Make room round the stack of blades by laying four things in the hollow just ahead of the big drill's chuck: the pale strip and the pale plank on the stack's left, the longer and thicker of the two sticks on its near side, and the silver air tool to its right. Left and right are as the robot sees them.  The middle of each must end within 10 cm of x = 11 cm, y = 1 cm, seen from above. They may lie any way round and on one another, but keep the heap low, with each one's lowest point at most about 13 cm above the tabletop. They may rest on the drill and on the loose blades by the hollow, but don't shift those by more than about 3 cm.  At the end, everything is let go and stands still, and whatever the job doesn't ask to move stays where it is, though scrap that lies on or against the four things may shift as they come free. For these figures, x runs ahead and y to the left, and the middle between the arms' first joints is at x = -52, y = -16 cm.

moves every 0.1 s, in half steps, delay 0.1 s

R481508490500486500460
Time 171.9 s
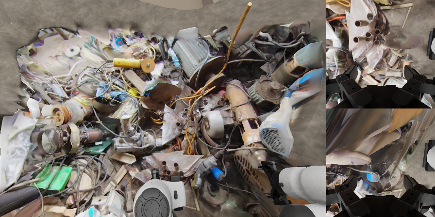C567 R603677242501600498510498401085e614591125 L497674235498600502509502400085e510591116

R464518481500470498460
R447526469500456498460
R437534462500450498463
R436538458502448498479
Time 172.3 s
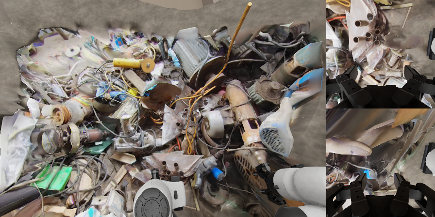C567 R598678241502600497523497403046e615591126 L497674235498600502509502400085e510591116

R438536456502448498489
R438534454502448500500
R440534454502448500500
R440534456504448500500
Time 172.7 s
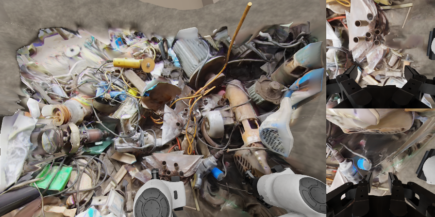C567 R587684235504600497550495414030e619592125 L497674235498600502509502400085e510591116

R438534456504448500500
R438534456502448502500
R438534454502448502500
R438534456502448502500
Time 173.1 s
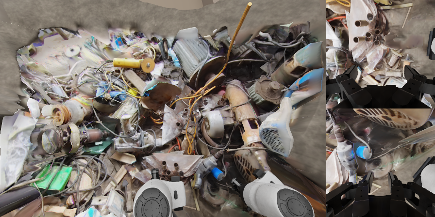C567 R578688230506600499571495430030e623592126 L497674235498600502509502400085e510591116

R436534456500448502500
R438538456500448502500
R438540458498448502500
R441546461498448502500
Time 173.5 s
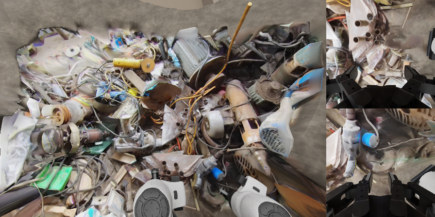C567 R569692225507600502587495450030e626592127 L497674235498600502509502400085e510591116

R443552463496448502500
R443562463496450500500
R443572463496450498500
R445586463498452496500
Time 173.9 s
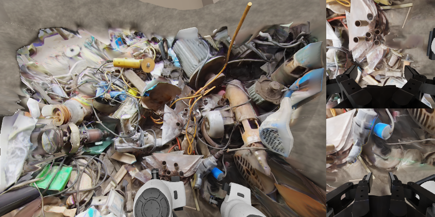C567 R562698220506600505596495474030e628590131 L497674235498600502509502400085e510591116

R447596465500454496500
R459586470500462496500
R466590473501464494500
R474588478503466494500
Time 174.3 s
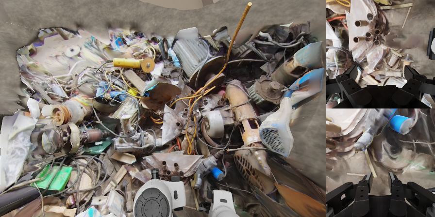C567 R555708216506599508599494492030e624588137 L497674235498600502509502400085e510591116

R478586482503466494500
R485568485501474494500
R489560487501478494500
R489552489501480494500
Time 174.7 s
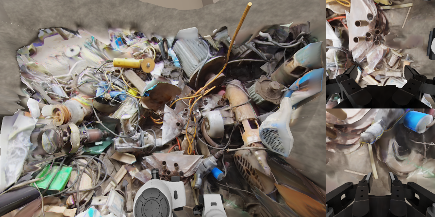C567 R552718214507599511600493506030e617585145 L497674235498600502509502400085e510591116

R489548491502480496500
R493546489500482496500
R497542492500486496500
R499538494500488496500
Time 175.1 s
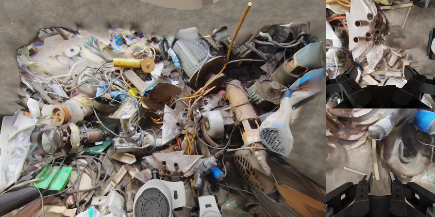C567 R550723212506599513599492514030e612584149 L497674235498600502509502400085e510591116

R498536496500490496500
R500534496500492496500
R500534496500492496500
R500530496500494498500
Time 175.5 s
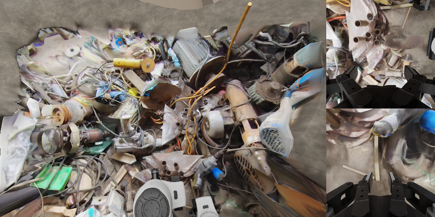C567 R549726212507599514598491519030e610583152 L497674235498600502509502400085e510591116

R500524496
R502518498
R504516498
R504514498
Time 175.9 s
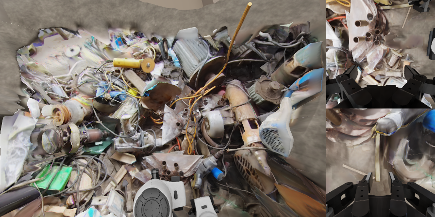C567 R548727211507599514597491521030e608583154 L497674235498600502509502400085e510591116

R504514498
R504512498
R504510498
R502506498
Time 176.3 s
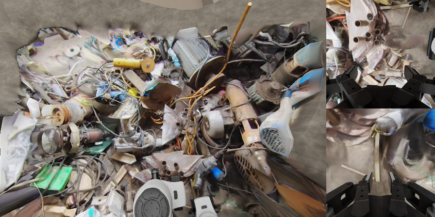C567 R549729211507599514597490521030e607583155 L497674235498600502509502400085e510591116

hold
hold
hold
hold
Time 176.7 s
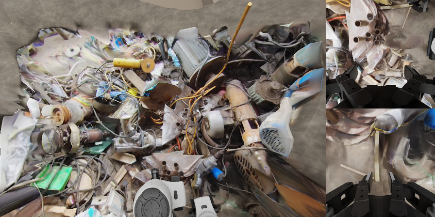C567 R549729211507599514597490521030e606583156 L497674235498600502509502400085e510591116

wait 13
R500522502
R500548504
R500574502
R503596494494502499500
R499604488488502499500
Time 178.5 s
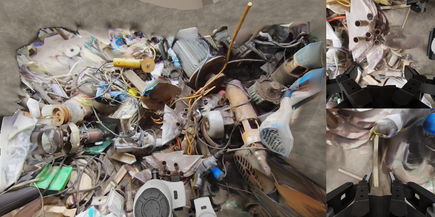C567 R550734213508597521597488522030e601584162 L497674235498600502509502400085e510591116

R489598487484504501500
R481584492484504503500
R476562498486504503500
R480552500488502503500
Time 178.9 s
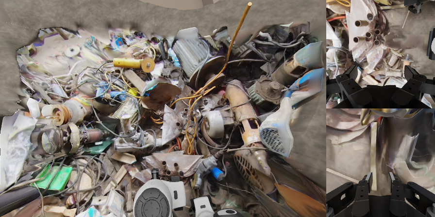C567 R551743212508598519597488521030e595586176 L497674235498600502509502400085e510591116

R486546503492502501500
R490542501494502501500
R492540499494502499500
R490540497492502499500
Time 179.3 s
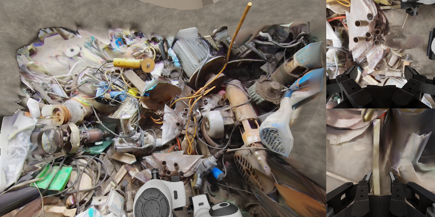C567 R550748212507598517597489521030e593588185 L497674235498600502509502400085e510591116

R490540497494500499500
R492540499494500499500
R492536497494500497500
R494532497494500497500
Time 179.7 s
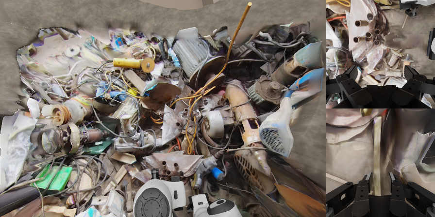C567 R550751212506598517597490521030e592590190 L497674235498600502509502400085e510591116

R494526499
R496522500
R496520500
R496520500
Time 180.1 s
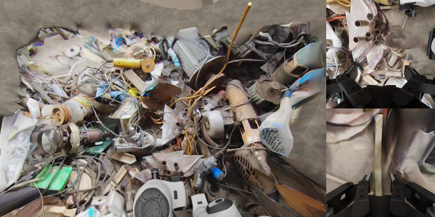C567 R549752212506599516597490521030e591592192 L497674235498600502509502400085e510591116

R496518500
R498514500
R500510500
hold
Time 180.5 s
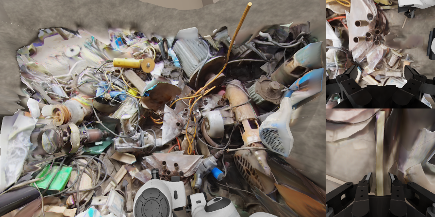C567 R549754212507599514597490521030e590593194 L497674235498600502509502400085e510591116

hold
R504498502
R504496502
R504496502500502500470
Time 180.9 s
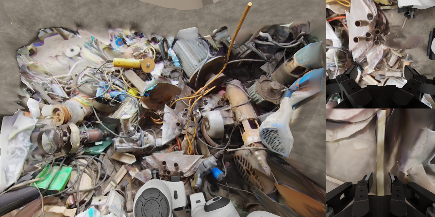C567 R548754212507599514597490521030e589593195 L497674235498600502509502400085e510591116

R504496502500502500470
R504498502500502500472
R502498502500500500484
R502498502500500500484
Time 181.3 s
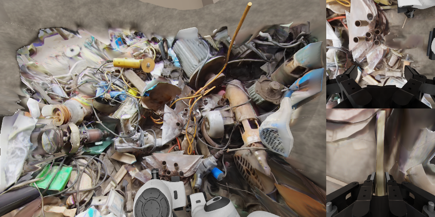C567 R549754212507599514597490521016e590593194 L497674235498600502509502400085e510591116

R502498502500500500484
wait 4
R503478490496500500490
R506458478492500499490
R510442453478500500490
R516428429468498501490
R520432434474496504490e525448332
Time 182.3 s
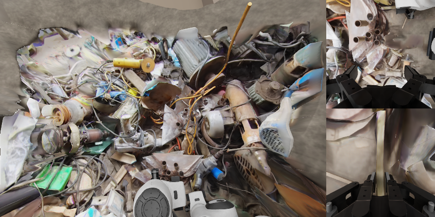C567 R547751209509600504598490520016e591591190 L497674235498600502509502400085e510591116

R527422426468496503490e524450297
R534414417460496502490e534456282
R535422427464496503490e532466306
R528404432470496503490e550472282
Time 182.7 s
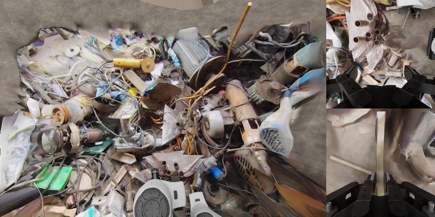C567 R549746204510599492598491520016e593587176 L497674235498600502509502400085e510591116

R518386439477494506490e565484265
R510370451487494509490e582496254
R505390472501494508490
R504394496512496505490 L490502503500490500500
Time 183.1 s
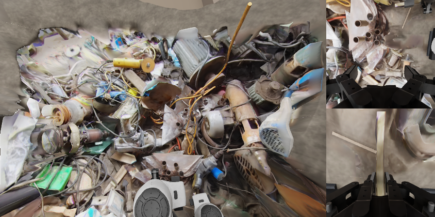C567 R550732196509597478598496522016e599584155 L497674235498600502509502400085e510591116

R508404503512496503490 L480504504500482498500
R512404503508498503490 L469506507502472498500
R508422503506500505490 L471506507502476498500
R503418510506498505490 L469508509500472498500
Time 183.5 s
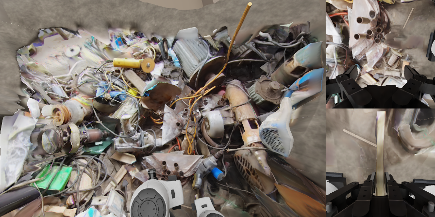C567 R550720196509598480597495522016e606586138 L494674235498600502516503401085e511591116

R501414516506498505490 L469512511500470498500
R500406522 L467514513500466496500
R504424520506498501490 L475514514500474496500
R504440545514498501490 L473516514500474496500
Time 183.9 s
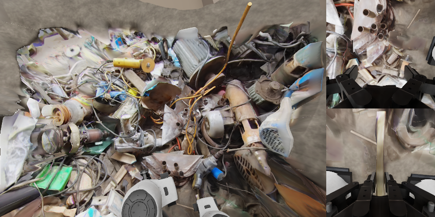C567 R548707198507598480598498522016e611589130 L489674235498600503530504405085e513591117

R504458567522500500490 L472516516500470496500
R504464587526502500490 L468516517500466496500
R505474575522504500490 L474514516498474496500
R501480580522504500490 L472514516498472496500
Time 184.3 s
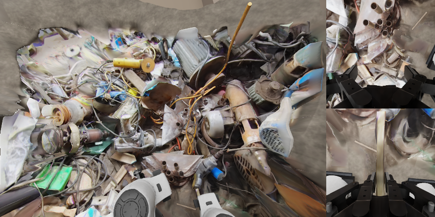C567 R548701207505599488598497520016e611590128 L485676236498600504542504409085e514590119

R498486586524504500490 L472512518498470496500
R493490598526504500490 L468512519501466494500
R493496580520502498490 L474510518501474494500
R487498581518502498490 L472510518501472494500
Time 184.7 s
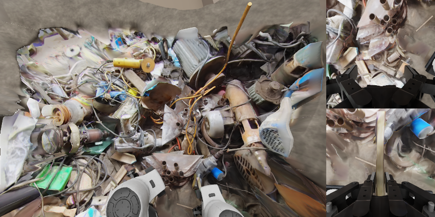C567 R548698219503600499598497518016e608589129 L481676237498600504553505416085e514589121

R482500587518504498490 L472512518501470494500
R479498599522504500490 L470512519501466494500
R481502581516504499490 L476512518501474494500
R477502580516504499490 L474512520501472494500
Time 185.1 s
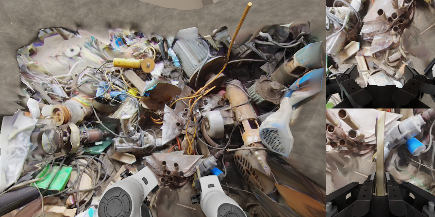C567 R546697231503600508599496516016e604588134 L477677238498600505564505423085e515588123

R470504584516506499490 L472512520501470494500
R463502593518506500490 L468512521501466494500
R467504575514504501490 L474512518501472494500
R461506575510506501490 L472512520501472494500
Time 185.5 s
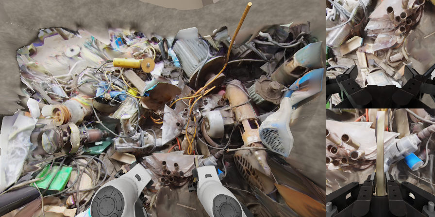C567 R543697242503599515599495513016e599586142 L473678239498600505573505432085e515587126

R455506578508506501490 L472512520501470494500
R446506587506508499490 L468512519501466494500
R449508572504506500490 L474512518501472494500
R443510573504506502490 L472512520501472494500
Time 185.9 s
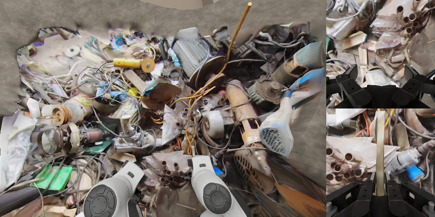C567 R540696251505598519599493510016e597585151 L469679239498600505581505441085e515587128

R441512577504506502490 L472512520501470494500
R434510582506508503490 L468512521503468494500
R440510565504506504490 L474512520501474494500
R436510566501506506490 L472514520501472494500
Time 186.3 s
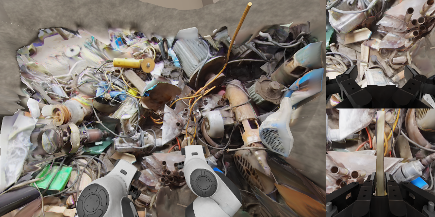C567 R533697264507597521600492505016e596585168 L464679240498600506588505454085e515586132

R435510570502506504490 L470514519501470494500
R433508578504506502490 L466514521503466494500
R440508561502506502490 L472512520503472494500
R438510563502506502490 L472512518501472494500
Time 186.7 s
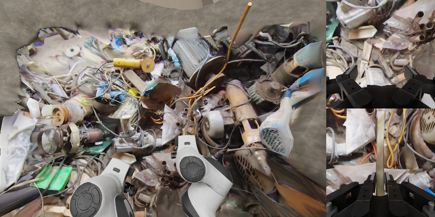C567 R527698274507597524600493502016e598587183 L460680242498600507594504466085e514585135

R434510564502506502490 L470512519501470494500
R429508572504506500490 L466512521503466494500
R437506557 L472512520503472494500
R443524557502504502490 L470514519503472494500
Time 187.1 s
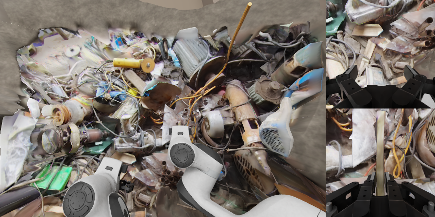C567 R521699283507597525600493498016e598591195 L457681242498600507597504477085e514584137

R449538558 L468514519501468494500
R455546558502504500490 L466514519501468494500
R460538545 L472514520501474494500
R465536535 L474514520501476494500
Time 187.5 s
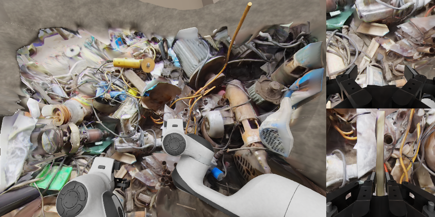C567 R517704291508597525600493496016e596597205 L452681243498600507599503490085e513584140

R470530525 L478512518503478494500
R476526520 L480512518502480496500
R478520516 L482510516502482496500
R479516514 L485510515500484496500
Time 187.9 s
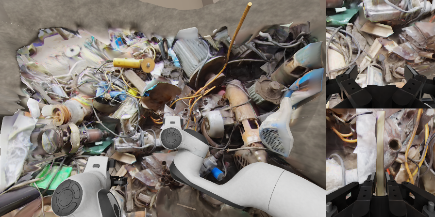C567 R515711295508597523600493495016e595602212 L449682244498600508600502500085e511583142

R477512512 L487510515500486496500
R475510512506498503490 L487510515500486496500
R475510512506498503490 L487510515500486496500
R475510512506498503490 L487510513500488496500
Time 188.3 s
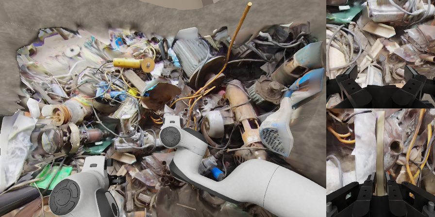C567 R516714297509597523600492495016e594604214 L448682244498600508600502505085e511583143

R473508512506498503490 L489510513502490496500
R473502510506498503490 L493510513502492496500
R473498506506498505490 L495508514500492496500
R474494504506498505490 L497508512500494496500
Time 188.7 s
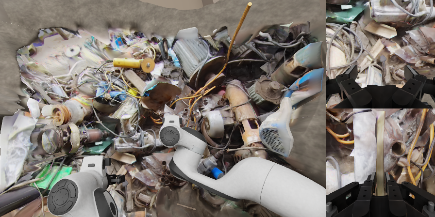C567 R516716298509597523600491495016e594605215 L447683245498600508600502507085e510583144

R476492504506498505490 L497508512500494496500
R476492504506498503490 L497508510
R480494502 L495506508
R486496501 L497504506
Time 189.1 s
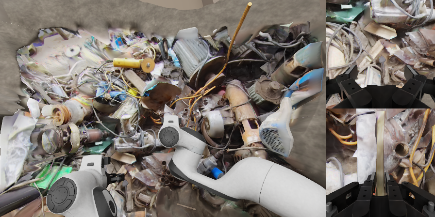C567 R513715298508596525600493496016e593606215 L447684246499600508600500509085e510583146

R492500501
hold
R502502502 L502496498
L502496498
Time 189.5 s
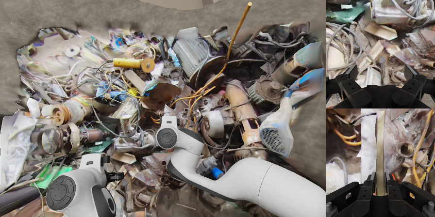C567 R512715298508596526600493496016e592606215 L446684246500600508600499509085e509583147

L502498496
L502498496
L502498496
L502498496
L502498496
L502498496
L502498496
L502498496
L502498496
L502498496
L502498496
L502498496
L502498496
L502498496
L502500496
L502500496
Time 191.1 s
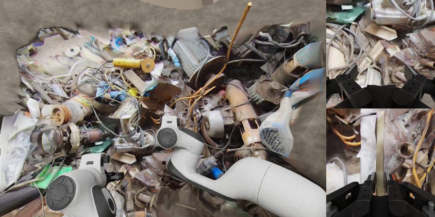C567 R512715298508596526600493496016e592606215 L446683247499600508600500509085e509583146

L502502496
L502502496
hold
hold
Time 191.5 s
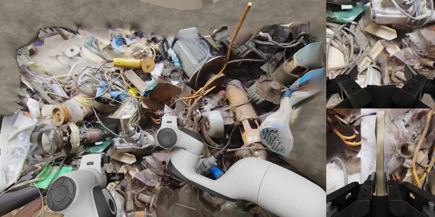C567 R512715298508596526600493496016e592606215 L447684246499600508600500509085e509583146

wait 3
R502520500
R502542502
R502560502
R502574500500498502490
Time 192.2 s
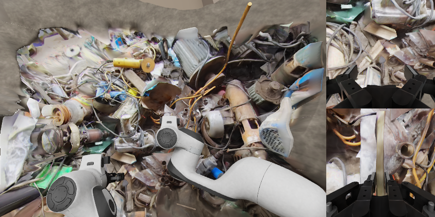C567 R512716298508596526600492496016e592607216 L447684246500600508600500509085e509583146

R498572498
R498562498
R498544498
R498530498
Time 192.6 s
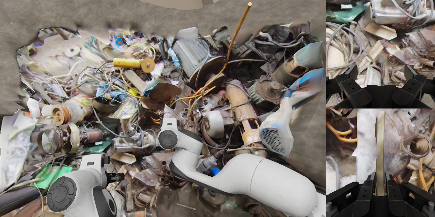C567 R513726298507596525600493498016e592610219 L447684246500600508600500509085e509583146

R496518500500502500514
R496512500502502500514
R498510500502502500514
R498510502502502500506
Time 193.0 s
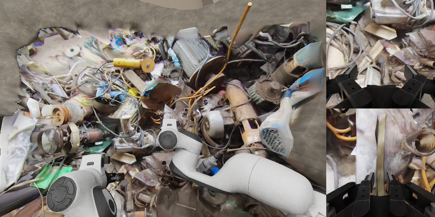C567 R513726298507596526600493498030e591611219 L447684246500600508600500509085e509583146

R497476492
R495442484
R494410473
R499384464
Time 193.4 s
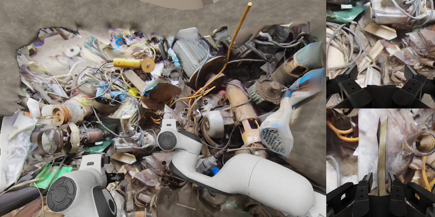C567 R511723298506596527600494497030e591608217 L447684246500600508600500509085e509583146

R523374446
R546374432
R584388417494500495500
R613400408494500495500
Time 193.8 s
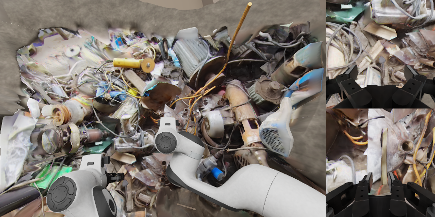C567 R511704293505596528600496497030e594599206 L447684246500600508600500509085e509583146

R633412404494500495500
R607442423
R607446423
R599462427498504502534
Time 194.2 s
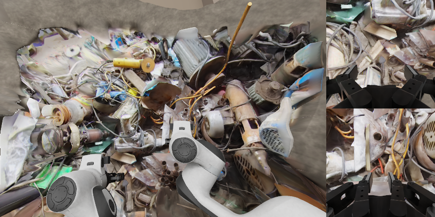C567 R525692284507596526600494496030e598589188 L447684246500600508600500509085e509583146

R599468429493508507534
R604470433493512509532
R585478451495510508519
R584482455495512508506
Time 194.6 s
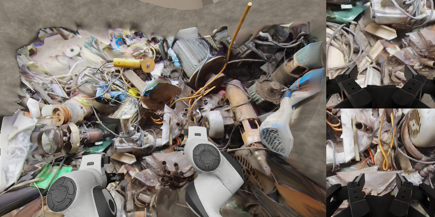C567 R535688276504598521600497493061e598585173 L447684246500600508600500509085e509583146

R585488451493514511500
R591490446491516515500
R574492455493514511500
R575488449493514511500
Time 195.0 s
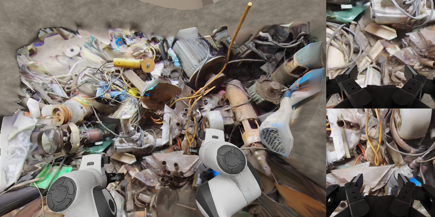C567 R549686272500598517599502484064e598584161 L447684246500600508600500509085e509583146

R574486440491514513500
R580484433486516517500
R565486444491512513500
R567486444491512515500
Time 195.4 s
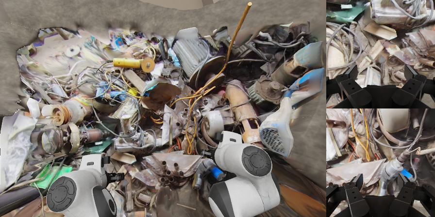C567 R560684266496599512597506476064e599584152 L447684246500600508600500509085e509583146

R566486442490512517500
R574486436488514519500
R557488445491510515500
R559486445492512517500
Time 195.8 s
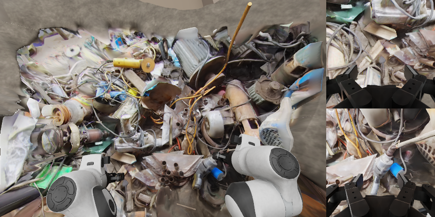C567 R571682261492599508594510468064e601585145 L447684246500600508600500509085e509583146

R560486441490514519500
R568486436490516521500
R553488447492510517500
R557488447494512518500
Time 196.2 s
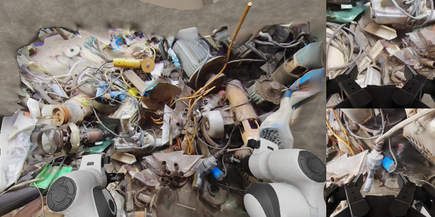C567 R579681256487599504591513461064e602586139 L447684246500600508600500509085e509583146

R559486445492512519500
R565486444490514521500
R552488453494512520500
R546488458496510518500
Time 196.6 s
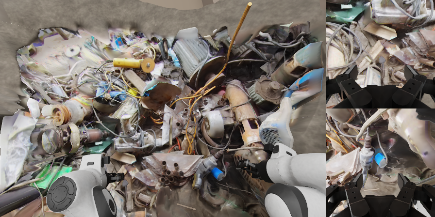C567 R591679250481598500587517453064e603588134 L447684246500600508600500509085e509583146

R534490461496508518500
R528492462497508516500
R523492466497506516500
R519494470499506514500
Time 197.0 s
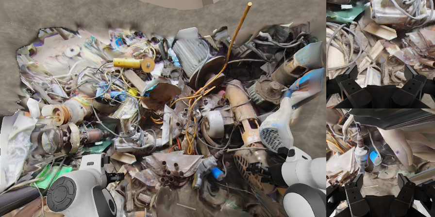C567 R597678247477597498584518449064e603588132 L447684246499600508600500509085e509583146

R513494471499504512500
R510494473499502512500
R509494473501502512500
R508494475501502512500
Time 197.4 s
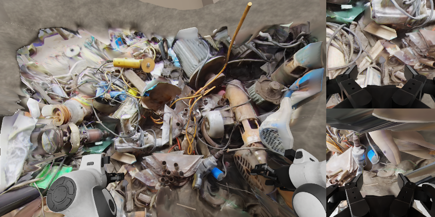C567 R601677245475597497582520446064e603589131 L447684246499600508600500509085e509583146

R508494475501502510500
R504496478501500510500
R500498480501500508500
R496498482501498508500
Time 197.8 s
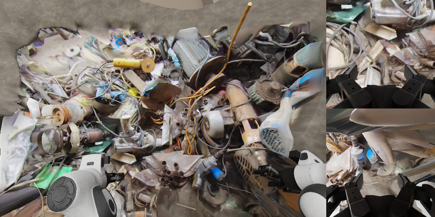C567 R603677244473596496580521444064e603589130 L447684246499600508600500509085e509583146

R493498483501498506500
R493498483503498506500
R493498485503498506500
R493498485503498506500
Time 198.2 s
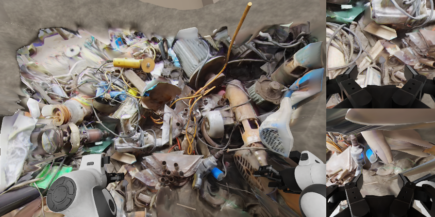C567 R603677243473596496580521444064e603589130 L447684246499600508600500509085e509583146

R493498489501500506500
R495498493
hold
hold
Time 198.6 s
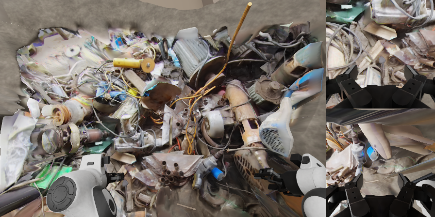C567 R602677241470595497580523445064e602590128 L447684246499600508600500509085e509583146

hold
R500500504
R500500504
R500500504
R502500504
R502502504
R500500504
R500500504
R502500504
R500500504
R500500504
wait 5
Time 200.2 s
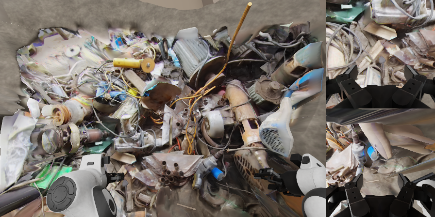C567 R602677242470595497580524445064e602590128 L447684246500600508600500509085e509583146

L502500502e502500500
L507498509504498498500e506500501
L515496515506496497500e512500503
L526492526512494495500e522502504
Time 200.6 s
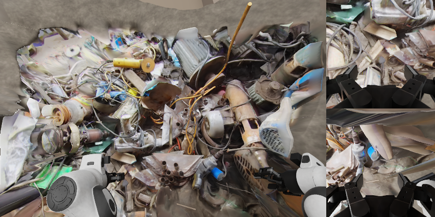C567 R602677242470595497580524445064e602590128 L447684246500600509600499510085e510583146

L533490535517490493500e530502507
L538490544521488492500e539504508
L542490546525486492500e547504508
L542492546527484492500e555506511
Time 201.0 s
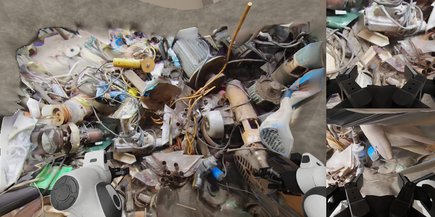C567 R602677242470595497580524445064e602590128 L454682254505598517598492516085e514583149

L540496544527482492500e563508514
L537504539527478492500e569512518
L529514535527474494500e574514523
L521526530524470496500e576518529
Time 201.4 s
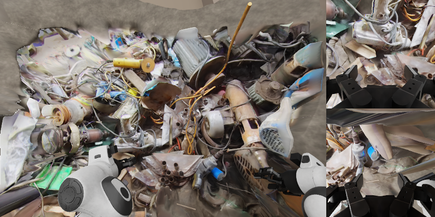C567 R602677242470595497580524445064e602590128 L461682262511595529596482523085e519584152

L512538521522466498500e577520537
L501550514518464500500e576524543
L490560503516462501500e576528551
L480570494512460501500e573532557
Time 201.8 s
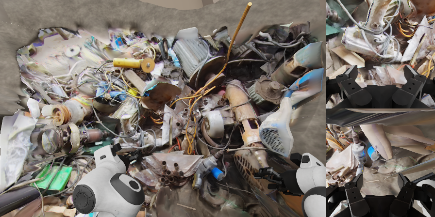C567 R602677242470595497580524445064e602590128 L466688270512590543588471538085e528587160

L471578483510456503500e569534560
L462586472506456505500e562536564
L457592462503456506500e558538566
L452594451499456506500e552540565
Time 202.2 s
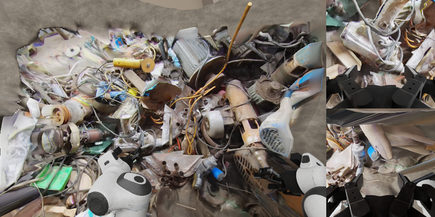C567 R602677242470595497580524445064e602590128 L465699271507587549578465552085e533589168

L451592445497456508500e546540564
L449588439495458508500e543540562
L451580437495462510500e537538556
L455572438495466510500e534536551
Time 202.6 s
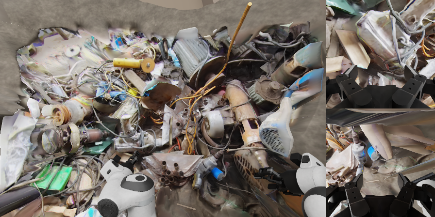C567 R602677242470595497580524445064e602590128 L461714265499587550563462568085e536594178

L459562442493472509500e530534543
L464548449493478509500e529530537
L468532459495484512500e526526526
L471516469495490512500e527520516
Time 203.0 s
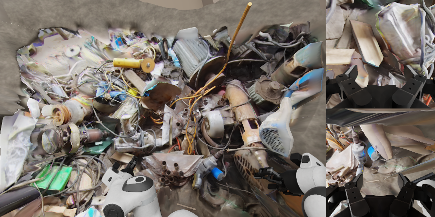C567 R602677242470595497580524445064e602590128 L459722260494587548554462575085e537596183

L474508476495494512500
L476502480497494512500
L478502480497496512500
L478502480497496512500
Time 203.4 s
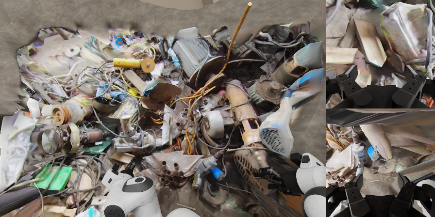C567 R602677242470595497580524445064e602590128 L459723259493588548553462576085e537597184

L478502480495496512500
L482504482495496510500
L489502487497498508500
L495502493
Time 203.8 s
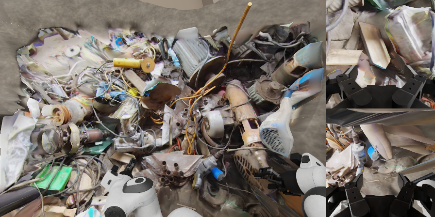C567 R602677242470595497580524445064e602590128 L456723257489588546553466578085e539598185

hold
hold
L504500502
L506498503
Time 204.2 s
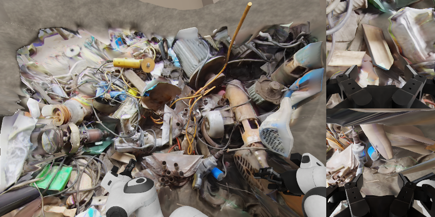C567 R602676242470595497580524445064e602590128 L455723257487588546553467578085e541599185

L506498503
L506498503
L506498503
L504498502
L504498502
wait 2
L501520512500500498486
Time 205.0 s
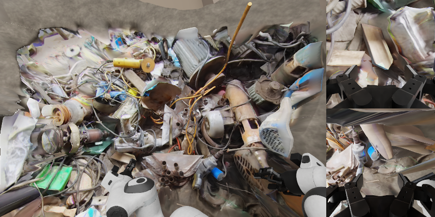C567 R602676242470595497580524445064e602590128 L456723257487588546554467578085e541599186

L502542524500498498486
L501556532500498498488
L493558535
L485552535
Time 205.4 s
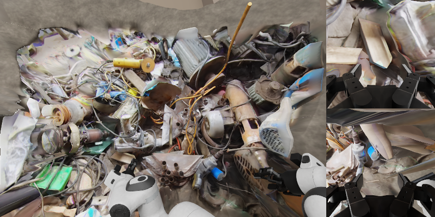C567 R602676242470595497580524445064e602590128 L459729259489588547552465578071e541601189

L480538526
L480534522
L480532520497500506500
L482532518
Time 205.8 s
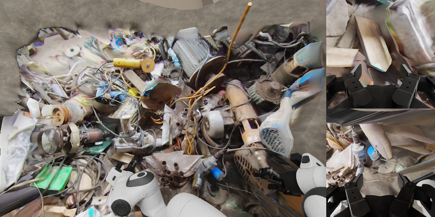C567 R602676242470595497580524445064e602590128 L458733262489587547551464578071e540604194

L484534519
L482534516
L482534516
L482534516
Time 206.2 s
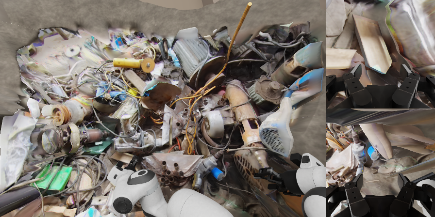C567 R602676242470595497580524445064e602590128 L458735263489587547552464578071e542607197

L483528514
L483524512
L483520511
L485518509
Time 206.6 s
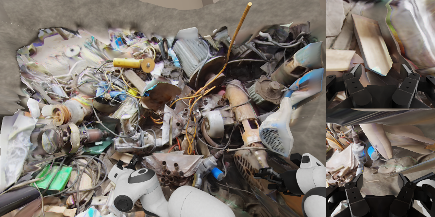C567 R602676242470595497580524445064e602590128 L458737264488587547552465578071e543609199

L485518509
L485518507
L485516507
L488512505
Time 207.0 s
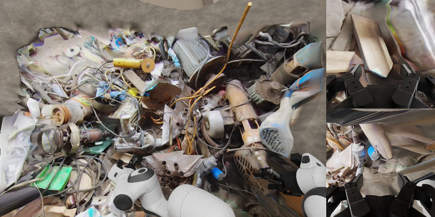C567 R602676242470595497580524445064e602590128 L457738265488587547552465578071e543611200

L494506503
L498502502
hold
L504496500
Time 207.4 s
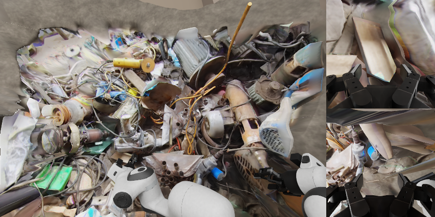C567 R602676242470595497580524445064e602590128 L455740265487588546553467578071e544613202

L506494499
L506494499
L506494499
L506494499
L506494499
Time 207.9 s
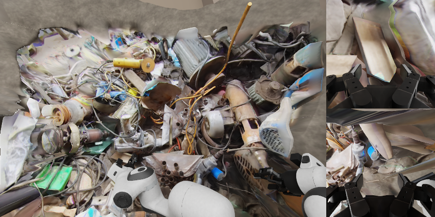C567 R602676242470595497580524445064e602590128 L455740265487588546553467578071e544614202

L506494499
L506494499
L504496498
L502498496
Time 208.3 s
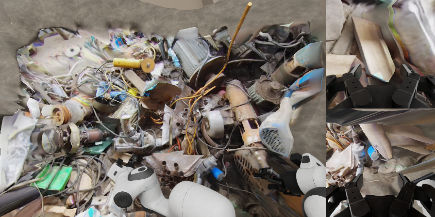C567 R602676242470595497580524445064e602590128 L456739266487588546553467578071e545614202

L502498496
L503498494
L503500494
L503500494
L502500496
hold
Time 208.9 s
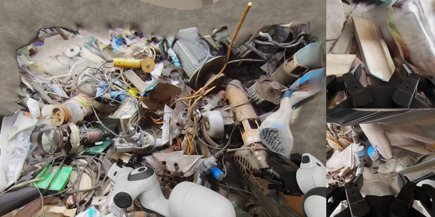C567 R602676242470595497580524445064e602590128 L456739265487588546552466578071e545613202

hold
hold
hold
hold
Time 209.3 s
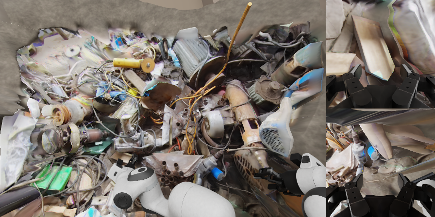C567 R602676242470595497580524445064e602590128 L456739265487588547552466578071e544613201

hold
L498508504
L495514508
L493520511
L491526513
L489526515
L484528521
L482528522
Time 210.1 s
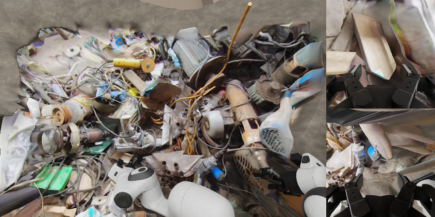C567 R602676242470595497580524445064e602590128 L457741265488588546552466579071e544613202

L482530524
L482526520500500504460
L482524518500500504460
L482522516500500504460
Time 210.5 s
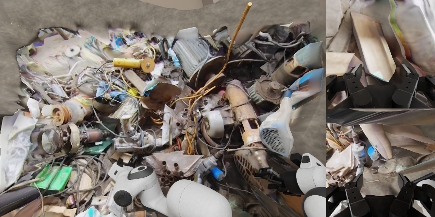C567 R602676242470595497580524445064e602590128 L456742266489588546551466579061e542613203

L483522514500500504460
L483522514500500504461
L483522514500500504473
L483520511500500504487
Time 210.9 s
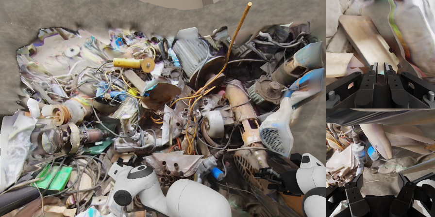C567 R602676242470595497580524445064e602590128 L457742267489588546551465578007e542613204

L482518504
L482516498497500506500
L482516498497500506500
L482516498497500506499
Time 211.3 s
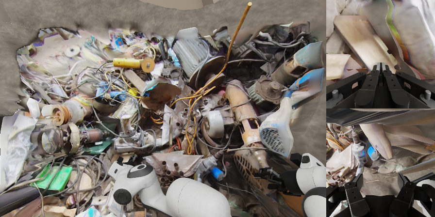C567 R602676242470595497580523445064e602590128 L457743268490588547551464578001e542614204

L482516498497500506499
L482516498497500506499
L482516498497500506499
L482516498497500506499
L482516498497500506499
L482516498497500506499
L482516498497500506499
L482516498497500506499
L482516498497500506499
L482516498497500506499
L482516498497500506499
L485490489497500506499
L486464477497500506499
L485446470495508508540
L487432461489516505540
L492434455484528503540
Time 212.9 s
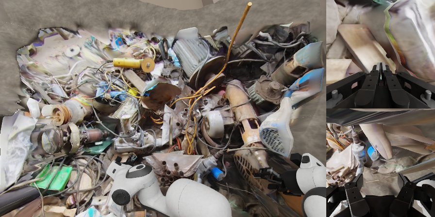C567 R602676242470595497580523445064e602590128 L453737268487588546555467577015e542612203

L496440453480536496540
L498448456479542492540
L496452457477546490535
L494456459479548492522
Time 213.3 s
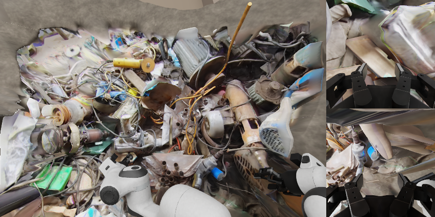C567 R602676242470595497580523445064e602590128 L450728265494592538571477567064e540608199

L491458467478550494510
L488464475480552496500
L484470480482552498500
L483478484488554503500
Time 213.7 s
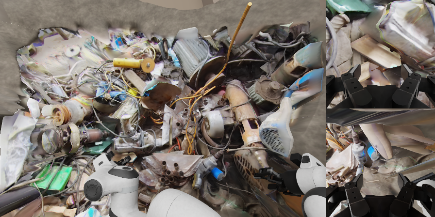C567 R602676242470595497580523445064e602590128 L447723262502596529583483552074e537605198

L483484484491554507500
L485488485493554509500
L489490483495554510500
L489490485495556510500
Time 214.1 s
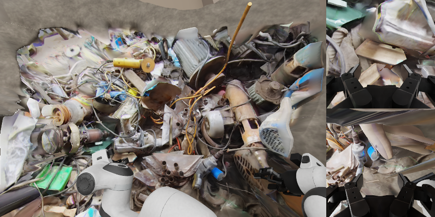C567 R602676242470595497580523445064e602590128 L444721262502597523596491526074e534604199

L487490485495556510500
L485490487495556510500
L483490488497556510500
L483492490497556510500
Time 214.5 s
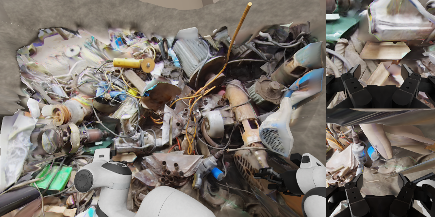C567 R602676242470595497580523445064e602590128 L441720261501598520600499499074e533604199

L481494490497554512500
L481496492497554512500
L480496494497556512500
L482498494497556512500
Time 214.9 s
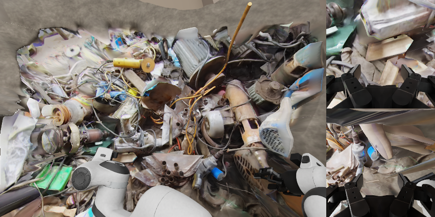C567 R602676242470595497580523445064e602590128 L438719261499598518597506475074e531604200

L480496494497556512500
L480498494499556514500
L482498494499556514500
L484500495499556512500
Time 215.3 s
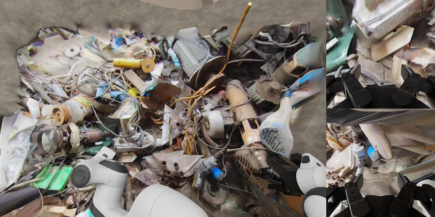C567 R602676242470595497580523445064e602590128 L434719262495598517584513447074e528603201

L484502495499556508500
L484504497504554500500
L482506498509554491500
L480506500511554485500
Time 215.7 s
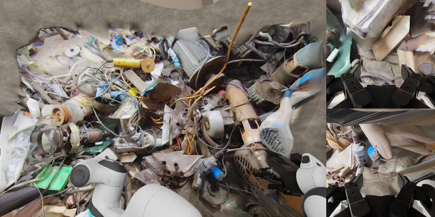C567 R602676242470595497580523445064e602590128 L432721262495598517568516428074e524602201

L482506502514554481500
L486504505516556479500
L489506507516556479500
L493506507516552481500
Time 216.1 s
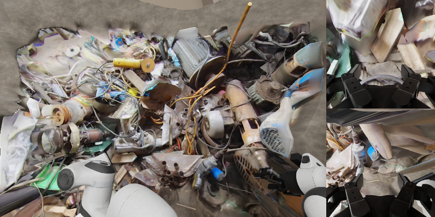C567 R602676242470595497580523445064e602590128 L428725262510597522545515412074e512601203

L495504508513544485500e464518523
L495504508511538487500e481526530
L493506507509536491500
L486518503505534494500
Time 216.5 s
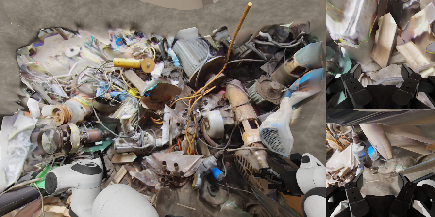C567 R602676242470595497580523445064e602590128 L428725263523594526529519406074e505602204

L480524502505534494500e495556558
L480524500502526496500e507558559
L480522496500516500500
L482518494495508506500
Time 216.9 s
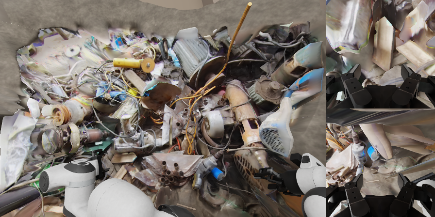C567 R602676242470595497580523445064e602590128 L428726264532591526515522404074e503607209

L486510495495506506500
L490502495498504504500
L493498493
L493498493
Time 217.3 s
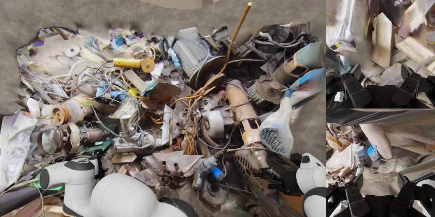C567 R602676242470595497580523445064e602590128 L427728264531592524513521403074e504610212

L497500494
L500504496
L502504498
L502504498
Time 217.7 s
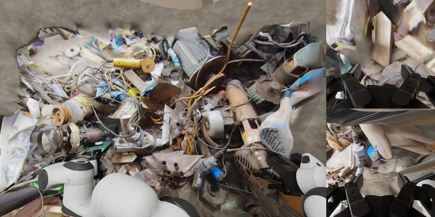C567 R602676242470595497580523445064e602590128 L426727264530592524512521403074e504610212

L500502498
hold
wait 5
L512524505500500498500
L523548512498500496500
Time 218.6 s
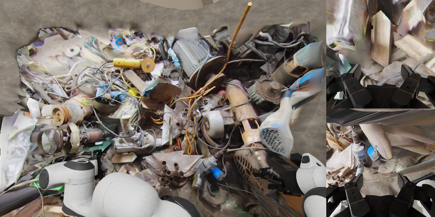C567 R602676242470595497580523445064e602590128 L426728264530592523512521403074e505612214

L531570517497502494500e516558546
L533584517495502493500e521576556
L517572510494504497500
L511566511492504501500
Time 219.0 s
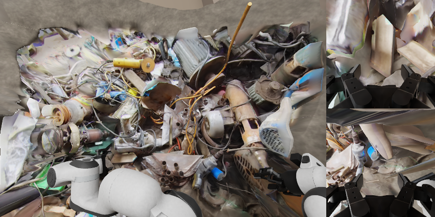C567 R602676242470595497580523445064e602590128 L431736266534591524513521403074e507617217

L509554515494504501500e524568542
L509538517e525560534
L509534515
L505532511
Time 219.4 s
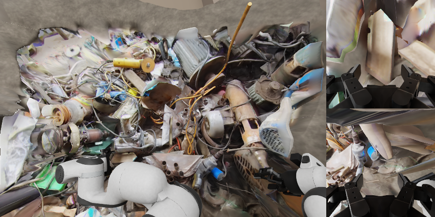C567 R602676242470595497580523445064e602590128 L433743267535591523513519403074e509624222

L505528509
L503520506e524546520
L503518506e526548520
L502520504
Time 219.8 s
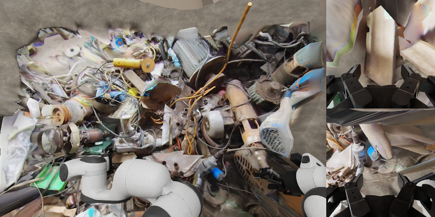C567 R602676242470595497580523445064e602590128 L434746268535591523513519403074e511628224

L502524504496502504500
L504526504
L504520504e521544516
L502514504e517538512
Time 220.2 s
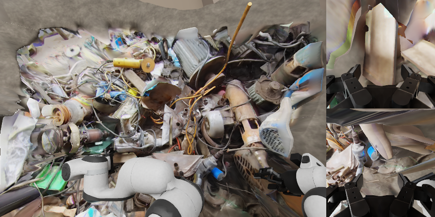C567 R602676242470595497580523445064e602590128 L435748269534591522512519403074e514633226

L502512502
L500514500
L500512500
L500512500
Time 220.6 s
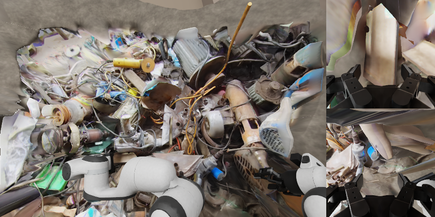C567 R602676242470595497580523445064e602590128 L435748269535591522512519403074e516635227

L498512500
L498512500
L498510500
L498510500
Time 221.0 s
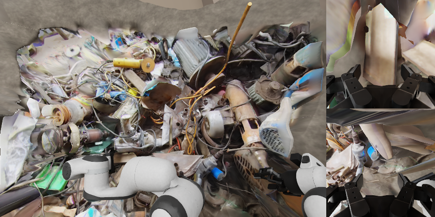C567 R602676242470595497580523445064e602590128 L435749269535591522511519402074e516636227

L498510500
L498510500
L498510500498498500460
L498508502498498500460
L498508502498498502460
L498508500498498502460
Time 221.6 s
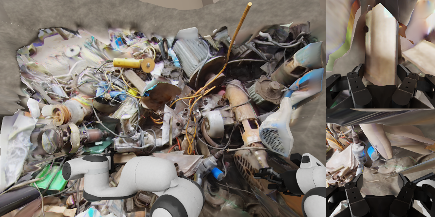C567 R602676242470595497580523445064e602590128 L435748269535591522511519402060e516636227

L502516500496498500460
L502514500496498500460
L502514500496498500460
L502514500
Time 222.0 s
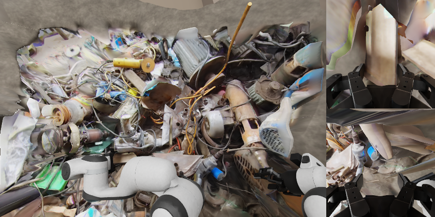C567 R602676242470595497580523445064e602590128 L435748269535591522511519402058e516636227

L502514500
L502514500
L502514500
L502514500
L502514500
L502514500
L502514500
L502514500
L502514500
L502514500
L502514500
L504500496499504492490
L507484493502510482490
L509478489500516474490
L509472485501518472490e451510508
L502466474498514482490e471508505
L499462466497512492490
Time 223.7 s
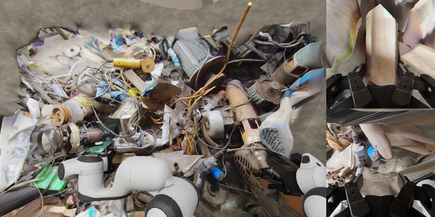C567 R602676242470595497580523445064e602590128 L437746269545586522508521402058e512637228

L506456460494508501490
L516448459493504505490
L530436457495500510490e568464478
L541428449495496512490e585454470
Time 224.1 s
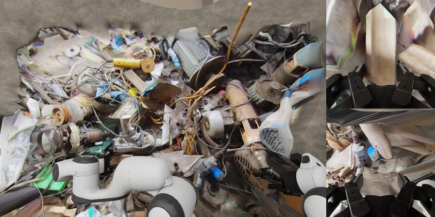C567 R602676242470595497580523445064e602590128 L436742267545587521505521402058e514638228

L557410447495486512490
L567400446495476510490
L577392451493466505460
L582388457496462504460
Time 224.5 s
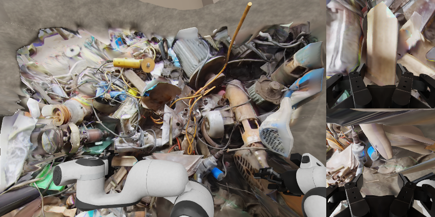C567 R602676242470595497580523445064e602590128 L442727264535591522508521403056e531634222

L578406463494456499460
L568424462492452497490
L558444461490448495490
L550456460488448495490
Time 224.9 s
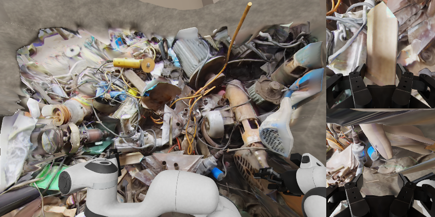C567 R602676242470595497580523445064e602590128 L451713265526593527523521405056e546631214

L546460462486448495490
L542462462484446497490e557468427
L526480460486460497490e537472445
L512498457486472497490
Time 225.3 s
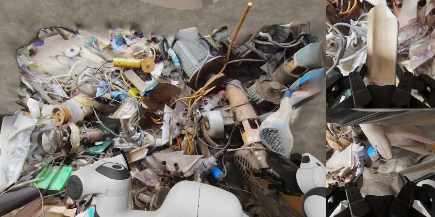C567 R602676242470595497580523445064e602590128 L459702266519593531545520413056e557628204

L498516454488482495490
L488524453488486495490
L486524455488488495490
L486522457488488495490
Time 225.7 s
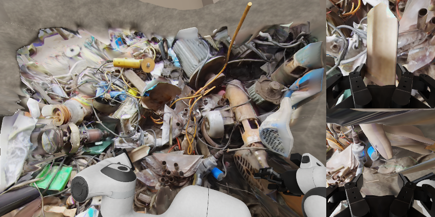C567 R602676242470595497580523445064e602590128 L460702264518594530548519414056e559628201

L491518467490490495490
L496512480494494495490
L501506494
L504502502
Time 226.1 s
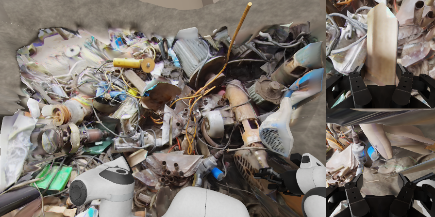C567 R602676242470595497580523445064e602590128 L458704259517595527552515416056e559628201

L505500507
L505498507
L503496506
L503496506
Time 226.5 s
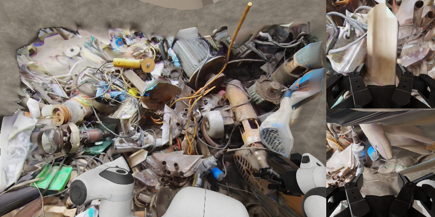C567 R602676242470595497580523445064e602590128 L459705259518595527552514416056e558627201

L501496506
L500498504
hold
hold
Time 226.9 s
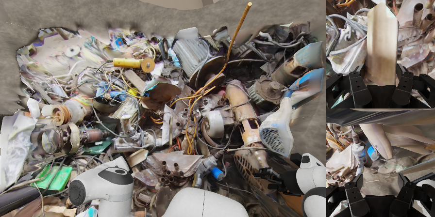C567 R602676242470595497580523445064e602590128 L459704260519594528552514416056e558625200

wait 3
L514494505496484500490
L531486513492470497490
L547480518490456497490
L556474521488452499490
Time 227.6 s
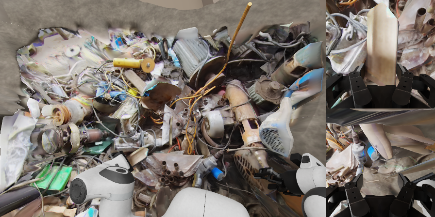C567 R602676242470595497580523445064e602590128 L461704262519594528560511421056e559625199

L559472517486450501490
L555472515486448503490
L549474512484446505490
L545474512484446505490
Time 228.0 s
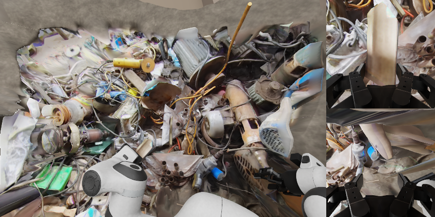C567 R602676242470595497580523445064e602590128 L471700266518595526578503438056e564626193

L543476514484446505490
L543478516486448505490
L545480516486448503490e542556478
L547480518484448503490e536552481
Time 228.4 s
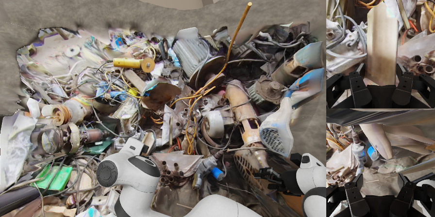C567 R602676242470595497580523445064e602590128 L478697270512597523593497464056e569629189

L546482520486448499490
L544484522488448495490
L542488524491448493490
L538492526491448493490
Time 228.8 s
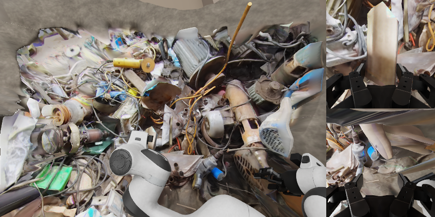C567 R602676242470595497580523445064e602590128 L485694275511597520599491491056e571631187

L539494530491446493490
L539498534491446493490
L539502536493448493490
L539506540493448493490
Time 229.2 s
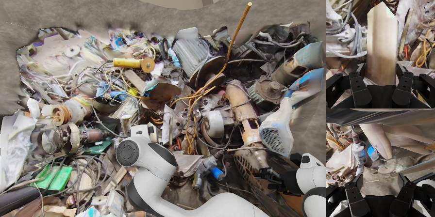C567 R602676242470595497580523445064e602590128 L491692280512597519597485518056e572632187

L536508541493448491490
L536508545495448491490
L534510549495446491490
L530512551495446489490
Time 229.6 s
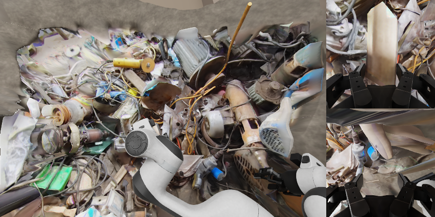C567 R602676242470595497580523445064e602590128 L496692285512598519589481541056e572632187

L526514551497446490490e504542526
L522516550497448490490e504540526
L518518548499448488490
L514518547501448488490
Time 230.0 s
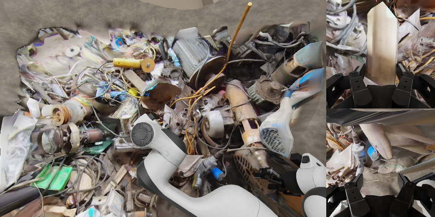C567 R602676242470595497580523445064e602590128 L500692292513597519574478564056e571633189

L512518547503448488490
L508518549503446488490
L508520549503446488490
L505522551503446488490
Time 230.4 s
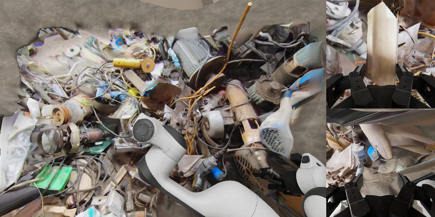C567 R602676242470595497580523445064e602590128 L503693298516596523549472583056e570634192

L506524549503446488490
L504526547503446490490
L502536546501448488490
L502546548501448488490
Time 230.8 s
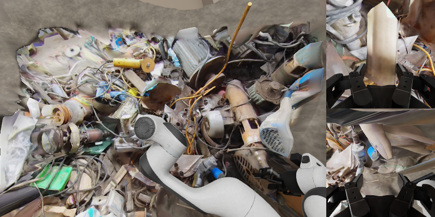C567 R602676242470595497580523445064e602590128 L504695304517595527523470593056e569635194

L498554542503458490490
L495556534503468494490
L492554525502476496490
L490546519502480498490e507542515
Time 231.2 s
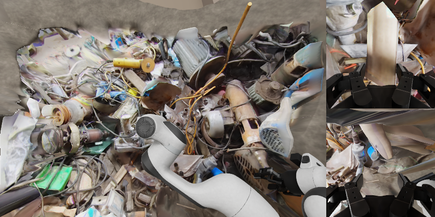C567 R602676242470595497580523445064e602590128 L505701308519594529505469595056e568636196

L490538517502484498490e507540513
L492534517504486498490
L494530518504488498490
L494530518504488498490
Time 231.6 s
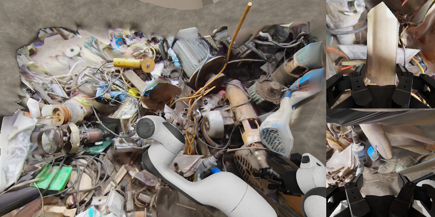C567 R602676242470595497580523445064e602590128 L505705309519593530498470595056e568638197

L495532516504488498490
L495526516504490500490
L493522513504494502490
L493516511504494502490
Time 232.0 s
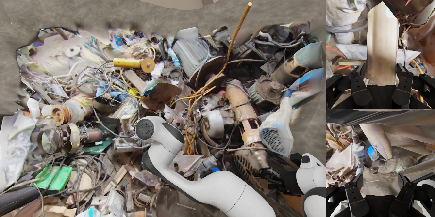C567 R602676242470595497580523445064e602590128 L505707310520593531494470595056e568638197

L493514511504496502490
L493514511504496504490
L493514511504496504490
L493514507502496504490
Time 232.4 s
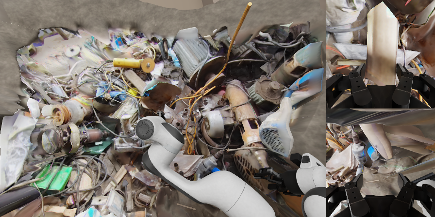C567 R602676242470595497580523445064e602590128 L505707310520593532493469595056e568639197

L492514503
L492512501
L496506500
hold
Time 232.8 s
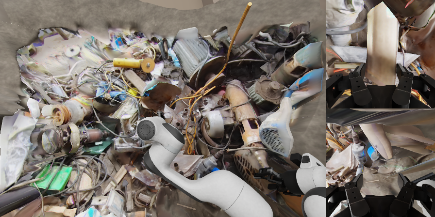C567 R602676242470595497580523445064e602590128 L504710311517593533492468594056e569642198

L502494498
L504492498
L504492498
L504494498
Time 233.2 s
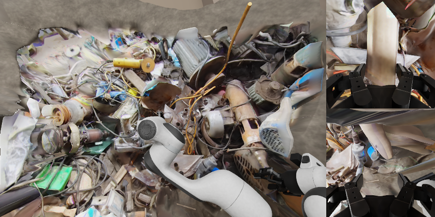C567 R602676242470595497580523445064e602590128 L504710311517593533493468594056e569644198

L502498498
hold
hold
L506526499498502504490
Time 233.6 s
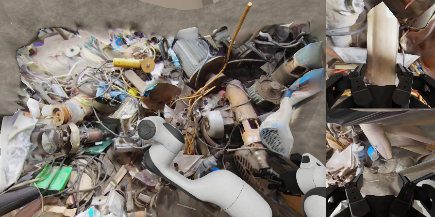C567 R602676242470595497580523445064e602590128 L504709311517593533492468595056e569644198

L510550501493504507490
L510570501493504511490
L506580505493504515490
L495570506497502516490
L489560507499500514490
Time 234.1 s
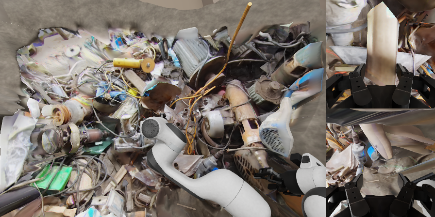C567 R602676242470595497580523445064e602590128 L507717311517594529495472596056e570646199

L487542507501500510490
L487530507501500508490
L487518509503500508514
L489510509503500506512
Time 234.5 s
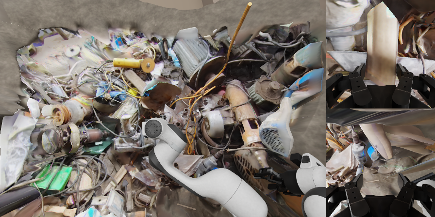C567 R602676242470595497580523445064e602590128 L506723310515595527496473596056e570649199

L491506509503500506512e500500500
L493506507503500506507e500500498
L490476497503500506500
L489448487
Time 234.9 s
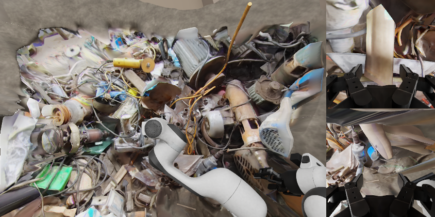C567 R602676242470595497580523445064e602590128 L505723311513595528496472596068e570649199

L482424476493500507500
L477410464483498511500
L474408455469494513500
L474412459461492514500
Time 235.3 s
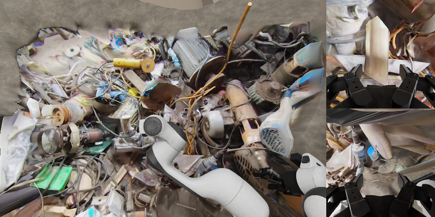C567 R602676242470595497580523445064e602590128 L501712309507597523496477597068e569648200

L469420463454490516500
L463428469452490516500
L449440459461484514486
L438448448469476511486
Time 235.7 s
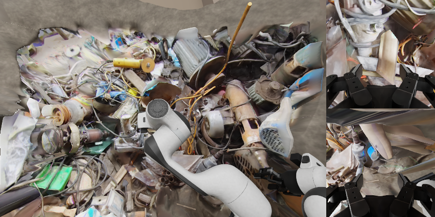C567 R602676242470595497580523445064e602590128 L497702304497600505492495600068e567646202

L450462451479480508487
L451476439487476507500
L452486429491474507500e508480483
L447494415493470507500e516486477
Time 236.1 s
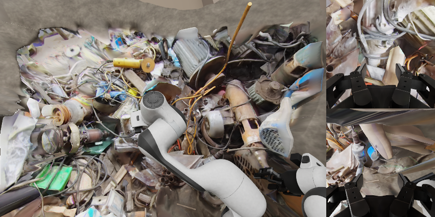C567 R602676242470595497580523445064e602590128 L488697299492600495481504598054e564645206

L442498404495468508500
L439500398497468510500
L439500396497468512500
L455500420497478512500
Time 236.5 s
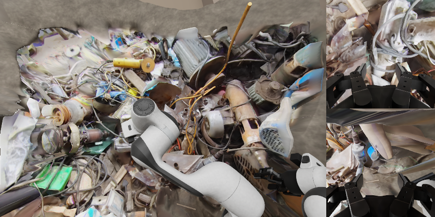C567 R602676242470595497580523445064e602590128 L479697289491599491465505593054e564645205

L455502422497478514500
L449504417496474518500
L438506408494470520500e522512478
L431512401494468520500e522514480
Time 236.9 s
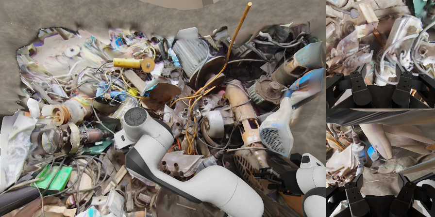C567 R602676242470595497580523445064e602590128 L472698279489599489451504587054e565645204

L429520399494468520500
L434522406494468518500
L436536410492472517500
L437548416488476517500e508518497
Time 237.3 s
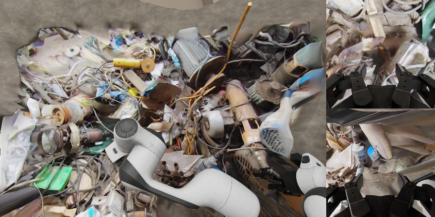C567 R602676242470595497580523445064e602590128 L463700269486598487438502579054e566646204

L435560420486478519500e502518502
L450548435487484515500
L453552442487486511500
L451556443487486511500
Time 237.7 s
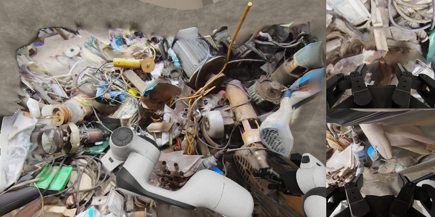C567 R602676242470595497580523445064e602590128 L456707261483597482430500571054e565649205

L447562443487484513500
L454554450487488511500e491508513
L458550454489488511500e491506511
L465544461489490509500
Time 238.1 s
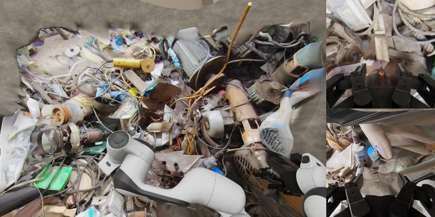C567 R602676242470595497580523445064e602590128 L448716256481595477424501565054e563651208

L473538461491492507500
L477532466491494507500
L481526468491496507500
L483522470493496505500e498490500
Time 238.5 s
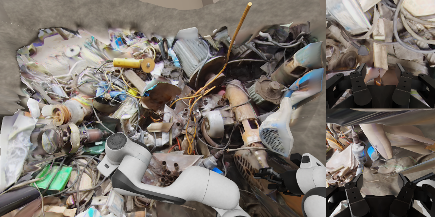C567 R602676242470595497580523445064e602590128 L445721253480594474421501561054e561652210

L484520472493496505500e498490500
L486518473493496505500
L488518473494498503500
L490518473494498503500
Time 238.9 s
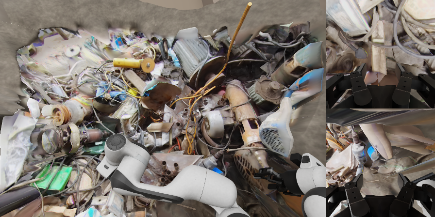C567 R602676242470595497580523445064e602590128 L443723252479594472420500560054e560652211

L492514475494500503500
L496510478494500503500e500482496
L498506480494500501500e501480494
L502502480
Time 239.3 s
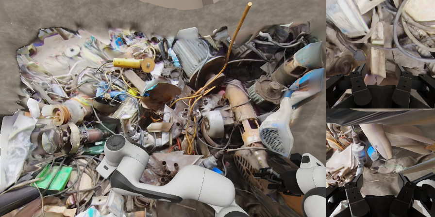C567 R602676242470595497580523445064e602590128 L442725251478593471419499559054e560653211

L502502480
L504502482
L505502484
L507502491
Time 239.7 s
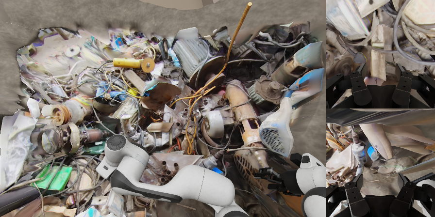C567 R602676242470595497580523445064e602590128 L441725249477592469419500559054e560652211

L509500495
L510498499
L510498501
L508498501
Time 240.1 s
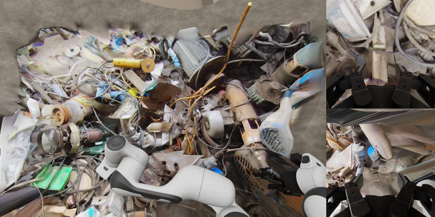C567 R602676242470595497580523445064e602590128 L441725249479593469419501559054e560651211

L504500500
hold
hold
L496500500
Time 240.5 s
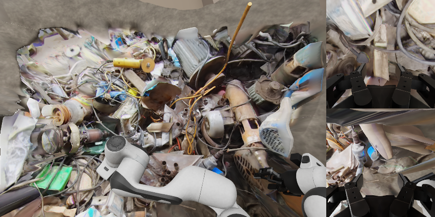C567 R602676242470595497580523445064e602590128 L443725249479593470419501559054e560649211

L496500500
L496500500
L496500500
L496500500
L496500500
L496500500
L496500500
L496500500
L496500500
L496500500
L490522495
L487544489
L483564486
L483570488
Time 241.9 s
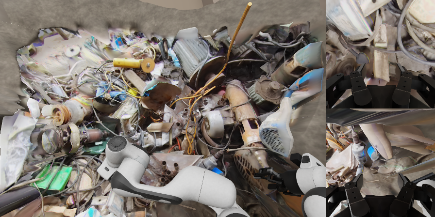C567 R602676242470595497580523445064e602590128 L442729248478592468419502559054e560650211

L484556495
L486546501
L489538505506500501500e491510509
L493536509506500499500e491504509
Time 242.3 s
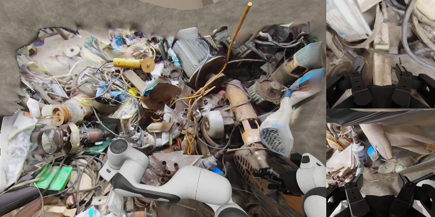C567 R602676242470595497580523445064e602590128 L441736245478592467419502559054e559653212

L497528510508500499500
L501526512508498497500
L501524514508498497500
L501524512509498495500
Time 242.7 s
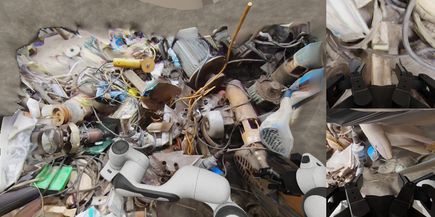C567 R602676242470595497580523445064e602590128 L440740245476591466420501559054e558654213

L501526514509498495500
L499528514508498497500
L499524514508500497500
L499518516506500497500e489494507
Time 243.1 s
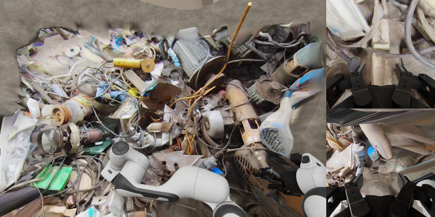C567 R602676242470595497580523445064e602590128 L440743245477591467419501559054e558654213

L501514516506500497500e489494507
L501510516506498497500
L503508516507498495500
L503506516507498495500
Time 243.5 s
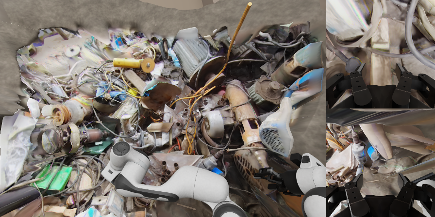C567 R602676242470595497580523445064e602590128 L440743244476591467419500559054e558655213

L503506516507498495500
L503506516507498495500
L505506514507500495500
L505504511504500496500
L505502507
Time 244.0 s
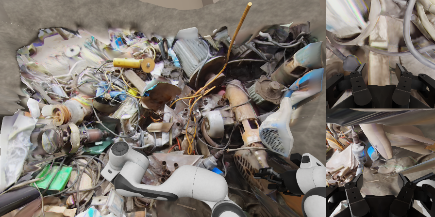C567 R602676242470595497580523445064e602590128 L439744246477592469419500558054e557654214

L506500503
L506500501
L504500500
L504500498
hold
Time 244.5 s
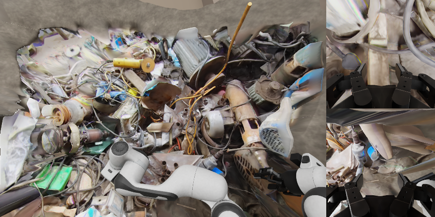C567 R602676242470595497580523445064e602590128 L440744247478592469419500559054e557654214

hold
hold
L498498496
L498498496
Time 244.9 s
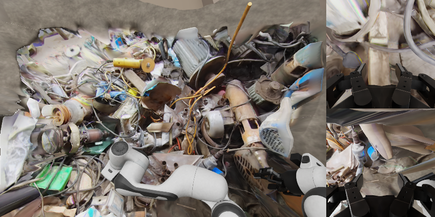C567 R602676242470595497580523445064e602590128 L440744247478593469419500559054e557654214

L498498496
L498498496
hold
hold
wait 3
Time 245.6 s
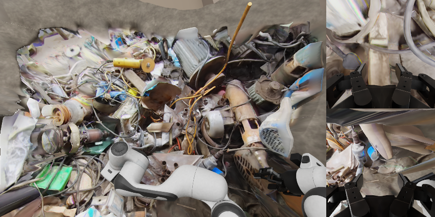C567 R602676242470595497580523445064e602590128 L440745247478593469419500559054e557654214

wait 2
L502502500
L500504500
L500506500
L500508500
L500508500
L498510500
L498510502
L496510502
L496512502
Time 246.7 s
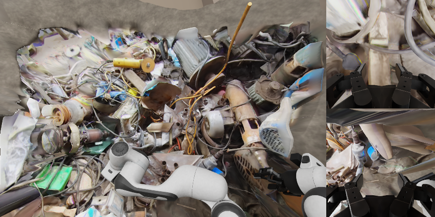C567 R602676242470595497580523445064e602590128 L440745246478592469419500559054e557654214

L496512504
L498514504
L498516504
L498514504e493498505
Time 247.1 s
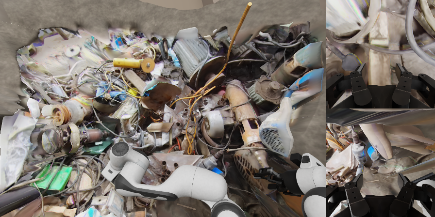C567 R602676242470595497580523445064e602590128 L440746246478592469419501559054e557654214

L497510506e493498505
L497508506
L500506504
L500506504
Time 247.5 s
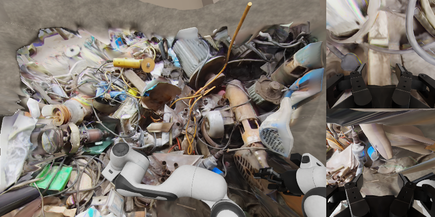C567 R602676242470595497580523445064e602590128 L440747246477592469420500560054e556654215

L500506504
L500506504
L500506504
L500504504
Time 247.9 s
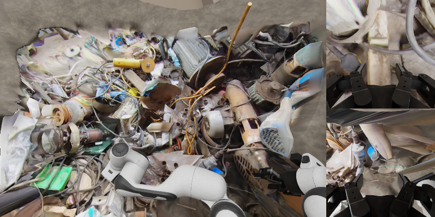C567 R602676242470595497580523445064e602590128 L439747246478593469419500559054e556653215

L502504504
L502502504
hold
hold
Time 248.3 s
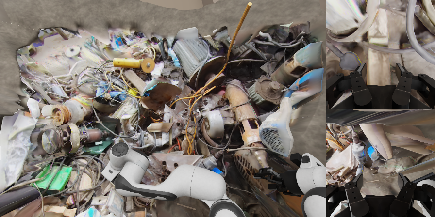C567 R602676242470595497580523445064e602590128 L440748247478593469419501559054e556653215

hold
hold
L498498500500498500460
L498498500500500500460
L498498500500500500460
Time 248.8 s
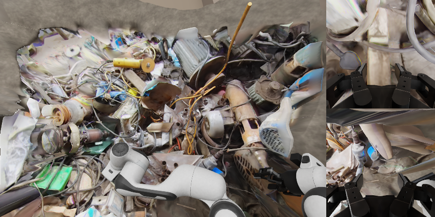C567 R602676242470595497580523445064e602590128 L440748246479593469419501559047e556653215

L494496501500500502460
L494496501500502502460
L494496501500502502460
L494496501
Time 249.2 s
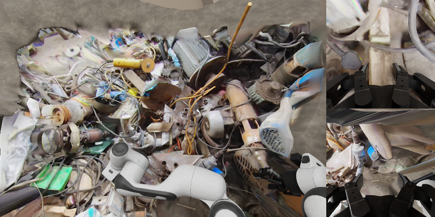C567 R602676242470595497580523445064e602590128 L440748246479593469419501558043e556653215

L494496501
L494496501
L494496501
L494492501506498499490
L494486499510494497490
L494480499517490493490
L494476497521488492490
L494470497523486488490
L496466498523486488490
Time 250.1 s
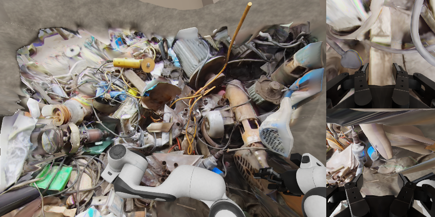C567 R602676242470595497580523445064e602590128 L440748246483595474416499554042e555652215

L499466506524486496490
L503466514524484504490
L509470529521484512490
L516472542519484516490
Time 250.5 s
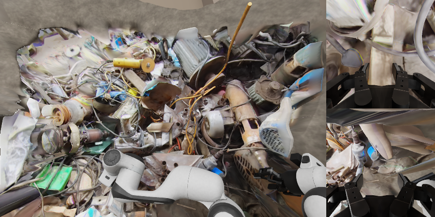C567 R602676242470595497580523445064e602590128 L440747246486597480414498550042e554649215

L523472556517486516490
L530472569515488511490
L537472584513488507490
L543472596514490505490
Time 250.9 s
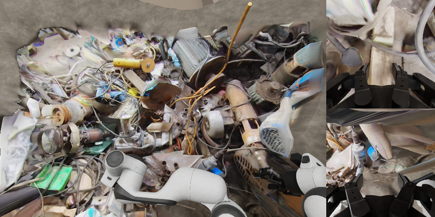C567 R602676242470595497580523445064e602590128 L440747247482597481412493548041e556649214

L555464603518498500490
L564460594521514494490
L575458579521526486490
L584450570520536480490
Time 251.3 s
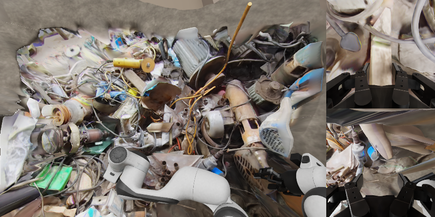C567 R602676242470595497580523445064e602590128 L443744254480597485412489546040e557648212

L593444559518542476490
L600438551516544473490
L597426533514544473490
L595418519510544473490
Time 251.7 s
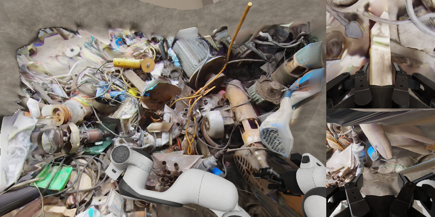C567 R602676242470595497580523445064e602590128 L450738260484598493420492560040e560643208

L585408490504542474490
L572404462496540476490
L564394462496542482490
L563386472497542488490
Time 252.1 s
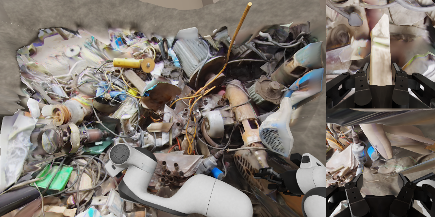C567 R602676242470595497580523445064e602590128 L459720264491600501436494576040e563632200

L577386489499542492490
L594392503501540494490
L613406514500538496490
L624416523500536496490
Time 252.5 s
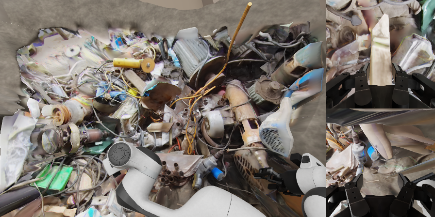C567 R602676242470595497580523445064e602590128 L467701268491599506451490586040e566625190

L616438531500534498490
L603456535500530500490
L587468536500526500490
L558484519496518500490
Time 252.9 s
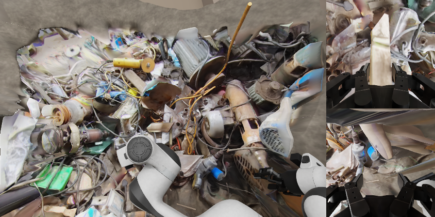C567 R602676242470595497580523445064e602590128 L483692277491599513464485592040e570624181

L550494529498518502490
L549502539502518504490
L557506555503522506490
L550510543504518504490
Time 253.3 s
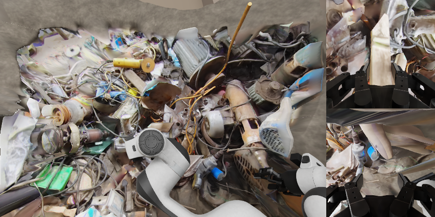C567 R602676242470595497580523445064e602590128 L488689284489598516472481594040e571624180

L554512551506520505490
L553514557508520505490
L556514567509522507490
L546514550506518505490
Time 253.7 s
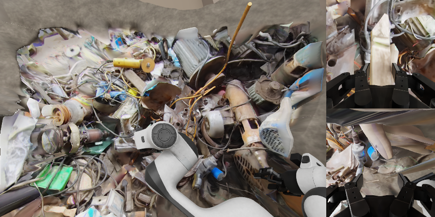C567 R602676242470595497580523445064e602590128 L494689292487597521479476595040e571625180

L543520554506518505490
L539524558505520507490
L537528562505520507490
L532528551503518506490
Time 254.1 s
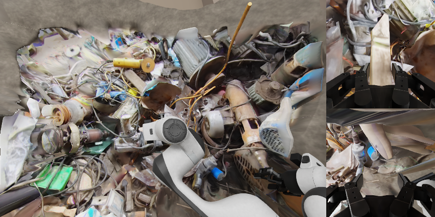C567 R602676242470595497580523445064e602590128 L501690301487595527488471595040e571626181

L521538536501512506490
L510544521500508504490
L505548512498504504490
L501548508498504504490
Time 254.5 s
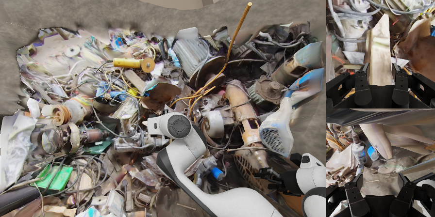C567 R602676242470595497580523445064e602590128 L504694308487594530492468595040e570627184

L501542508498504504490
L501538506497504506490
L501534506497504506490
L503534506497504506490
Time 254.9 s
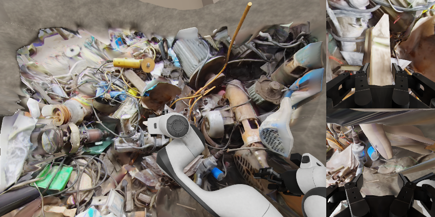C567 R602676242470595497580523445064e602590128 L504697309488594530492468595040e570628186

L503534506497504506490
L502530504497504506490
L500526502497504506490
L500520500497504506490
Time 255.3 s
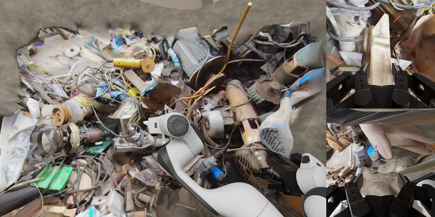C567 R602676242470595497580523445064e602590128 L504699310488594531492468595040e570629187

L502518498497504506490
L502516498498504504490
L502518498498504504490
L502516496
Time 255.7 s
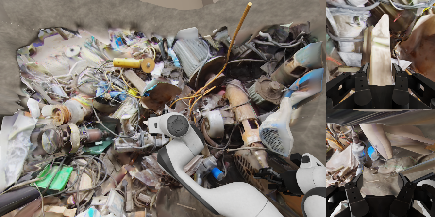C567 R602676242470595497580523445064e602590128 L504700310488594531493468595040e571630187

L500514496
L500508496
L500502496
L502498496
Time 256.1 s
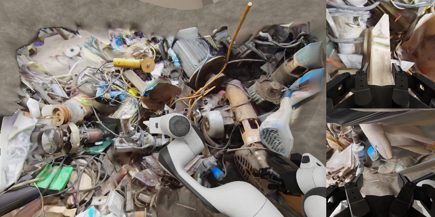C567 R602676242470595497580523445064e602590128 L504703310485594530495469595040e572633188

L504494498
L504492498
L502492500
L502494500
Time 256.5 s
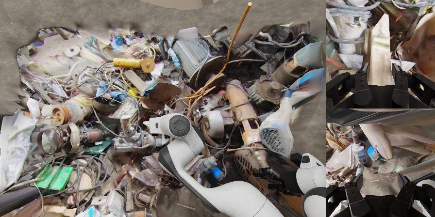C567 R602676242470595497580523445064e602590128 L504702310485594530495469595040e572633188

hold
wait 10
L506524503
L507546507500502500490
L507564511
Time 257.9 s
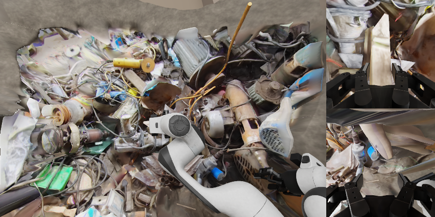C567 R602676242470595497580523445064e602590128 L505703310486595529495470595040e572633188

L501570514502504502490
L495558516
L489546513
L487530511503498506490
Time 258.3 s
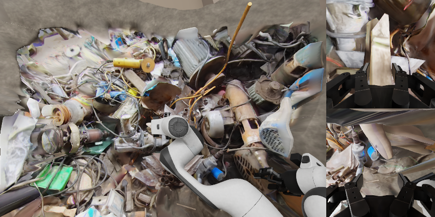C567 R602676242470595497580523445064e602590128 L507713310489595529496471596040e571635190

L487522511503498506490
L489514511503498506520
L487508511503498506520
L487506511503498508520
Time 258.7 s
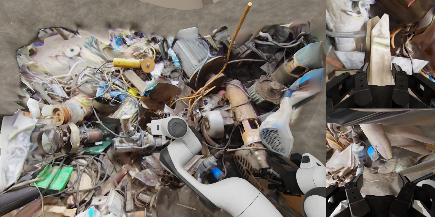C567 R602676242470595497580523445064e602590128 L507715310490595529496471596043e571635190

L487506509503498508513
L488478501503498508500
L493450491501498506500
L495442486
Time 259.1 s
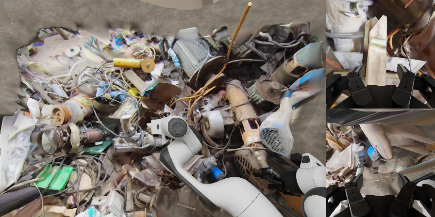C567 R602676242470595497580523445064e602590128 L506713312489595530496469595060e571635190

L489428471496500504500
L482424452490500501500
L475428444486500497500
L462434432483498492500
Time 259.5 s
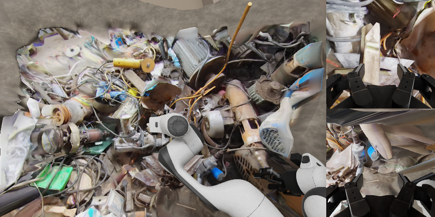C567 R602676242470595497580523445064e602590128 L504703311488594531497468595060e571633189

L453442425479500488500
L447448421477500486500
L458462434481502486500
L456462436481502484500
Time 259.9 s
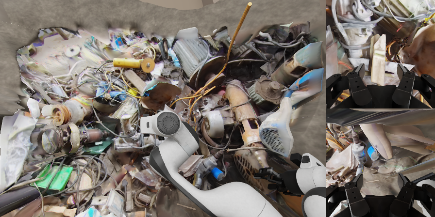C567 R602676242470595497580523445064e602590128 L497693304490596524495475597060e569628188

L454462434479502484500
L446456429477502484500
L457462442481502486500
L453464444483506486500
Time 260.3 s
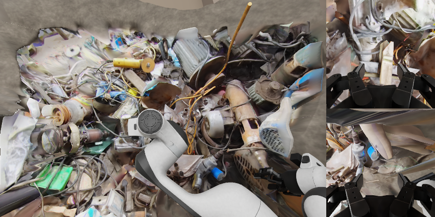C567 R602676242470595497580523445064e602590128 L488686296497599517494483598060e563621190

L451466441485510487500
L442464434485512487500
L455472446487510487500
L449478443491516487500
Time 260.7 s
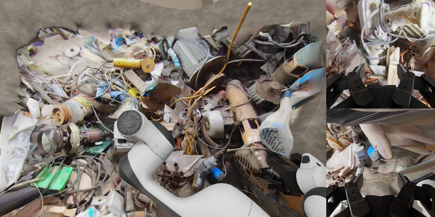C567 R602676242470595497580523445064e602590128 L479681290502599513498487599060e558616191

L445484439493520487500
L436486432495526488500
L449492437495520489500
L448496433495520488500
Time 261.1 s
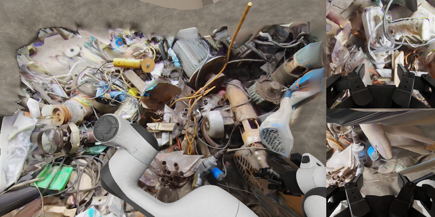C567 R602676242470595497580523445064e602590128 L469678284506599513508487599060e552611192

L448498431495522488500
L441498424495526488500
L454498436495522488500
R478508504501504494500 L450498433495522488500
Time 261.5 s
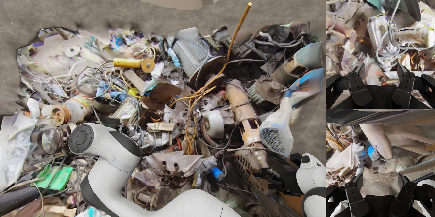C567 R602676242470595497580523445064e602590128 L461677278509599513517486598060e546607193

R453514508501506488500 L448498433495524488500
R431520512504510482500 L440496428497526486500
R439520513504508482500 L453498438497520488500
R435524510504510480500 L451496437497522486500
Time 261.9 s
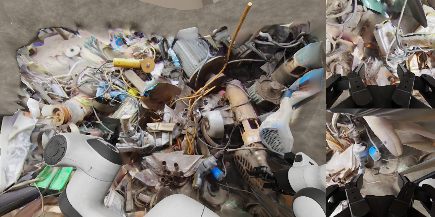C567 R595678243475597497579518442064e601590128 L450676270514598512528484595060e538602193

R437526510504512480500 L449494437497524486500
R430528514506514480500 L442492432497528486500
R445524511505510484500 L455490446497522488500
R441526511505510484500 L453490448497522486500
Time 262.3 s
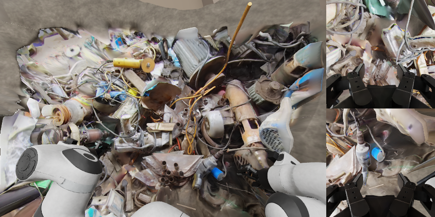C567 R585680245485599499578511438064e598591128 L440675262518598511538482591060e530598192

R438530515503510484500 L451490447497524486500
R430532518504512482500 L443490443497528486500
R440528517501508486500 L454492454497524488500
R438534520501508486500 L452490451497524486500
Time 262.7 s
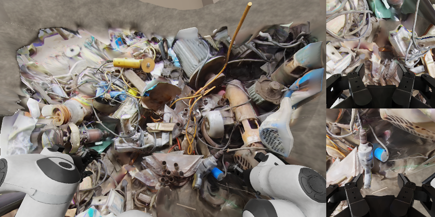C567 R577682245493600502575507434064e596591128 L432674256522597510546481587060e521595192

R440540525501508486500 L448488449497526486500
R435548528501510484500 L441486442499528486500
R449542526499506486500 L454486452499524488500
R455554526499502488500 L477488466499516490500
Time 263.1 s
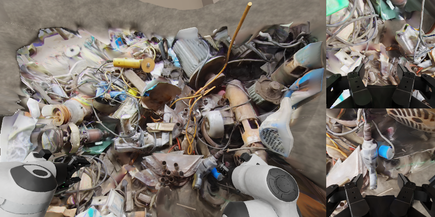C567 R568687246499600503572503431064e594590132 L422673250527596508555478581060e510593190

R463562531501500492500 L500490480497510492500
R467570531 L513496489494506495500
R478558526 L517500491492506497500
R482554522 L515502487492504497500
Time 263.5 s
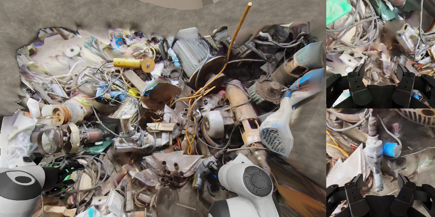C567 R561695248501600503571501430064e593588139 L418671248530595509557475578060e505592189

R486548523 L513502485492504497500
R486544521 L511500487494502497500
R486540519 L509500493
R488534517 L506498497
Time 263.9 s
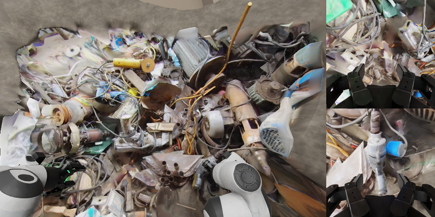C567 R559701249501600502571501430064e593586146 L420672246530595505559477577060e505592188

R490530517 L504498500
R492528517 L504500500
R492528517
R491528515
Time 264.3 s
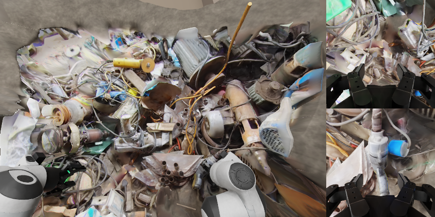C567 R558704249501600502571500430064e593585150 L420671246531595505559477577060e505591187

R491524515
R493518513 L500504498
R495514514 L498504498
R497510514 L498504498
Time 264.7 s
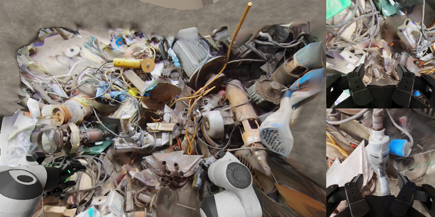C567 R557706250502600502571500429064e593585152 L420671247531595506558476578060e504591187

R499508514 L498504498
R499508514
R497508512
R495508508
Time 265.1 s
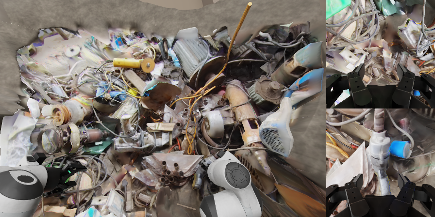C567 R557707251503600503571500430064e593585153 L421671246531595505558476578060e505591187

R498504504
hold
hold
hold
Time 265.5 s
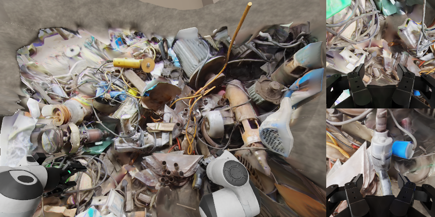C567 R556708251502600503572500430064e594585156 L421671246531595505558476578060e505591187

hold
hold
hold
hold
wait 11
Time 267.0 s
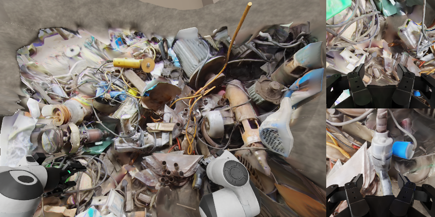C567 R556707252503600503572500430064e594585156 L420671246531595506558477578060e505591187

R502502496
R502502496
R502502496
R500502496
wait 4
R502528500
R506556503
R505582507
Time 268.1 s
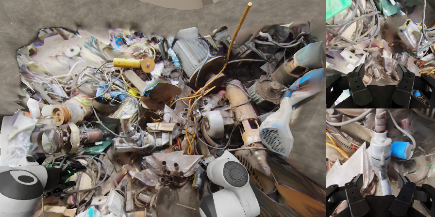C567 R558709251504600503572499430064e594585157 L420672246531595505558477578060e505591187

R501602510
R495606512495500508500
R487600513493500511500
R483586514493500513500
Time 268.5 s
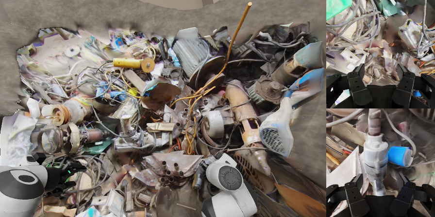C567 R561719251508599506572498431064e595584164 L420672246530595505558477578060e505591187

R477562514493502513500
R475550512495502514500
R477542514497502512500
R476536516497502510500
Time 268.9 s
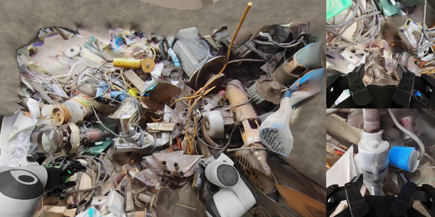C567 R561728251507600504573498432064e599585177 L420672246530595505558477578060e505591187

R479534514497502510500
R479534514495502512500
R478534516495502512500
R476534516495502512500
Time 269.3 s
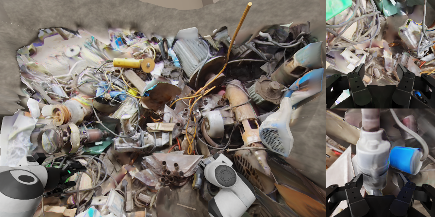C567 R562731251508600504573497432064e601586182 L420672246530595505558477578060e505591187

R474532516497504512500
R473526514497504512500
R473522512495502512500
R473516512495502512500
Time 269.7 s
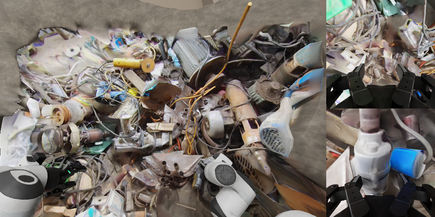C567 R562734251507600504573498431064e603587185 L420672246530595505558477578060e505591187

R475514512497502510500
R475512512497502510500
R475512512497502510500
R477514508497502510500
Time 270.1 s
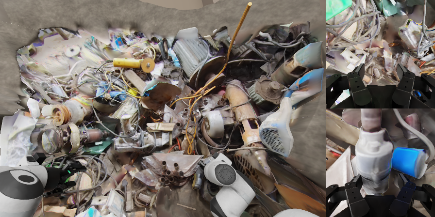C567 R561734252506600504573499431064e604587186 L420672246530595505558477578060e505591187

R484514505495502508500
R490512499
R496506498
hold
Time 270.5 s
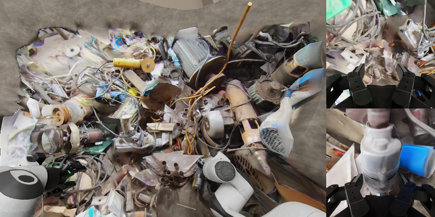C567 R559736253502600502572500430064e605588190 L420672246530595505558477578060e505591187

R502496500
R504494500
R506494501
R506494501
R506494501
R506494501
R506494501
R506494501
R506494501
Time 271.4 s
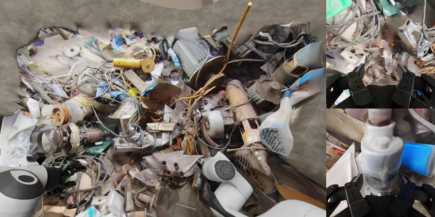C567 R558736253502600502572500430064e605589191 L420672246531595505558477578060e505591187

R504496498
R504498496
R503500494
R503502494
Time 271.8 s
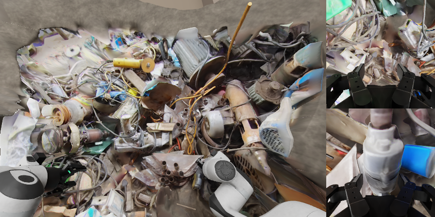C567 R559735254502600503572501431064e605588190 L420672246531595505558477578060e505591187

R505502494
R502502496
hold
hold
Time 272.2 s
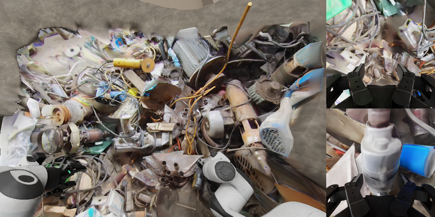C567 R559735253502600503572500431064e605588190 L420672246531595505558477578060e505591187

hold
hold
R500500500500500500460
R500500500500500500460
R500500500500500500460
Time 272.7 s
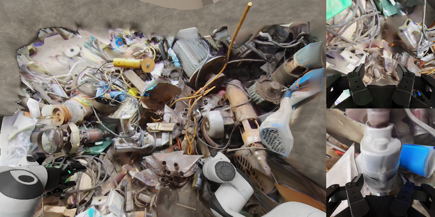C567 R559736253503600502572500431054e605588190 L420672246531595505558477578060e505591187

R496498504502498500460
R491498507502500502463
R491498507502500502463
R491498509502500502463
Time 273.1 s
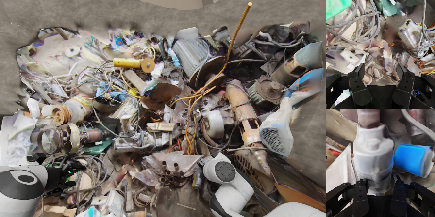C567 R560736252504600502572499431037e605588190 L420672246531595505558477578060e505591187

R491498509
R491498509
R491498509
R491498509
R491478507
R493460507
R493442507
R503424510
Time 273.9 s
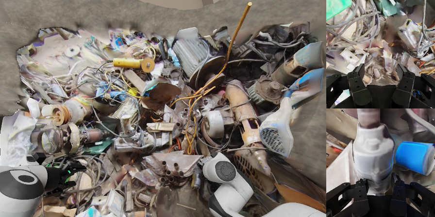C567 R558735251500600500572500431037e604588187 L420672246531595505558477578060e505591187

R509404515507500495490
R511392513509500491490
R507372511507500489490
R497360508507500489490
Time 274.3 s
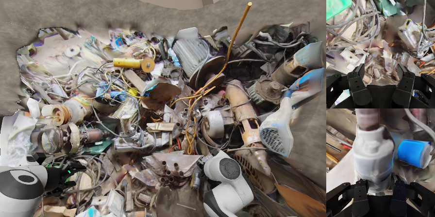C567 R557725253499600500572501431037e599585176 L420672246531595505558477578060e505591187

R487348509505500492490
R479342512507500495490
R476360518506488497490
R478378522506474499490
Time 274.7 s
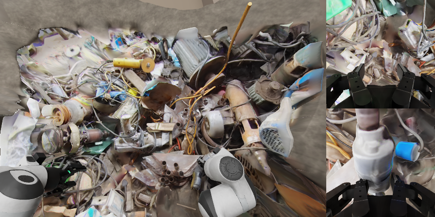C567 R554708255503600503574500433037e594584162 L420672246531595505558477578060e505591187

R476402526504462498490
R473416528502458498490
R463428537502456498490
R454432546504454496490
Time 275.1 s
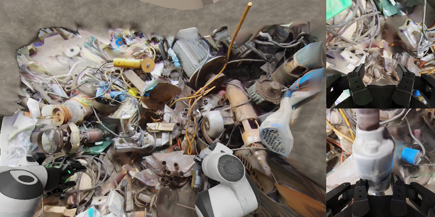C567 R549698258503600507586501449037e594585158 L420672246531595505558477578060e505591187

R437446555506456497490
R422462559508460497490
R416476559506468499490
R412484562506470503490
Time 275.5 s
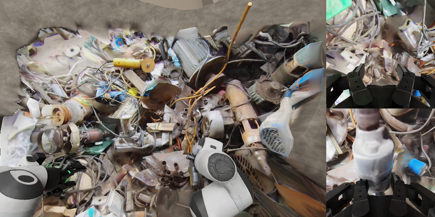C567 R540694264504599513595500470037e595584163 L420672246531595505558477578060e505591187

R411486568508472503490
R417484571508474503490
R417482573510476503490
R415480575510476503490
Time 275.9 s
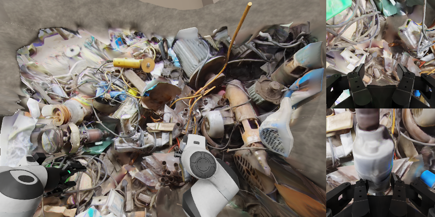C567 R530695269502598517599500484037e597585175 L420672246531595505558477578060e505591187

R415478571510476503490
R409478570510476503490
R405478570510474503490
R411478568510476501490
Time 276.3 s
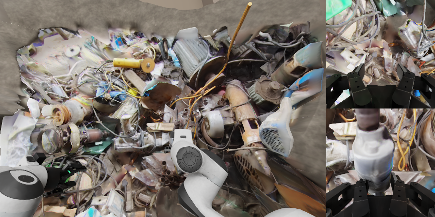C567 R518696277499597522600501500037e599589189 L420672246531595505558477578060e505591187

R411482568512474501490
R413486570512474499490
R424486567512476499490
R434502562510482499490
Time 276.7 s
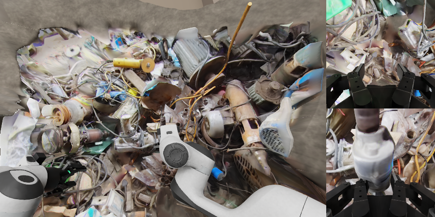C567 R506697284495596527599501515037e598595201 L420672246531595505558477578060e505591187

R447514557508488499490
R457520550506492499490
R470508541504496498490
R477502536
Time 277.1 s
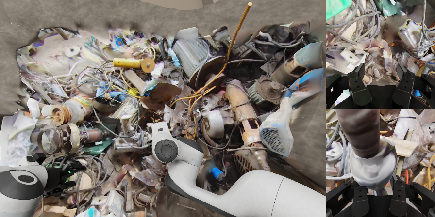C567 R499704289493596528598501522037e595601210 L420672246531595505558477578060e505591187

R481496530
R486494527506502501490
R486490527508502501490
R488488525508504501490
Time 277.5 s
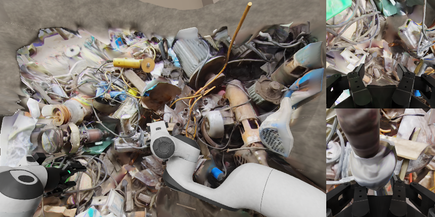C567 R497709290493596527597501523037e593604213 L420672246531595505558477578060e505591187

R488484525508504501490
R488486523508504501490
R486490523506504501490
R486492521506504501490
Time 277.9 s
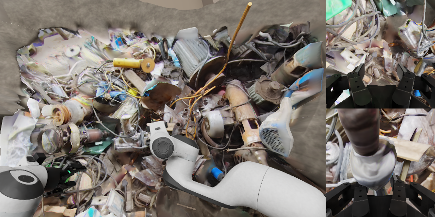C567 R496711291493596528597500523037e592606215 L420672246531595505558477578060e505591187

R488488519506504501490
R488486517506504503490
R490482517506504503490
R491478515506504503490
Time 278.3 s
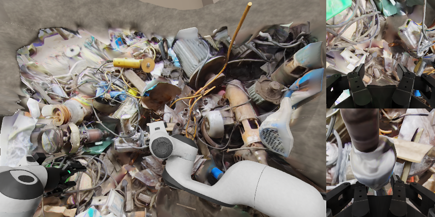C567 R496712292493596528597500523037e591607215 L420672246531595505558477578060e505591187

R491478515
R491476513
R491478513
R493480511
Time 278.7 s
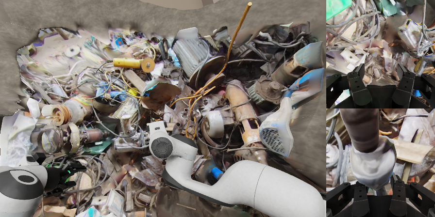C567 R495711293493595529598501522037e591607215 L420672246531595505558477578060e505591187

R499486508
R503492506
R506496503
R508500499
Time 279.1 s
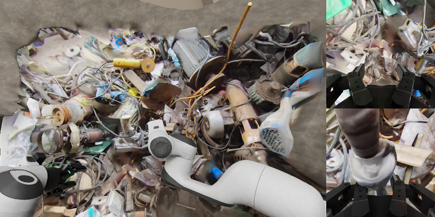C567 R494710294492595531598501521037e591607215 L420672246531595505558477578060e505591187

R506500499
R506500497
R504500496
R504498498
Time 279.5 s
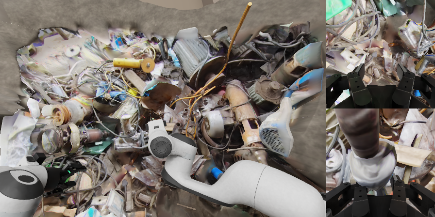C567 R495710294493595531598501521037e591607215 L420672246531595505558477578060e505591187

R502498498
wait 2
R500512498488500497490
R500524500476500494490
R496538500467500491490
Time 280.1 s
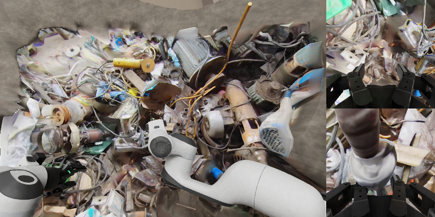C567 R496711294496596529598498520037e590608216 L420672246531595505558477578060e505591187

R486548503458500494490
R478552504456500498490
R474554502458500500490
R472544499466500503490
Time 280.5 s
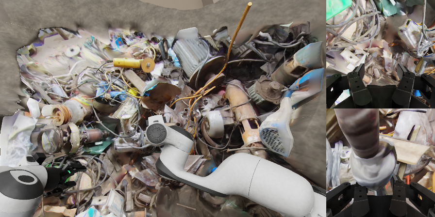C567 R498715295502599515598495520037e589612220 L420672246531595505558477578060e505591187

R474536496470500503490
R475530492472500501490
R479524488474500502490
R479524486474500502490
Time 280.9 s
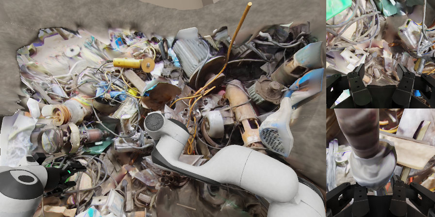C567 R497719296504600505598495519037e586620225 L420672246531595505558477578060e505591187

R481528488474500502490
R483528488476498504490
R483530488482498504490
R485532489484498505490
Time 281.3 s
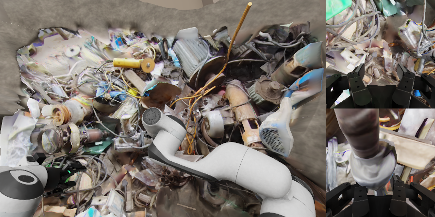C567 R496720296505600499598495518037e584623226 L420672246531595505558477578060e505591187

R487530487486498505490
R491528487486498505490
R491526487488498505490
R491524487488498505490
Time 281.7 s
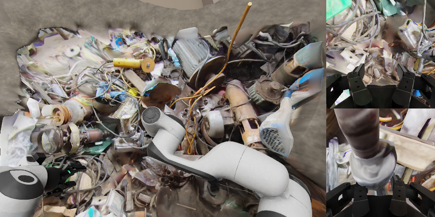C567 R496721296505600498598495519037e584625227 L420672246531595505558477578060e505591187

R491524487488498505490
R491524487488498505490
R491524487488500505490
R491524487490500503490
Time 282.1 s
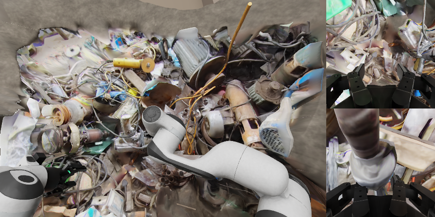C567 R496721296504600496598497520037e584625227 L420672246531595505558477578060e505591187

R489520485492500501490
R489518485
R489518485
R489518485
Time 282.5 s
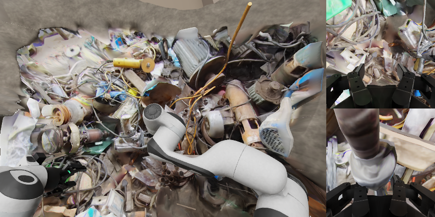C567 R496721296504600494598497520037e583626228 L420672246531595505558477578060e505591187

R489518485
R489518485
R489522485504500500490
R489524487508500497490
R491528487514500495490
R491530487521500492490
R491530489523500492490
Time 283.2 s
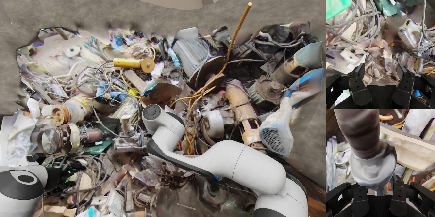C567 R496722296505600495598496520037e583626228 L420672246531595505558477578060e505591187

R493522487523502492490
R497516488516502495540
R499514488514502497540
R501510490512502499540
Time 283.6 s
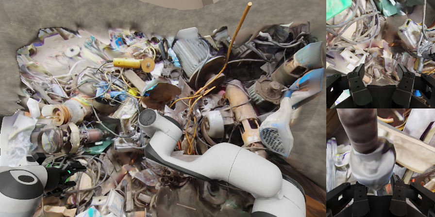C567 R494723297508600501598492520046e581626226 L420672246531595505558477578060e505591187

R511508491510502497532
R525506494509502495519
R532504499509502493507
R531482493507502493500
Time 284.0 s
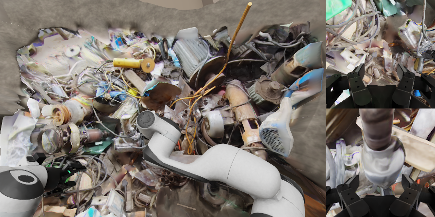C567 R491722296506600502598494520078e580625226 L420672246531595505558477578060e505591187

R527462486507502493500
R530428475508502497500
R537402463508502501500
R556380453512502505500
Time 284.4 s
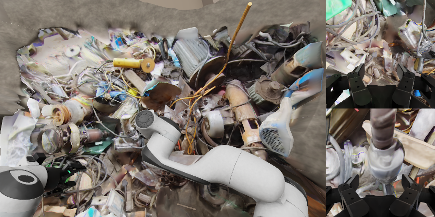C567 R488713295503600504598497520078e582620223 L420672246531595505558477578060e505591187

R575370445513502507500
R614390438512508505500
R649416433508514499500
R639466446507512493500
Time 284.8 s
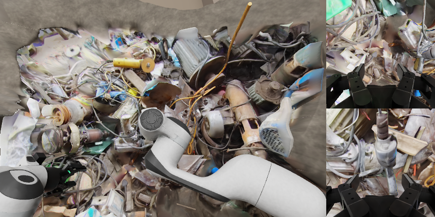C567 R491693290494600506598505518078e589608215 L420672246531595505558477578060e505591187

R641498455505514488500
R633518456503516488500
R633522454501518490500
R618522462503514490500
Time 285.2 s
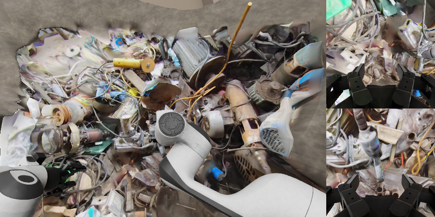C567 R504685284494600506599505511078e596596204 L420672246531595505558477578060e505591187

R624516463503514488500
R628512461503516488500
R634510458503518488500
R624514465505516488500
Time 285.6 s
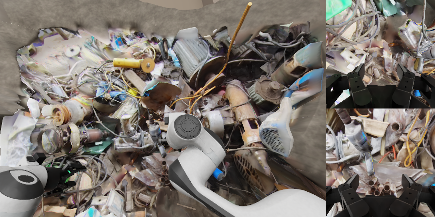C567 R515684280494600504600506504078e599591194 L420672246531595505558477578060e505591187

R619516467505514486500
R611518470505514486500
R605522471505514488500
R598522477505512488500
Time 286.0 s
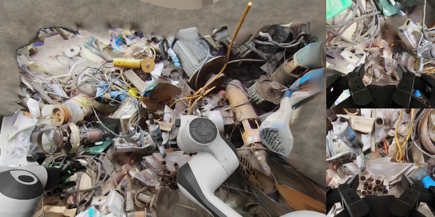C567 R524681277495600504600505499078e599587184 L420672246531595505558477578060e505591187

R594524480505512488500
R590526484505510488500
R584526485505510488500
R582526485503510488500
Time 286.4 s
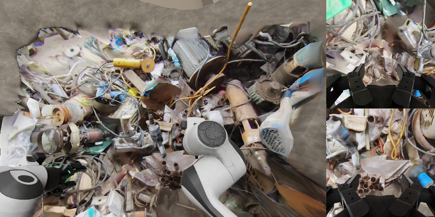C567 R529680275496600504600504496078e598585178 L420672246531595505558477578060e505591187

R582526485503510490500
R582526485503510490500
R577526487503510488500
R573526489503508488500
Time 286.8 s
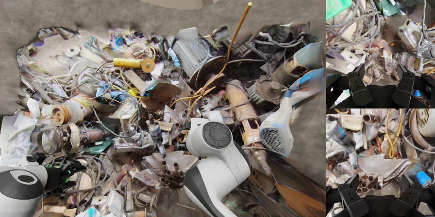C567 R531679274495600504600505495078e598585175 L420672246531595505558477578060e505591187

R567528490503508488500
R563528490503506490500
R563530490503506490500
R563530490503506490500
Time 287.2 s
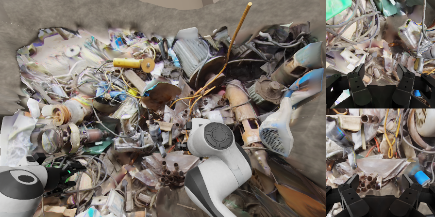C567 R533679274496600504600504494078e598585174 L420672246531595505558477578060e505591187

R557528489503506490500
R543526488501504492500
R525522486501502494500
R509516489
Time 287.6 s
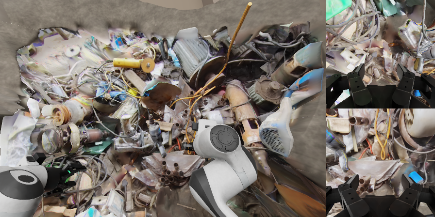C567 R540682273500600506600501491078e597584171 L420672246531595505558477578060e505591187

R499510494
R494504499
R492500501
R492500501
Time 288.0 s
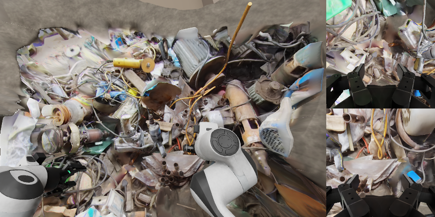C567 R541683272501600506600500491078e597584169 L420672246531595505558477578060e505591187

R492500501
R492500501
R492500503
R494500503
R496498504
R496500504
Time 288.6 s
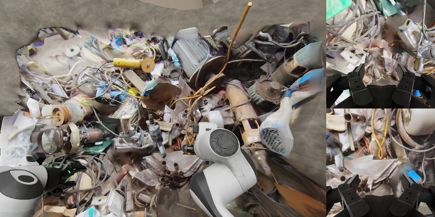C567 R540683272501600506600500492078e597584169 L420672246531595505558477578060e505591187

R496500504
hold
R498504502
R498504500
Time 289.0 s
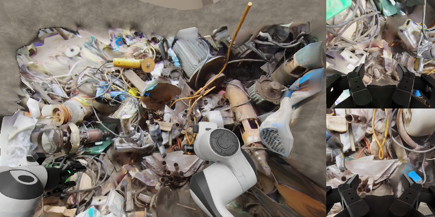C567 R540682273500600507600500492078e597584170 L420672246531595505558477578060e505591187

hold
hold
hold
hold
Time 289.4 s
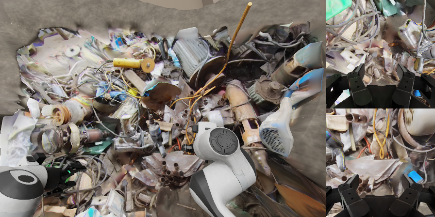C567 R539683273500600506600501492078e597584170 L420672246531595505558477578060e505591187

hold
hold
R504498500
R504498500
R504500500
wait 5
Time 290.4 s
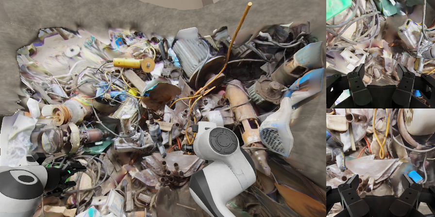C567 R539683273500600506600500492078e597584170 L420672246531595505558477578060e505591187

hold
hold
hold
hold
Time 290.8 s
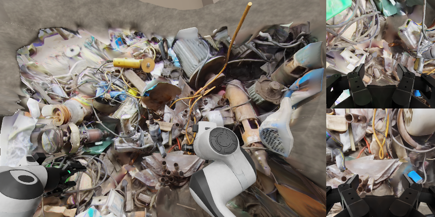C567 R540683273500600506600500492078e597584170 L420672246531595505558477578060e505591187

done
